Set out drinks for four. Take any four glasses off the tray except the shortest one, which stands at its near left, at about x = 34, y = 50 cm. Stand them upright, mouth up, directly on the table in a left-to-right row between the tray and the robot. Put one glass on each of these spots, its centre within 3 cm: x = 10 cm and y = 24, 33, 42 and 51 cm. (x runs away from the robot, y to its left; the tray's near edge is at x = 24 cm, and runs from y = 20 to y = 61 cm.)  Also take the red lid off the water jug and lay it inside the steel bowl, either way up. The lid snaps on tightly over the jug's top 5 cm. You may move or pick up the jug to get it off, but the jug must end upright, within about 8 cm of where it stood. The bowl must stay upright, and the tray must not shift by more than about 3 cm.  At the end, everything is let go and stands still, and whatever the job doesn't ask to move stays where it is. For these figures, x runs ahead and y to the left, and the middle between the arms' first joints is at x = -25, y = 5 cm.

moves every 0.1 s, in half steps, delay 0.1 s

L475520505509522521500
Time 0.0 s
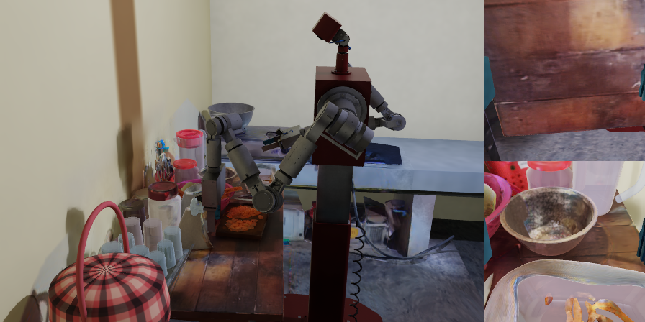C520 R525680787408536512513499599074e659645763 L479680599499600501516499599075e519652574

R501502503 L451538508516544542500
R501502503 L444546507518546548500
L444546507520546547500
L447546506520544547500
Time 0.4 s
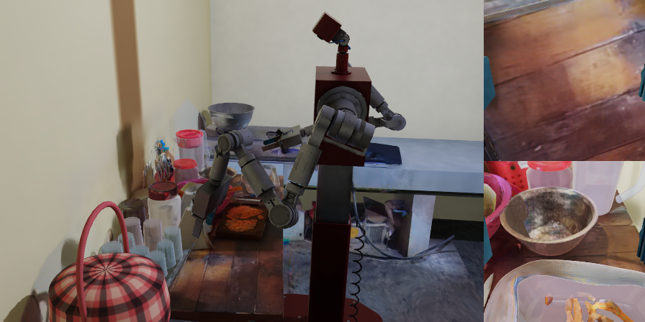C520 R525680787408536512513499599074e659645763 L466688601468592521550498587075e533659564

L449546507520538547500
L453544507520520544500
L458540507523504542500
L462538507526482541500
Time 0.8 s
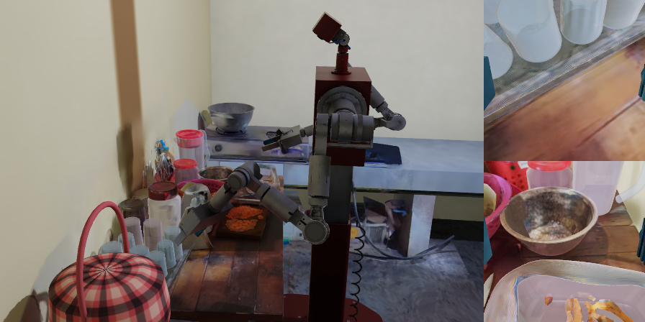C520 R525680787408536512513499599074e659645763 L454696603443571541564507576075e555668563

L465536506530462538500
L469536508531454535500
L469534506531450535500
L486520506519470519500
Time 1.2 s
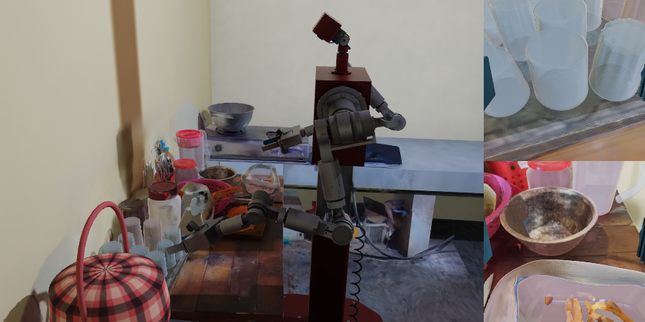C520 R525680787408536512513499599074e659645763 L446703603415542530534502594075e573676580

L500506504505492503500
hold
hold
hold
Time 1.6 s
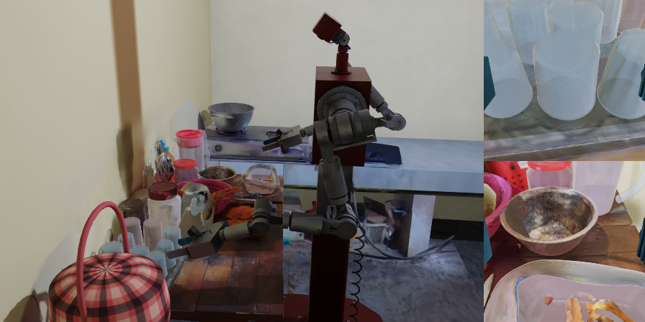C520 R525680787408536512513499599074e659645763 L446705604413541528531500595075e577677587

hold
L486536509503500511500
L471572512508500520500
L464574513505500512500
L458558512502500505500
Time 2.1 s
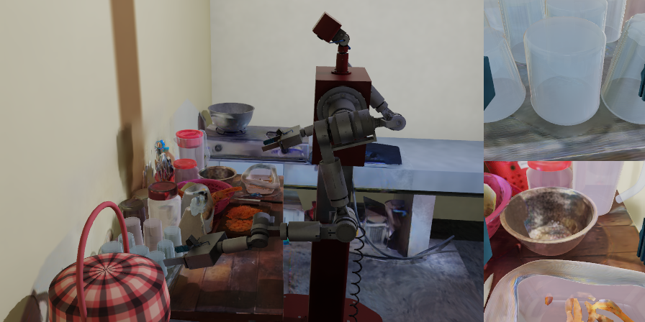C520 R525680787408536512513499599074e659645763 L441716605410533529531500595075e573677582

L456542515
L459536514
L463522514
L469514511
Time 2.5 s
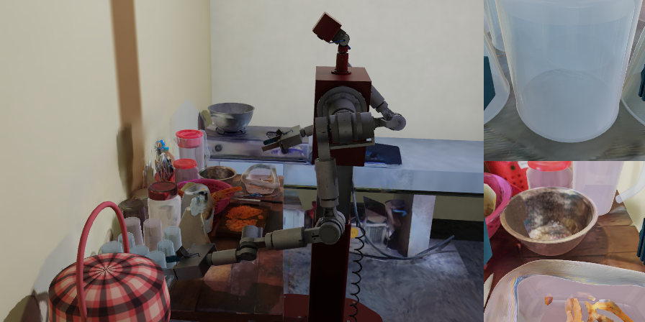C520 R525680787408536512513499599074e659645763 L432724608409531529531500595075e562676578

L483506507500502500495
L494502503500502500495
L499500502500500500491
L499500502500500500491
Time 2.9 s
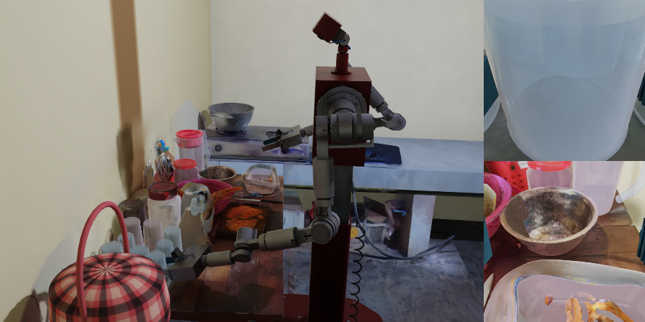C520 R525680787408536512513499599074e659645763 L430725609410531530531500595067e558675577

L500502500500500500491
L500500500500500500491
L500500500500500500491
L500500500500500500495
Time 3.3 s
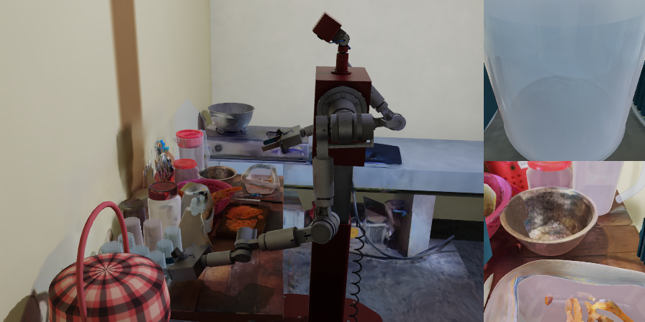C520 R525680787408536512513499599074e659645763 L430725609410531530531500595063e559675578

L516474495500500500495
L533448488500500500495
L547448480528490494506
L556456475554482488500
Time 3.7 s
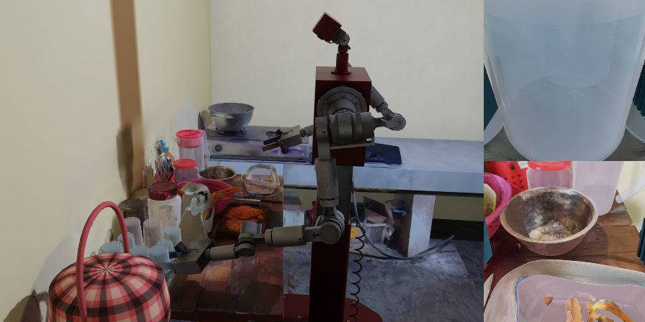C520 R525680787408536512513499599074e659645763 L436716607409530530529491595063e568676580

L552454475568478486500
L544450476575474486500
L543452478578474485500
L542454477578476485500
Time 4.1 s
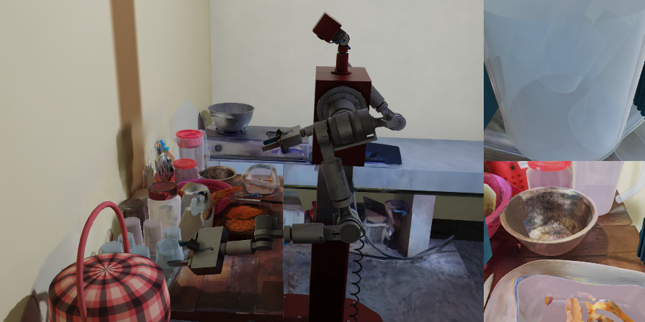C520 R525680787408536512513499599074e659645763 L446706602407524528509439579063e581676583

L541460474578476485500
L541468474580476486500e546492538
L542478472579476487500
L541484470578476489500
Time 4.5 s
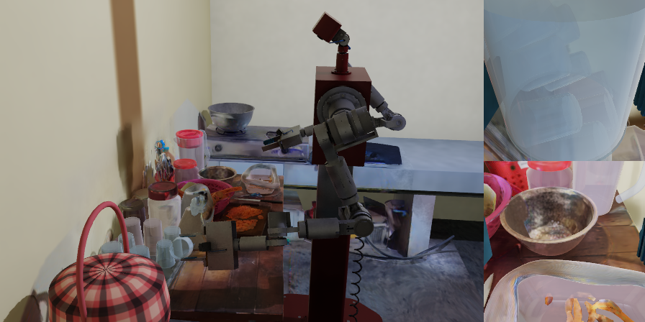C520 R525680787408536512513499599074e659645763 L455699597405518524490405530063e591675589

L541492470580476490500
L542498468581476488500
L541504470582480487500
L540506471579484487500e534486495
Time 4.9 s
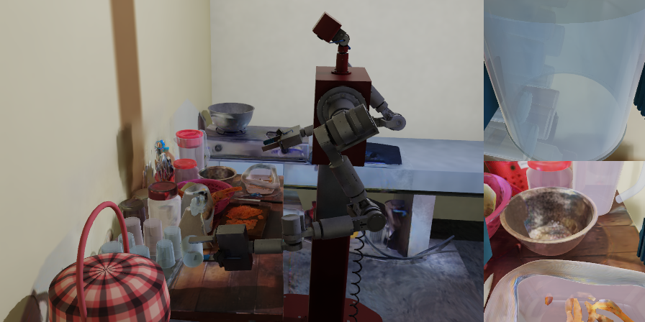C520 R525680787408536512513499599074e659645763 L464699590402514517481407468063e599672591

L539512473580486486500e530486486
L541518474580488486500
L540522476582492487500
L539526478582494487500
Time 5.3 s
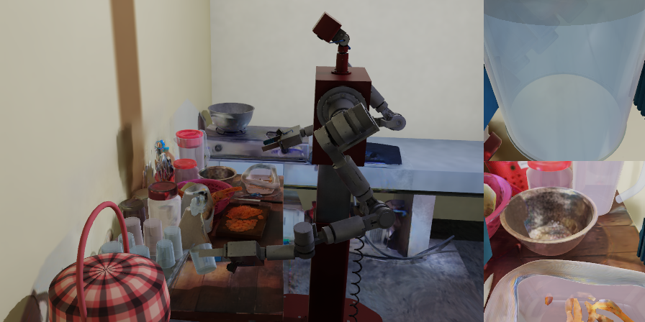C520 R525680787408536512513499599074e659645763 L472702585402514517478446419063e604669589

L537528477580494486500
L537530477580496486500
L524554485551498493500
L511574492524498497500
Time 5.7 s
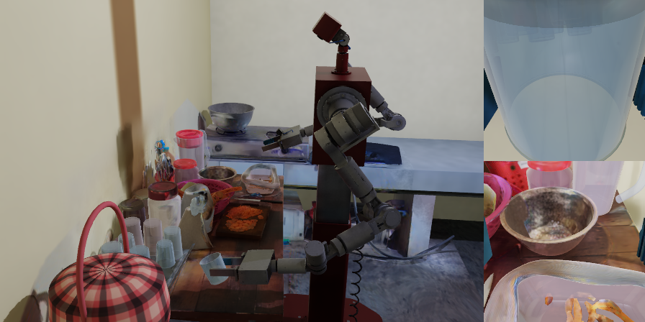C520 R525680787408536512513499599074e659645763 L480712580403513521478495402063e604669586

L501558498512498499500
L498540499
L500518500500500500514
L504504497
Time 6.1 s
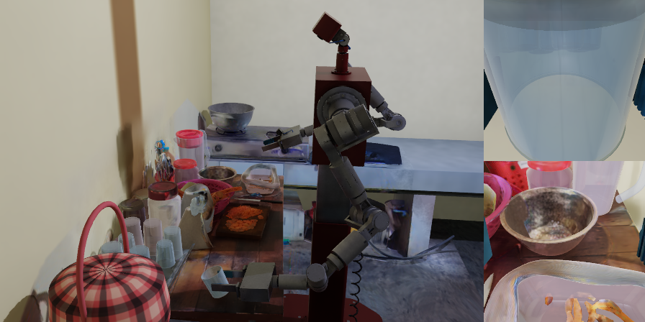C520 R525680787408536512513499599074e659645763 L480721580403512521479500402070e599671588

L508494497
L507488499
L504492500
hold
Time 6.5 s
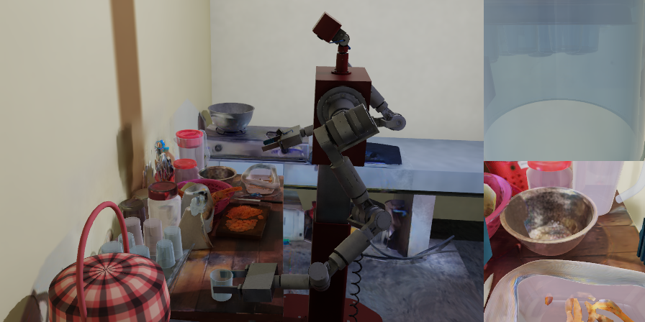C520 R525680787408536512513499599074e659645763 L481719580403512521479499402074e601671588

hold
hold
L502458501492504503500
L501416503481506506500
L493418512452514513500
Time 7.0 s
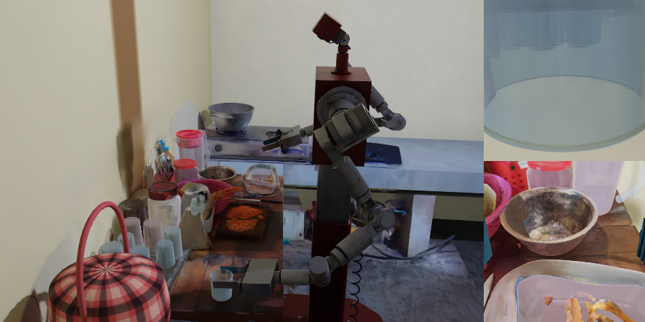C520 R525680787408536512513499599074e659645763 L481710580403512522477493403074e604669586

L485432519429524519500
L477438522424526521500
L477442522423526522500
L474456527424526528500e477510488
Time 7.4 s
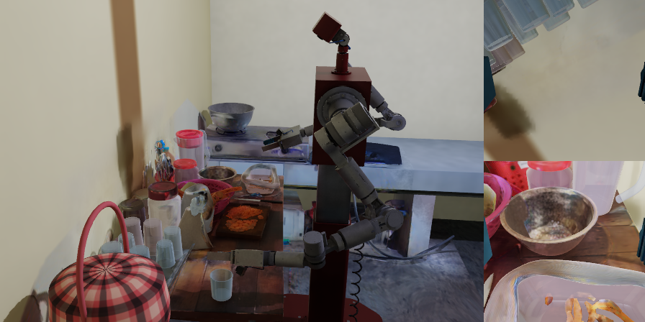C520 R525680787408536512513499599074e659645763 L477696585406512533467439428074e605668580

L472468531425528531500e464518499
L468484535430530533500
L465496536430530538500
L463502539432532539495
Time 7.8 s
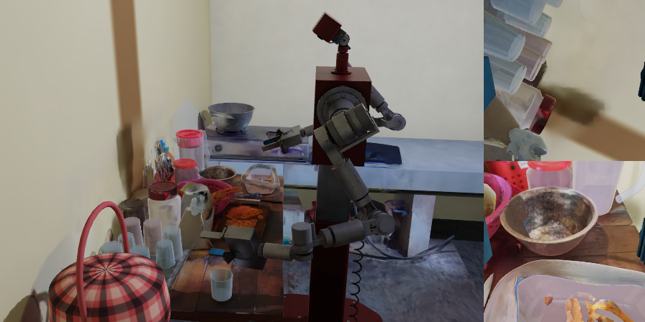C520 R525680787408536512513499599074e659645763 L471692592412511546477405480074e597671577

L464506542433532537495
L464506542432532539494
L462508541432532539495
L463514539434532540500e431508489
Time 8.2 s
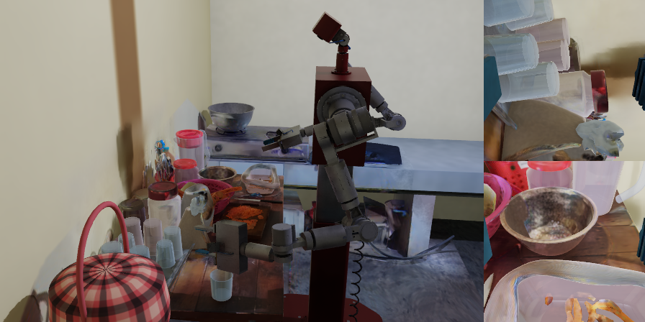C520 R525680787408536512513499599074e659645763 L463694601421515560507406533067e584673574

L463520539434534540500e432506491
L461528536434534540500
L458538532433532541500
L457548529435532542500
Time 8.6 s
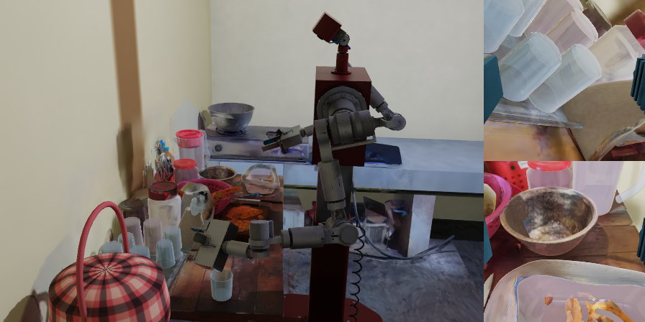C520 R525680787408536512513499599074e659645763 L455701609431526568545441568066e569673571

L457554529435534542500
L456554529436534541500
L456554529437534542500
L475530516465520524500
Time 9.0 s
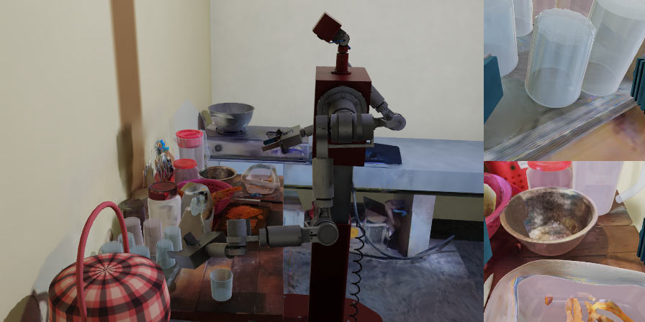C520 R525680787408536512513499599074e659645763 L446713615439539568573496568066e558672570

L494506503493504505500
hold
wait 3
L485522519
L470544536503500504500
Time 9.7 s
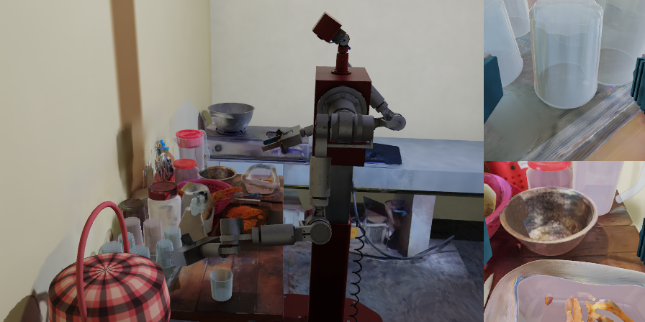C520 R525680787408536512513499599074e659645763 L444716616439541568574501567066e552671571

L466544543504500505500
L468538540505500503500
L472528532
L473516529
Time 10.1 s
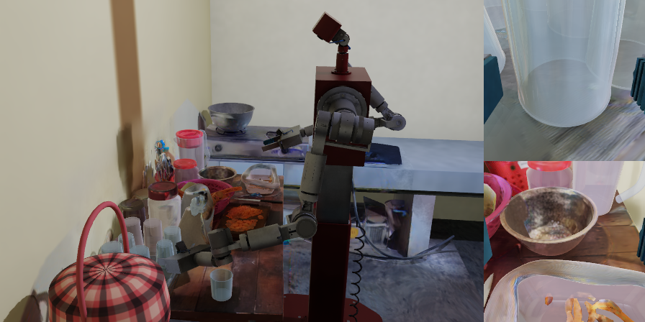C520 R525680787408536512513499599074e659645763 L438725625439538569575501566066e544670578

L484506517500498500495
L494500506500498500495
L500498500500500500491
L500500500500500500491
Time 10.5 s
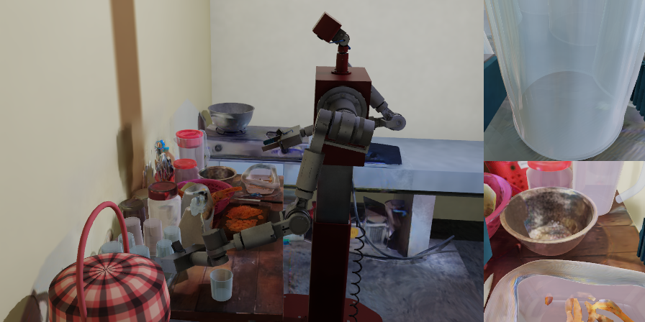C520 R525680787408536512513499599074e659645763 L435725627438537569574501567058e540669580

L500500500500500500491
L500500500501500498491
L500500500500500500495
L506464494500500500495
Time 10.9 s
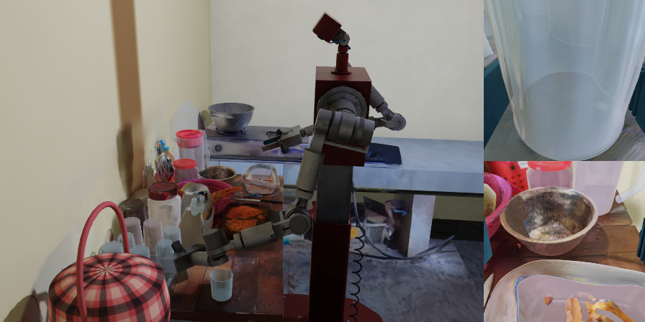C520 R525680787408536512513499599074e659645763 L435725627438537569574500567056e542670579

L512430486500500500495
L529422475506498497506
L538422466514494491500
L540440476532480478500
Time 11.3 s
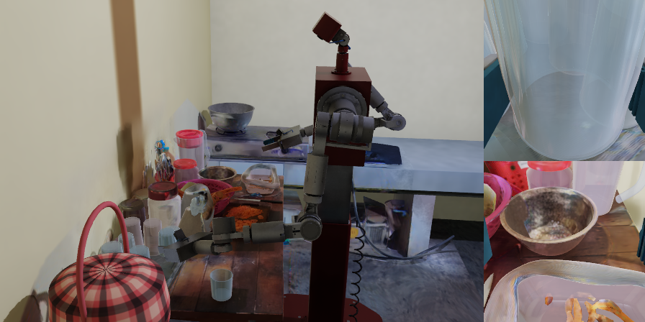C520 R525680787408536512513499599074e659645763 L441709622438536570572493569056e552672575

L538456488550468465500
L537462495557466460500
L534462495559464461500
L537468499559466461500e564514559
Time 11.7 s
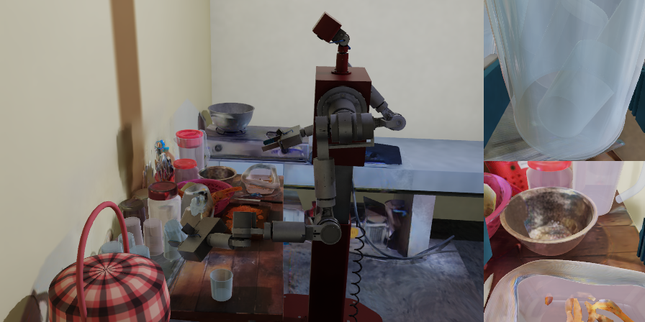C520 R525680787408536512513499599074e659645763 L448700620429526565545446571056e565675579

L538472502559470461500
L539480507562476460500
L543486513565480462500
L546496520567484463500
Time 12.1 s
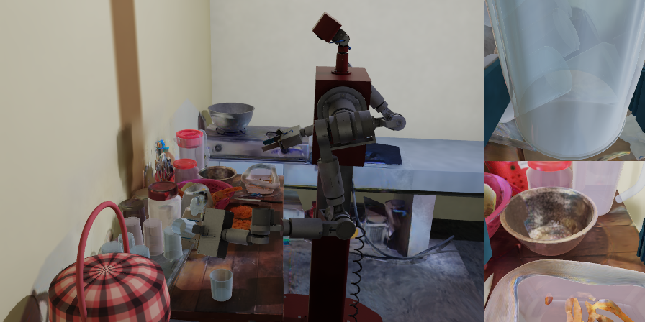C520 R525680787408536512513499599074e659645763 L456695622423518562511410541056e577677589

L546502524569488464500
L549506528572492466500
L549510531574492467500
L548512530573492464500
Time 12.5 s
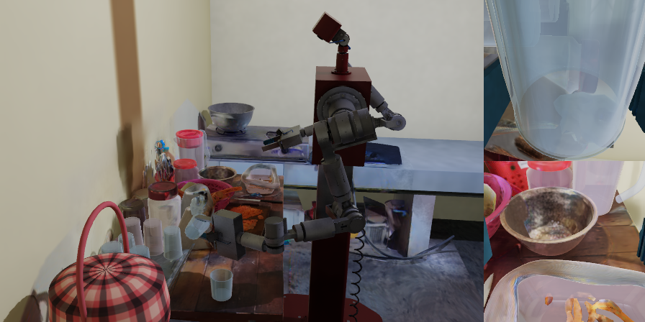C520 R525680787408536512513499599074e659645763 L467697628422505562484402488056e586675597

L548512530572494466500e538490513
L546516533572490466500e543488518
L544520537571486463500
L539526541568482461500
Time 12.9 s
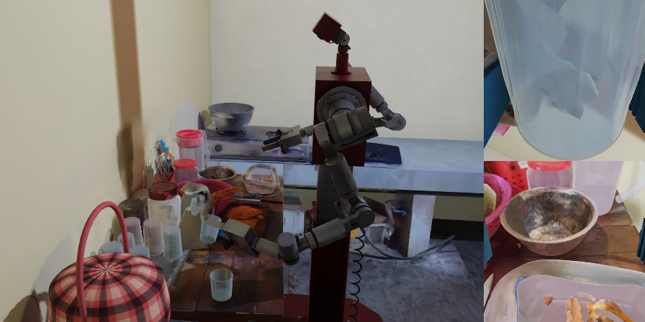C520 R525680787408536512513499599074e659645763 L477701635417495556464430439056e594673604

L536532544566478460500
L534538547564474459500e546472545
L532542551562472456500e550478508
L529554544552478462500
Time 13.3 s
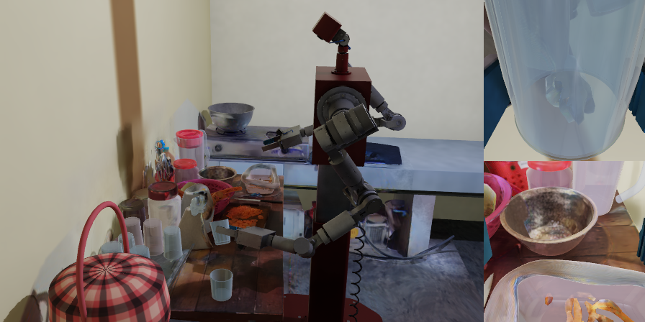C520 R525680787408536512513499599074e659645763 L484709644407500537464479409056e601668613

L522562536541482470500
L508550515522490484500
L502536505506498497500
L501518498499500502514e485512481
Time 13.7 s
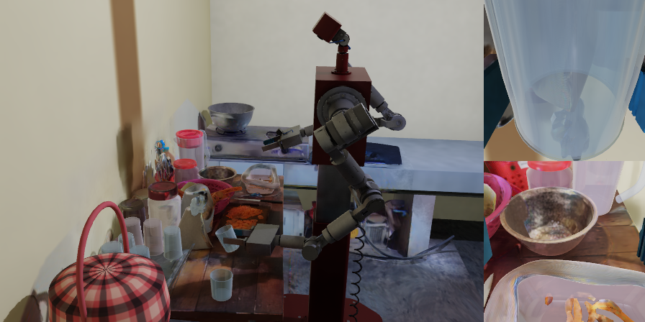C520 R525680787408536512513499599074e659645763 L486718649405504530470501405056e602668613

L504506497e500508475
L506494497
L505486498
L504492500
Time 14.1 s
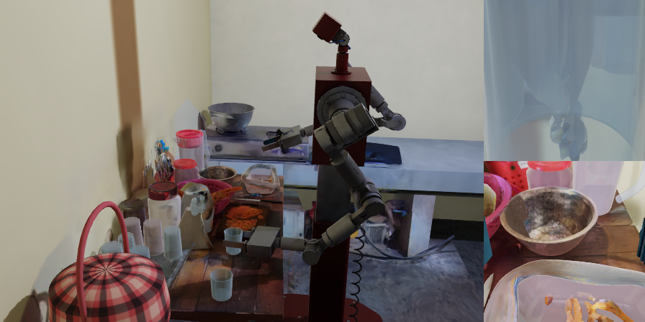C520 R525680787408536512513499599074e659645763 L487719648405505530470499405069e601669611

hold
hold
hold
L511456497
L522412493
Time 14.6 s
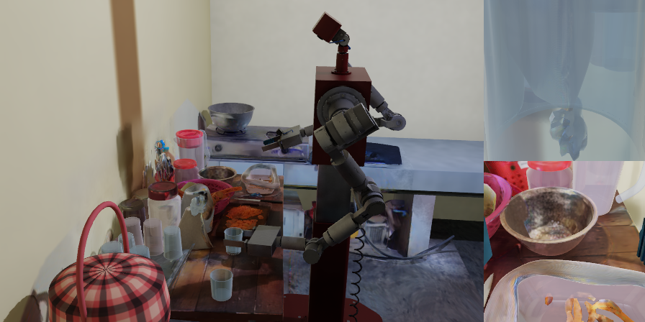C520 R525680787408536512513499599074e659645763 L488714648405505530470500405069e606667610

L524410492491500504500
L522420493484502509500
L510446494462506525500
L500470496440508541500
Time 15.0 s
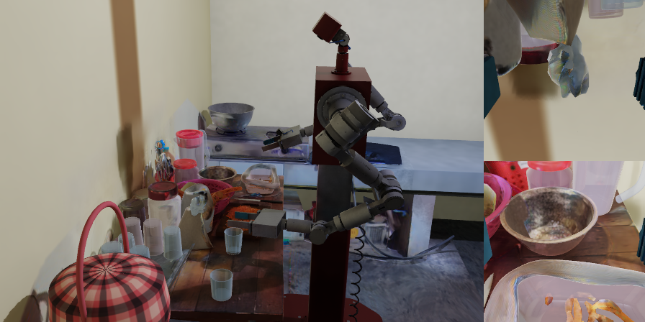C520 R525680787408536512513499599074e659645763 L492697647405500531469481407069e614663606

L492480494433510546500e474522473
L488480493431512545500e470528455
L479484489433514541500
L473488486431516541500
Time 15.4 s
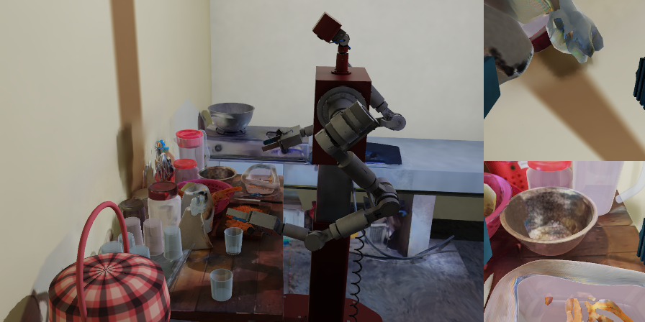C520 R525680787408536512513499599074e659645763 L489694645411488543477429433069e609667599

L465494481429520537500
L457498479428524534500e442524395
L450502476426526533500e428516379
L444504473425526531500
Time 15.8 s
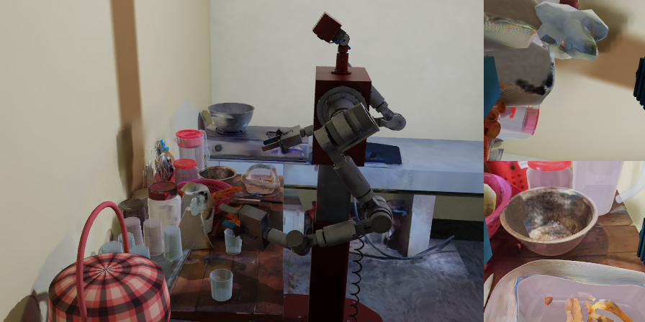C520 R525680787408536512513499599074e659645763 L480693641422495563493402483069e596670579

L442504472423526530500
L444506473423526530500
L445512476424524532500
L448518479425520535500e336392361
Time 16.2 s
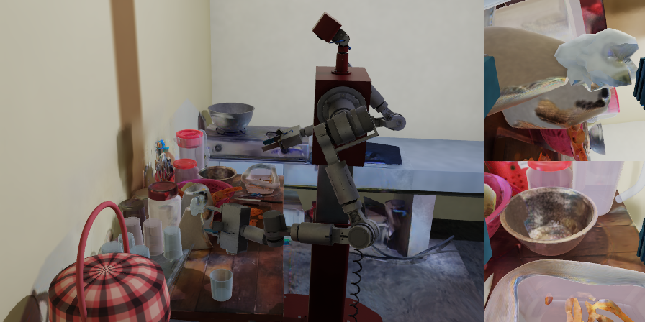C520 R525680787408536512513499599074e659645763 L468695635433518572516409538069e571662551

L451526486427516540500e299360392
L452536488428512541500
L454540494428510550500e384446509
L454546501434504549500
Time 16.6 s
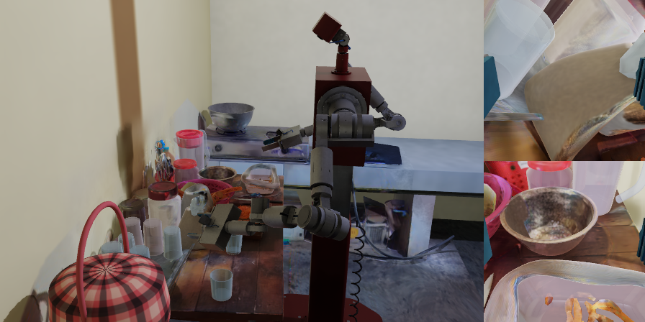C520 R525680787408536512513499599074e659645763 L457701633430533564546452575069e541645538

L459550510436504548500
L457548509437504551500e490554558
L476528508466502530500e509544534
L496510503495498504500
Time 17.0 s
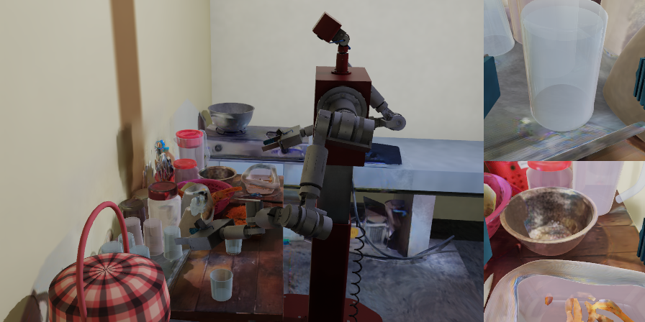C520 R525680787408536512513499599074e659645763 L451712634421534552555500583069e534649546

hold
hold
hold
hold
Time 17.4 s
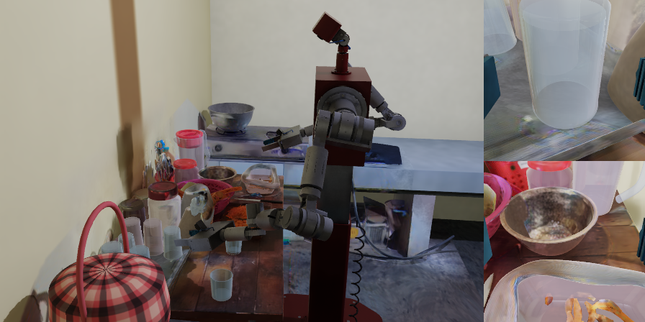C520 R525680787408536512513499599074e659645763 L450712634421534551555500584069e536654550

L480518512506500510500
L461538527512500520500
L461544531510502519500
L463538532509502518500e517558593
L467524528505500512500e502536573
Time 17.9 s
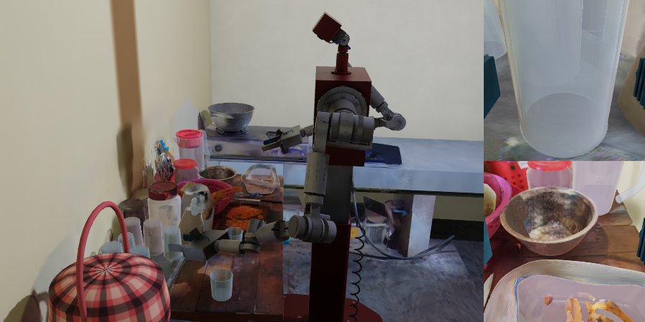C520 R525680787408536512513499599074e659645763 L441719639418518554554499584069e539663561

L475518525
L485508512500500500495
L494500506500502500495
L499498502500500500491
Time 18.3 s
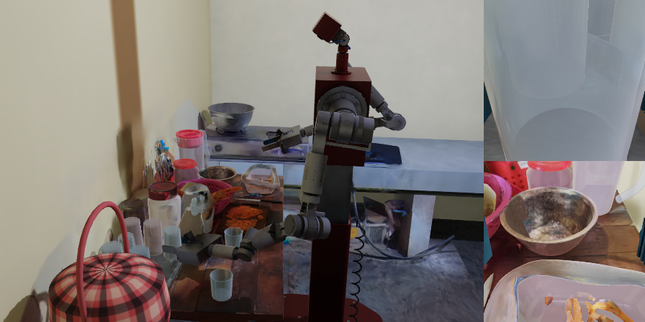C520 R525680787408536512513499599074e659645763 L438722643418517554555499584066e539667569

L500498500499500502491e512506504
L500500500500500500491e510506503
L500500500500500500495
L500500500500500500495
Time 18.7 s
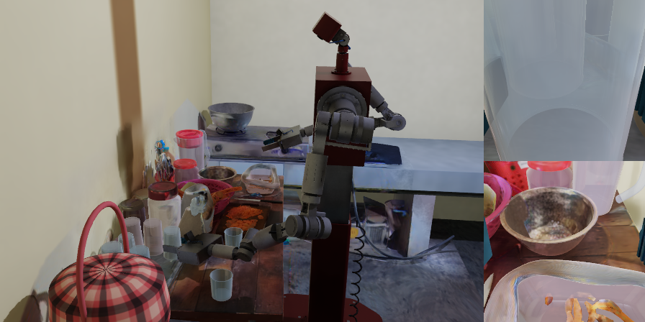C520 R525680787408536512513499599074e659645763 L438722643418517554555500584061e539667570

L500500500500500500495
L500500500500500500506
L510464494
L518428487
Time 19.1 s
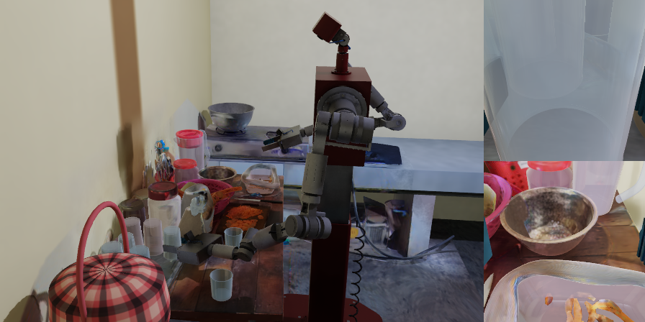C520 R525680787408536512513499599074e659645763 L439719643418517554555501583061e542667567

L536432471518494491500
L546440463538488484500
L545458465556484475500
L539468469572480470500
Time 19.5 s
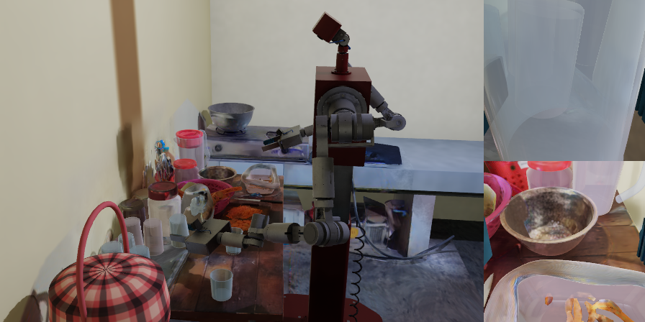C520 R525680787408536512513499599074e659645763 L447706636415513552547471584061e554667558

L540474471572480470500e557510494
L539474473572480470500e560510498
L539478478575482469500
L540482480575486469500
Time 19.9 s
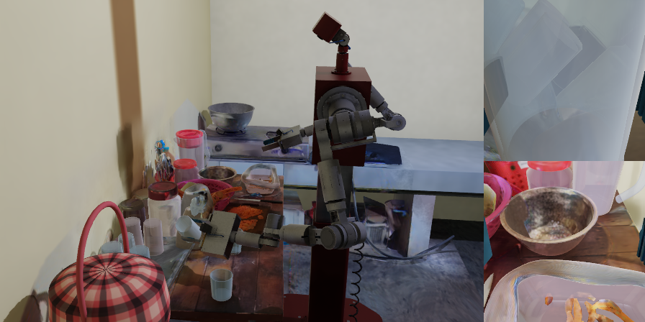C520 R525680787408536512513499599074e659645763 L455700631410506544523421557061e564668555

L541486483574488471500
L541490486574490471500e545502501
L542492488574492471500e545502501
L540492489576492472500
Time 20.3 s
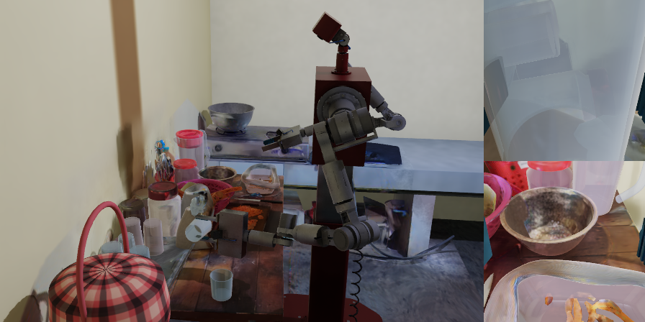C520 R525680787408536512513499599074e659645763 L464698628408503539499400504061e572668554

L540498492576490472500
L540500492575490474500
L540506492577488478500
L540512492576486481500
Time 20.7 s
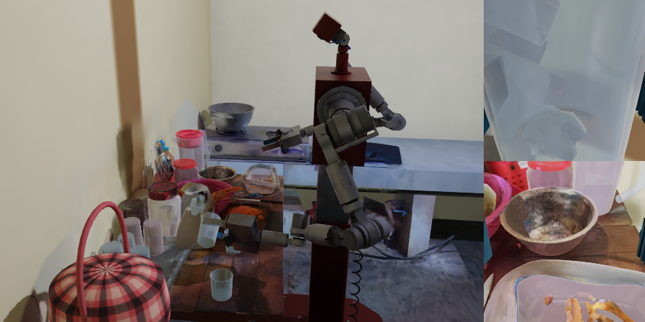C520 R525680787408536512513499599074e659645763 L472697626405499532483418446061e579669557

L540522496576482484500e543520552
L540530496577476486500e543526568
L540536496576472488500
L539538498575472490500
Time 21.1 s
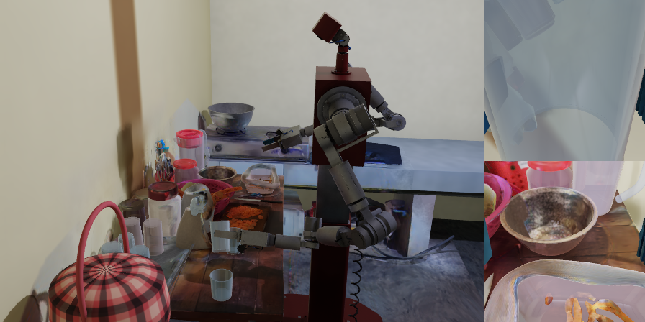C520 R525680787408536512513499599074e659645763 L481705624401496514488465407061e586673568

L532550499561476491500
L525560500548480494500
L512550499526490498500
L501538503
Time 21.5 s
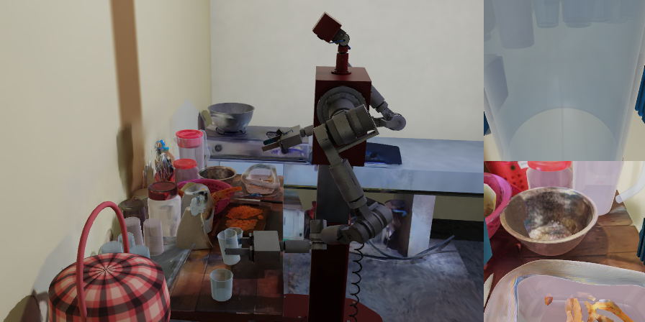C520 R525680787408536512513499599074e659645763 L487716625400499500500500400061e587676580

L500518500499500502514e499502520
L504504500e511500510
L507494499
L509488500
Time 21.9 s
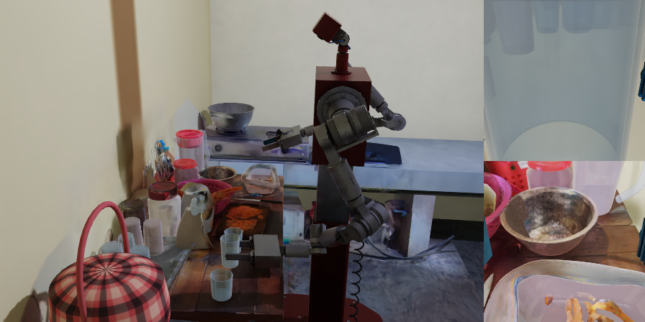C520 R525680787408536512513499599074e659645763 L487717625400498499501500400074e587677583

L504492500
hold
hold
hold
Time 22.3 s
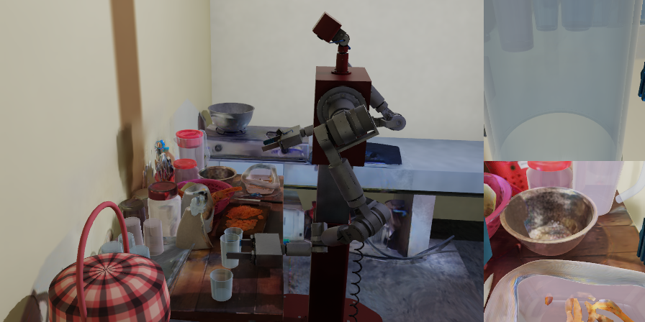C520 R525680787408536512513499599074e659645763 L488717624400498499501500400074e590675581

L530464500
L556426500
L544424503486510501500
L517428507471522507500
L479432509452536513500
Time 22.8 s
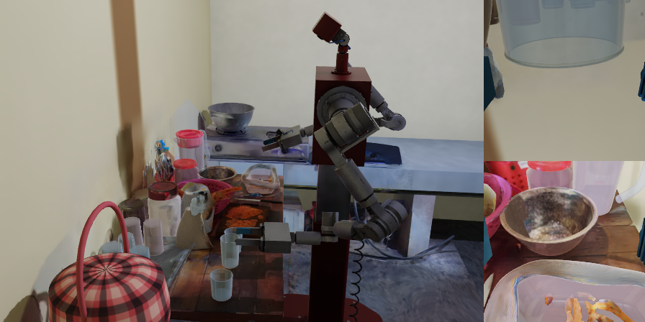C520 R525680787408536512513499599074e659645763 L495700625400495507493489401074e595671570

L454440514438546515500e465464391
L443442513434548517500e449458392
L446444512433548519500
L442456512432544525500
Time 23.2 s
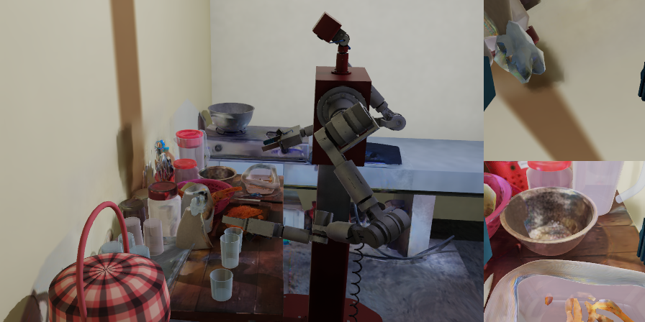C520 R525680787408536512513499599074e659645763 L485688629410496544466442426074e586663550

L436472514433540528500
L430488513434532535500
L426500511435528542500e420486485
L425508513433528546495e417488495
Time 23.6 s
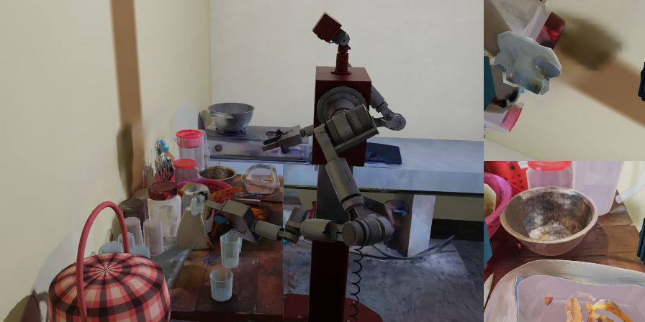C520 R525680787408536512513499599074e659645763 L471685632425503566473408473074e568656539

L423510514432526548495
L423510514434524549500
L423510514435526547500
L425514513433526546500
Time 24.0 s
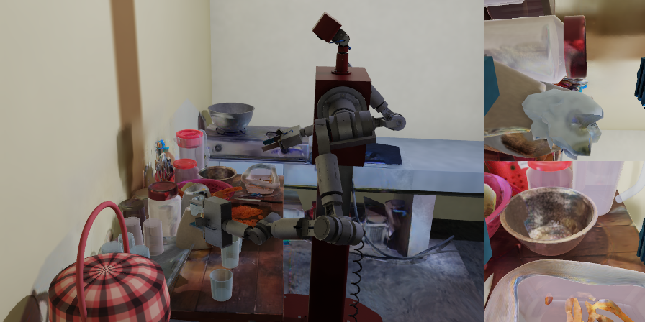C520 R525680787408536512513499599074e659645763 L454688635435514575507403524070e550652540

L425516513432524548500
L436526514434520549500
L442534515434516549500
L451548515432512548500
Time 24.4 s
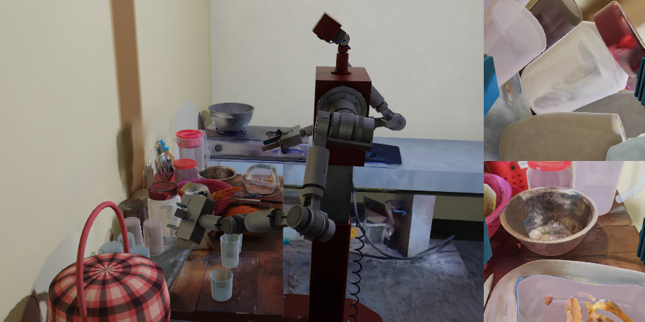C520 R525680787408536512513499599074e659645763 L441695638439531573544437564070e538651546

L458552516434510549500
L463558514434508549500
L466560514434506549500
L482534509464502526500
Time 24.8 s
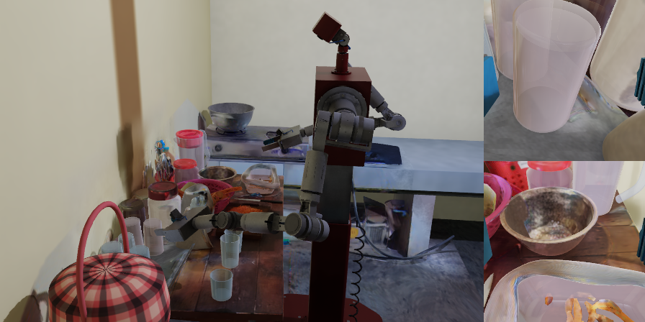C520 R525680787408536512513499599074e659645763 L432707640429540558562496578070e538661557

L495508504493500505500
hold
hold
hold
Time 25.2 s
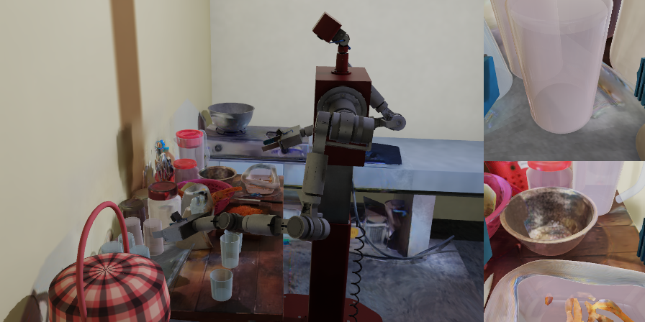C520 R525680787408536512513499599074e659645763 L432708641428540557562500578070e540665566

hold
L483522511504500505500
L465542524510500512500
L460542529510500512500
L462538530509500509500
L466526525506500506500
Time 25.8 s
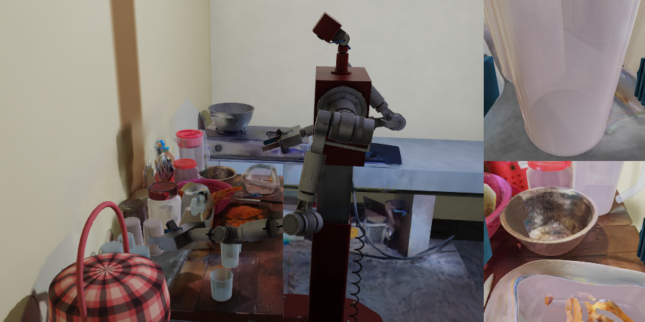C520 R525680787408536512513499599074e659645763 L424718646426532559563501578070e536667576

L472514524
L484504514500500500495
L494498506500500500495
L499500502500500500491
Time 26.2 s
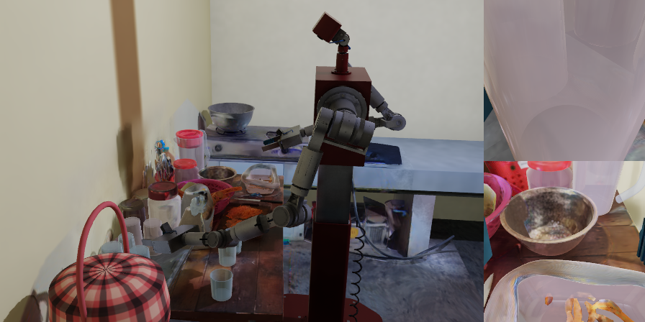C520 R525680787408536512513499599074e659645763 L420719649425531559562500578066e531666583

L500500500500500500491
L498500499500500500491
L498500499500500500495
L500500500500500500495
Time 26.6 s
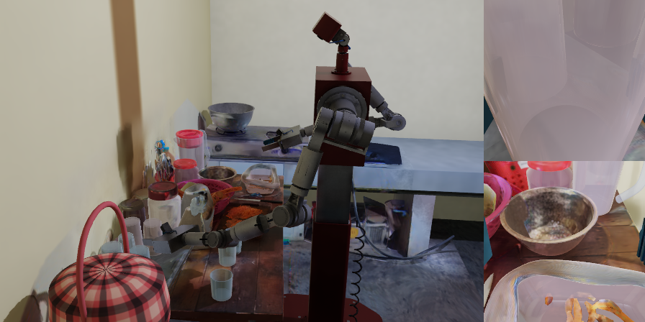C520 R525680787408536512513499599074e659645763 L420719649425530559562500578062e532666583

L500500500500500500495
L512474490503498499506
L525448479
L535448464533492484500
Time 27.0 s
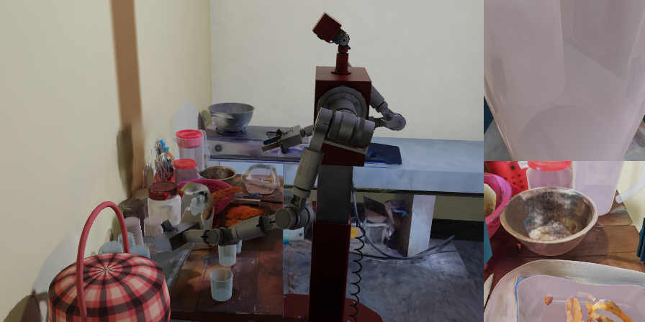C520 R525680787408536512513499599074e659645763 L423714647425530559562499579062e535667578

L541454456562486467500
L543454453571484465500
L542452454572482466500
L545456454571482463500
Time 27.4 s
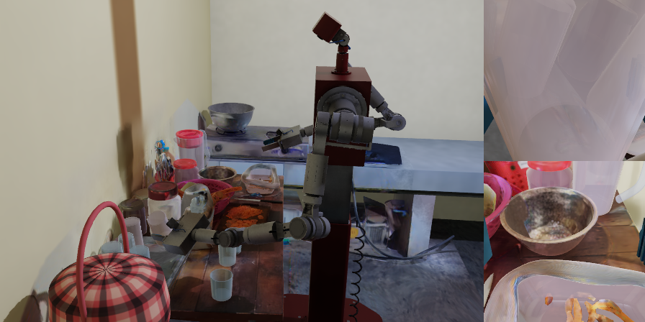C520 R525680787408536512513499599074e659645763 L432703638424518563545445570062e545667564

L549462454570484462500
L556472455569486459500
L563480454570488458500
L569488455569490455500
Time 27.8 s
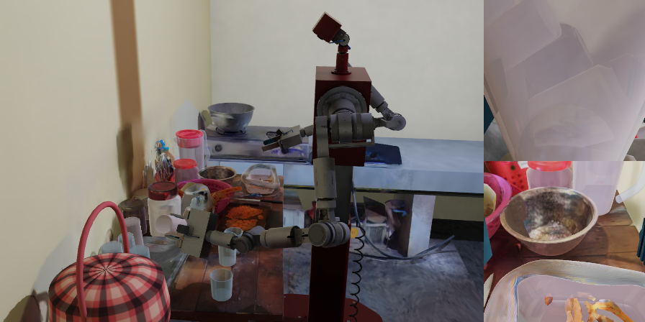C520 R525680787408536512513499599074e659645763 L443696628421508561516407533062e557665554

L572492454567492454500
L572494454567492454500
L573494455567492454500
L573496457566490456500
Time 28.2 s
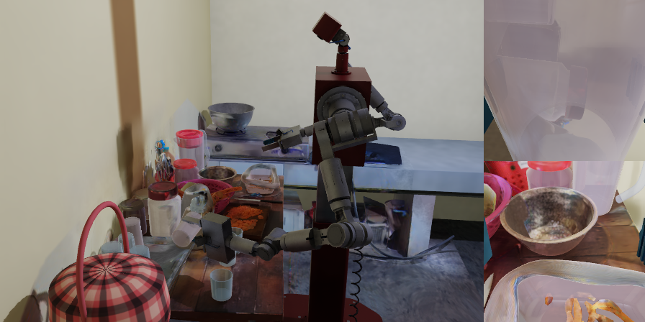C520 R525680787408536512513499599074e659645763 L458695618420505559480404481062e567659543

L569498459567488459500
L561508462569482464500
L553518464570476471500
L545530470571470476500
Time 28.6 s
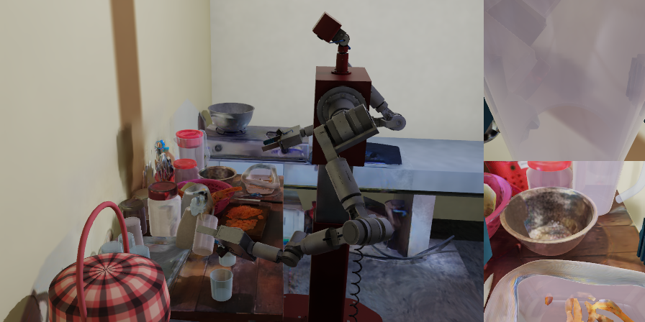C520 R525680787408536512513499599074e659645763 L472696610413498550463435433062e576657541

L537534472569464480500
L535536476568460482500
L535540473571458481500
L526556480552470487500
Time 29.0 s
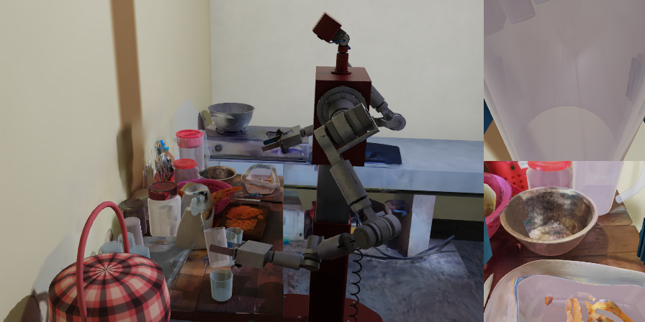C520 R525680787408536512513499599074e659645763 L480705604402493520481485403062e584666553

L517570489533480493500e511534569
L506554497515490497500e498526551
L500538500
L501518498500500500514
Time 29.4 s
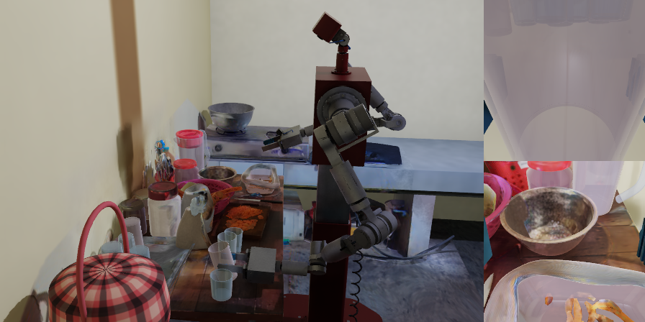C520 R525680787408536512513499599074e659645763 L482715603401493511489500401062e587671563

L505506498
L507496499
L507488499
L505492498
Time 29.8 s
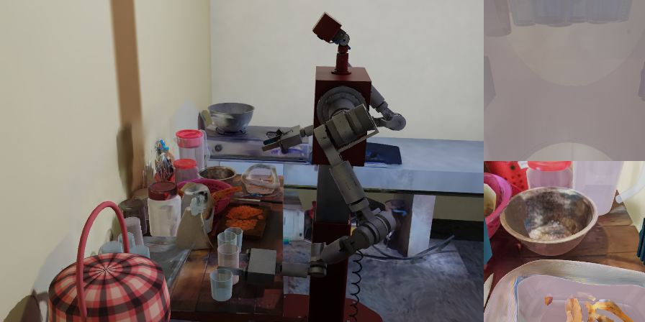C520 R525680787408536512513499599074e659645763 L483715603401494511489500401074e586671564

hold
hold
hold
L533484497
L569466493
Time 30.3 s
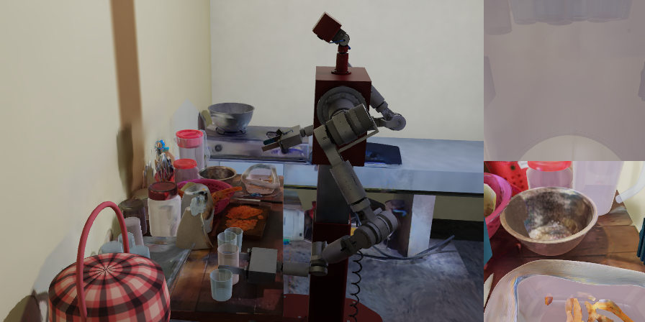C520 R525680787408536512513499599074e659645763 L485714602401494510490500401074e590669562

L584450490
L584438490
L548466494
L514494499
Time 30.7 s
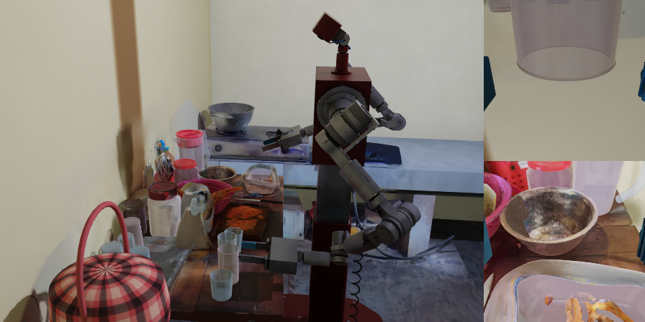C520 R525680787408536512513499599074e658646761 L501704601401495511489500401074e600663556

hold
hold
R470502514493532501500
R443506526488566501500
R431502524484576505500
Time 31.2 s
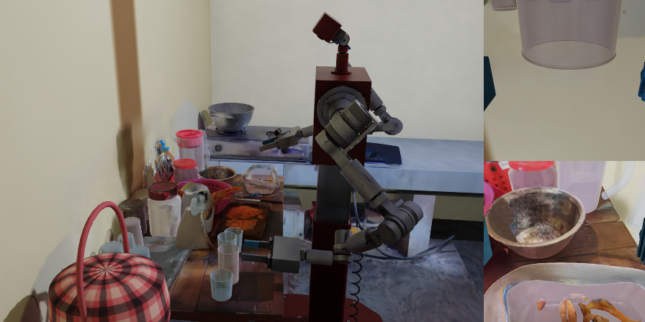C520 R520681790413537533536503593074e648653751 L501704601401495511489500401074e601662555

R431500524486574504500
R433492533485570510500e358596529
R438480528483558520500e360574530
R454490523475540530500
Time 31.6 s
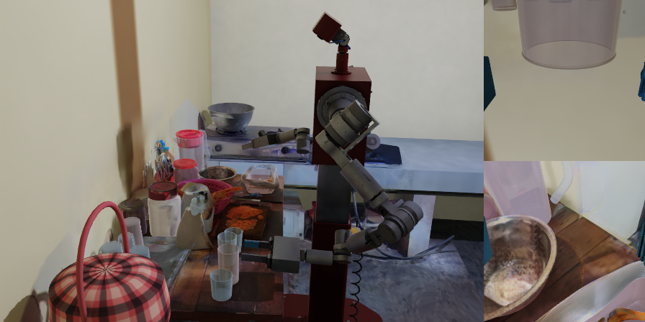C520 R507683795435540564575519564074e623667742 L501704601401495511489500401074e601662555

R458492516471530539500
R470496514468516549500e489518546
R477492510467506557500e525520581
R483494511470500561500
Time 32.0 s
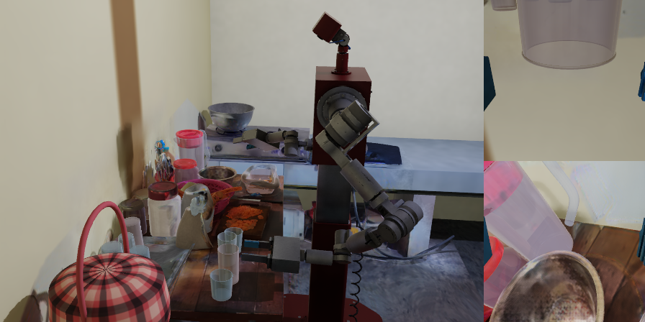C520 R500681798431532565568560542074e615672750 L501704601401495511489500401074e601662555

R484492509470498566500
R481494515471494559500
R476496519472492553500e507506590
R465500531475490543500e488506591
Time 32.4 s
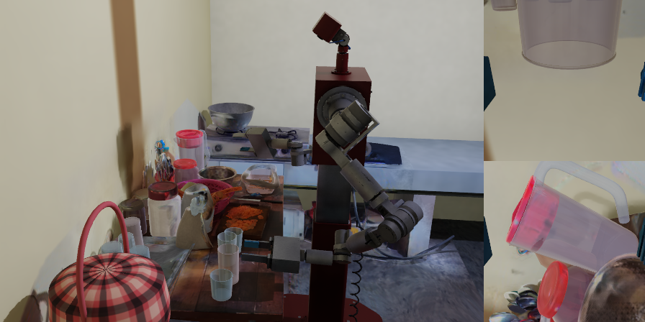C520 R496680800419512557530593523074e620673767 L501704601401495511489500401074e601662555

R453500541478488534500
R442502553479484523492
R434506560483478516492
R431506566482478513492
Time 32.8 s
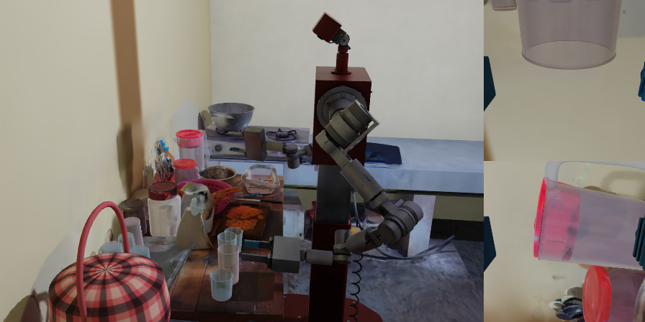C520 R484681810411504545509599509068e615673786 L501704601401495511489500401074e601662555

R431506566483478511494
R431506566485478512493
R431506566485478512494
R461500540494488506500
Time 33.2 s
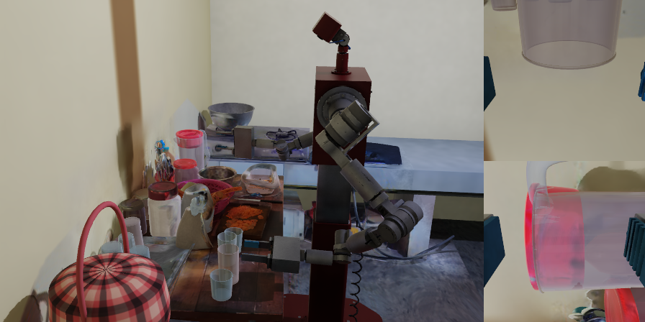C520 R469684824404501529499600493060e606668804 L501704601401495511489500401074e601662555

R490496515
R499500497
hold
hold
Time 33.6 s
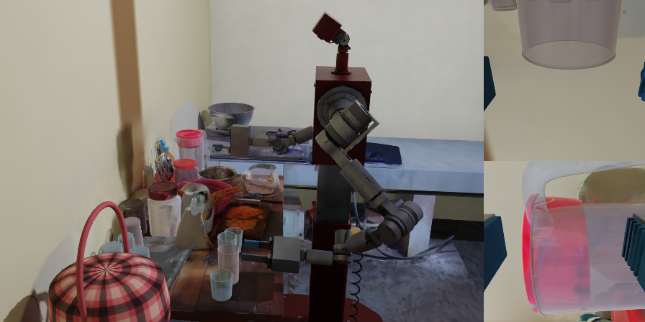C520 R468684826404501529499600495059e600667807 L501704601401495511489500401074e601662555

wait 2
R476498515500514500500
R452498531500530500500
R444496529496530503500
R447496528496524503500
R452496527497514501500
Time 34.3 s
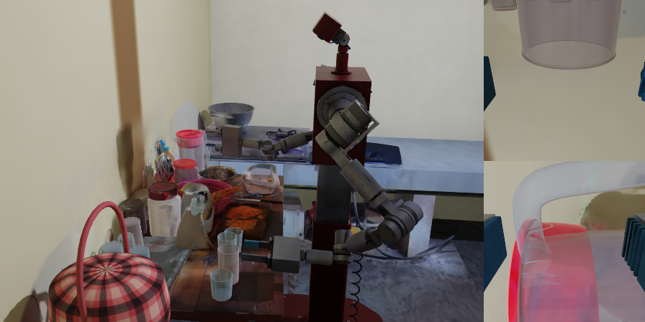C520 R457683832412500547498600495059e589671798 L501704601401495511489500401074e601662555

R452496522
R462496516
R469496508
R477500501
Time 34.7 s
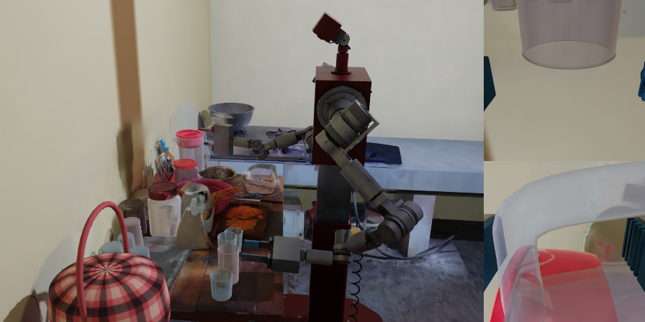C520 R450683836413501549498600494059e580670797 L501704601401495511489500401074e601662555

R481498497
R490498497502500501477
R496498498502500501477
R500500500500500500491
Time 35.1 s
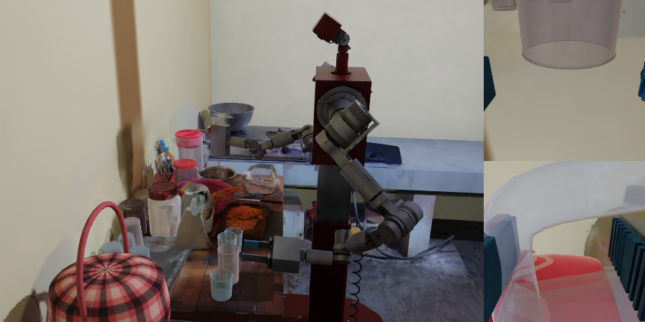C520 R447683836413500549497600495043e577669797 L501704601401495511489500401074e601662555

R500500500500500500494
R500500500500500500494
R500500500500500500494
R500500500500500500504
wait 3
R503500504500500500519
R506500510500500500519
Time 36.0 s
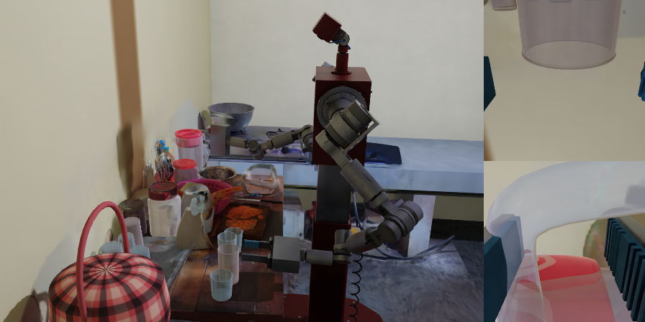C520 R447683836413500549497600495053e577669797 L501704601401495511489500401074e601662555

R510496507500500500519
R514494503500500500512
R529494488500500500506
R543494475
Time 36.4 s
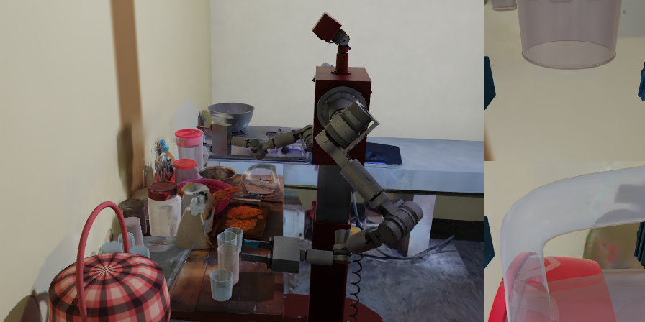C520 R451681836413500549497600495073e581670796 L501704601401495511489500401074e601662555

R542494468504504493500
R538492466508506489500
R518492462515510481500
R501492464523514469500
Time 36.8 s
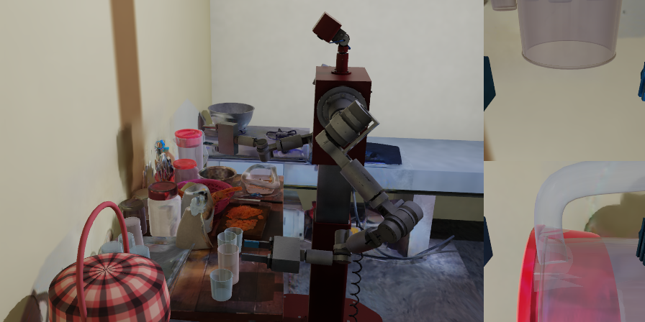C520 R458680829415504553508600504074e586673789 L501704601401495511489500401074e601662555

R485492481511510483500
R479500505
R488500510
R496498503
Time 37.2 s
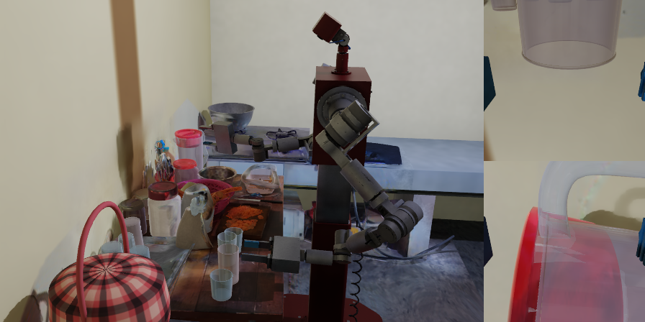C520 R455679827418507557515598509074e582674783 L501704601401495511489500401074e601662555

hold
hold
R496502500
R488504501
R487504500
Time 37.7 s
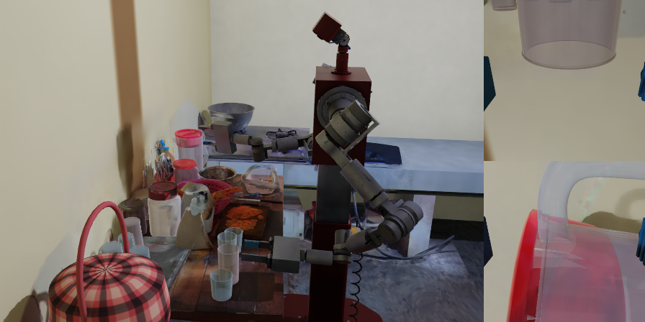C520 R454679827418507557515598509074e581674783 L501704601401495511489500401074e601662555

R487502500
R491500500501500498460
R497500501501500498460
R500500500500500500460
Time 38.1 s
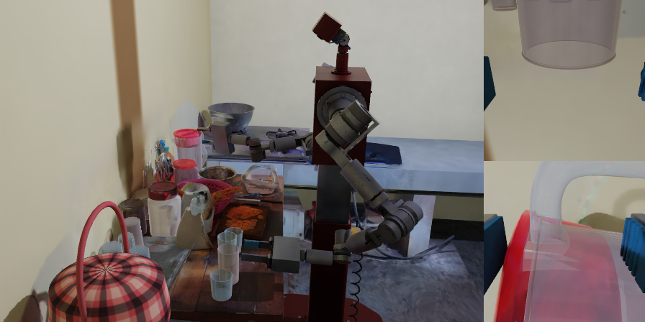C520 R452680827418508557516598509057e579673783 L501704601401495511489500401074e601662555

R500500500500500500460
R500500500500500500460
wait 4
R500478500
R500458500
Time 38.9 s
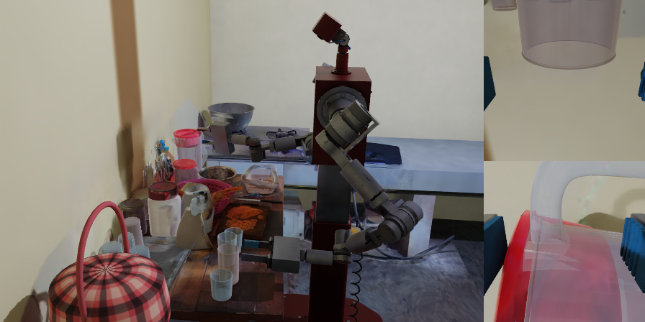C520 R452678827418508557516598509057e579673783 L501704601401495511489500401074e601662555

R500452500
R500450500
R500450500
R498450499
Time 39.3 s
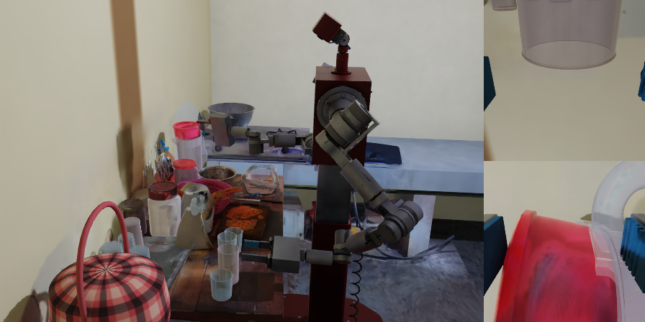C520 R452667827418508557516598511057e578673782 L501704601401495511489500401074e601662555

R500472500
R501492498
hold
hold
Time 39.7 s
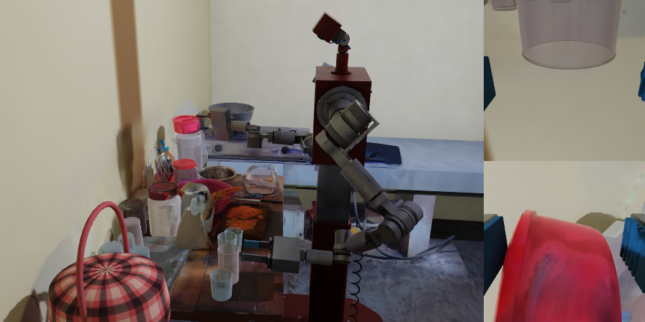C520 R452663827418507557515598510057e580674781 L501704601401495511489500401074e601662555

hold
R534488470504494493490
R569476437507488486490
R585482429508484481490
R587484433508482480490
R592490438512478473490
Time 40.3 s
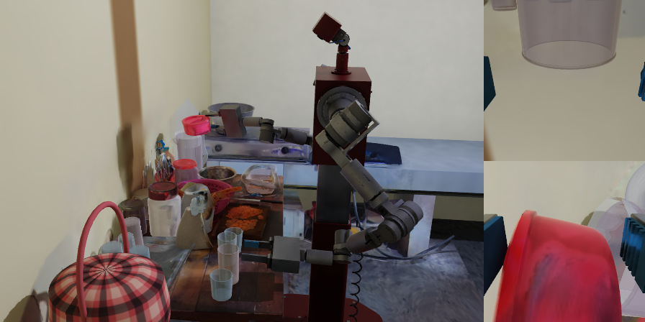C520 R468658813414514548526595519057e591676780 L501704601401495511489500401074e601662555

R594494441515476467490e565498523
R575514452512476468490e552494525
R556530457511474470490
R523562474512478473490
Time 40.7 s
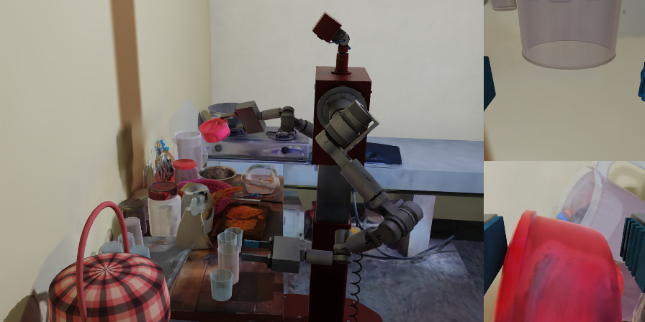C520 R485660803411531535543583535057e602675786 L501704601401495511489500401074e601662555

R494586486513482475490
R480596492512482477490
R474598493510484481490
R478598495507488486490e506502494
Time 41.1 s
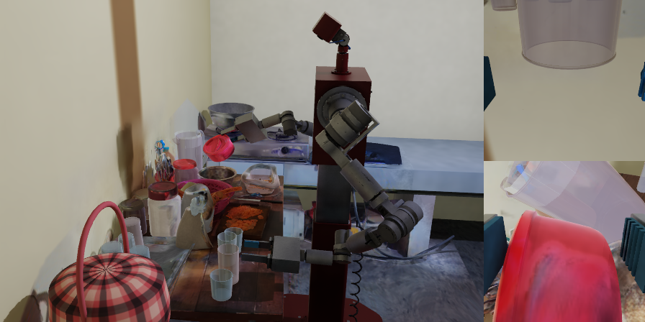C520 R482680800414543526550572548057e606673792 L501704601401495511489500401074e601662555

R482594495505492491490e508506480
R488590496
R492584498
R496562498
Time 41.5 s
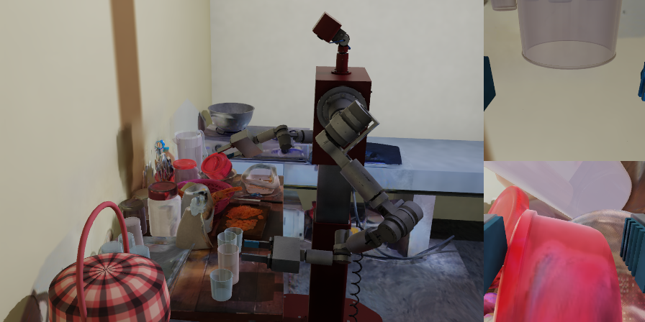C520 R478699799414546524551569552057e607674789 L501704601401495511489500401074e601662555

R499540497
R500518500500500500514
R499504502
R500496504
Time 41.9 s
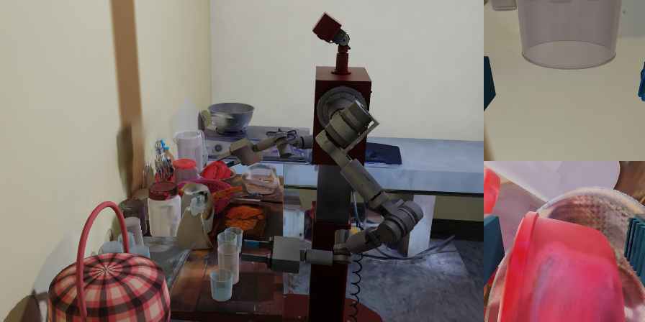C520 R478704799414546524551568552072e608674787 L501704601401495511489500401074e601662555

R502494505500500500494
R503496504500500500494
hold
hold
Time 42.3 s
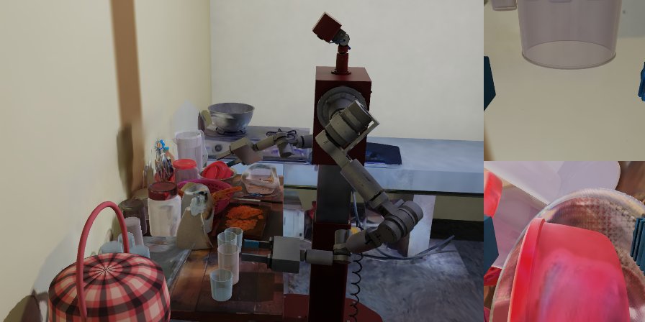C520 R478703800414546524551569552067e608674788 L501704601401495511489500401074e601662555

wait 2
R509484505
R517468511
R528452510500500500504
R538440504
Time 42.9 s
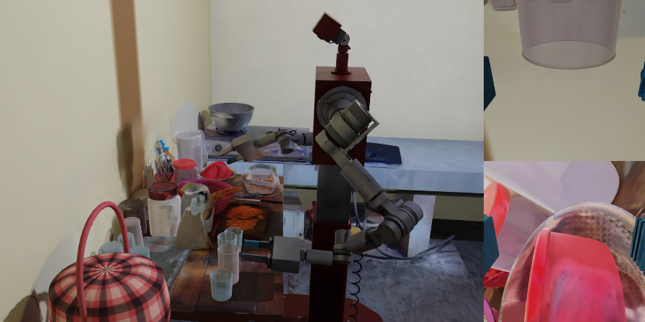C520 R482697802414545524551569552069e611673791 L501704601401495511489500401074e601662555

R542436502500500500505
R543436505
R526464502
R506492501e501502494
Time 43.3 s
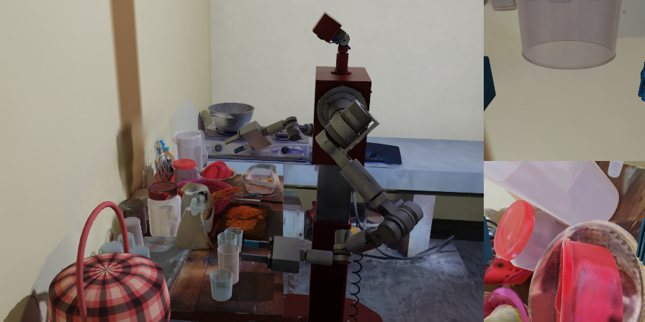C520 R489684802414545524550569552074e615671794 L501704601401495511489500401074e601662555

Re498504490
hold
hold
hold
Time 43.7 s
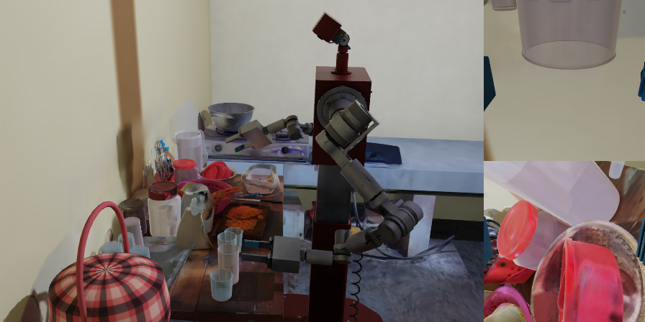C520 R489685802414545524551569552074e615671794 L501704601401495511489500401074e601662555

hold
hold
hold
hold
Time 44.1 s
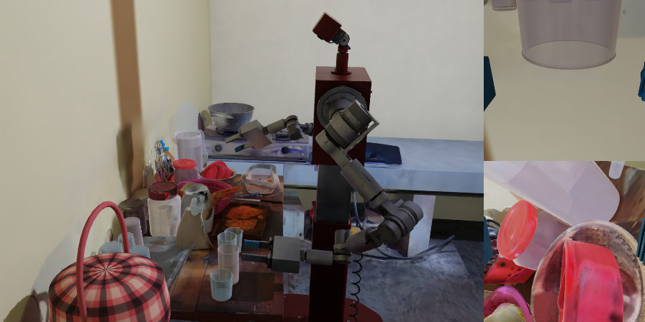C520 R489685802414545524551569552074e615671794 L501704601401495511489500401074e601662555

hold
hold
hold
hold
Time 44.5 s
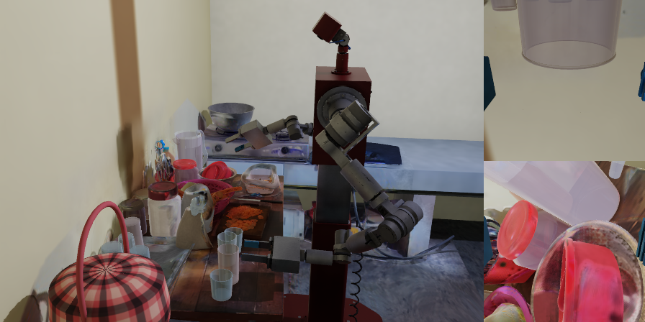C520 R489685802414545524551569552074e615671794 L501704601401495511489500401074e601662555

hold
hold
hold
hold
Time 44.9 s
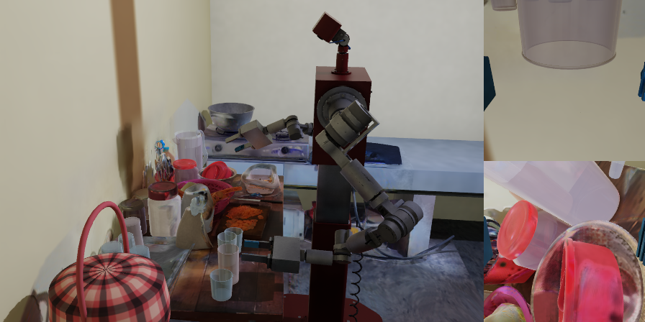C520 R489685802414545524551569552074e615671794 L501704601401495511489500401074e601662555

done
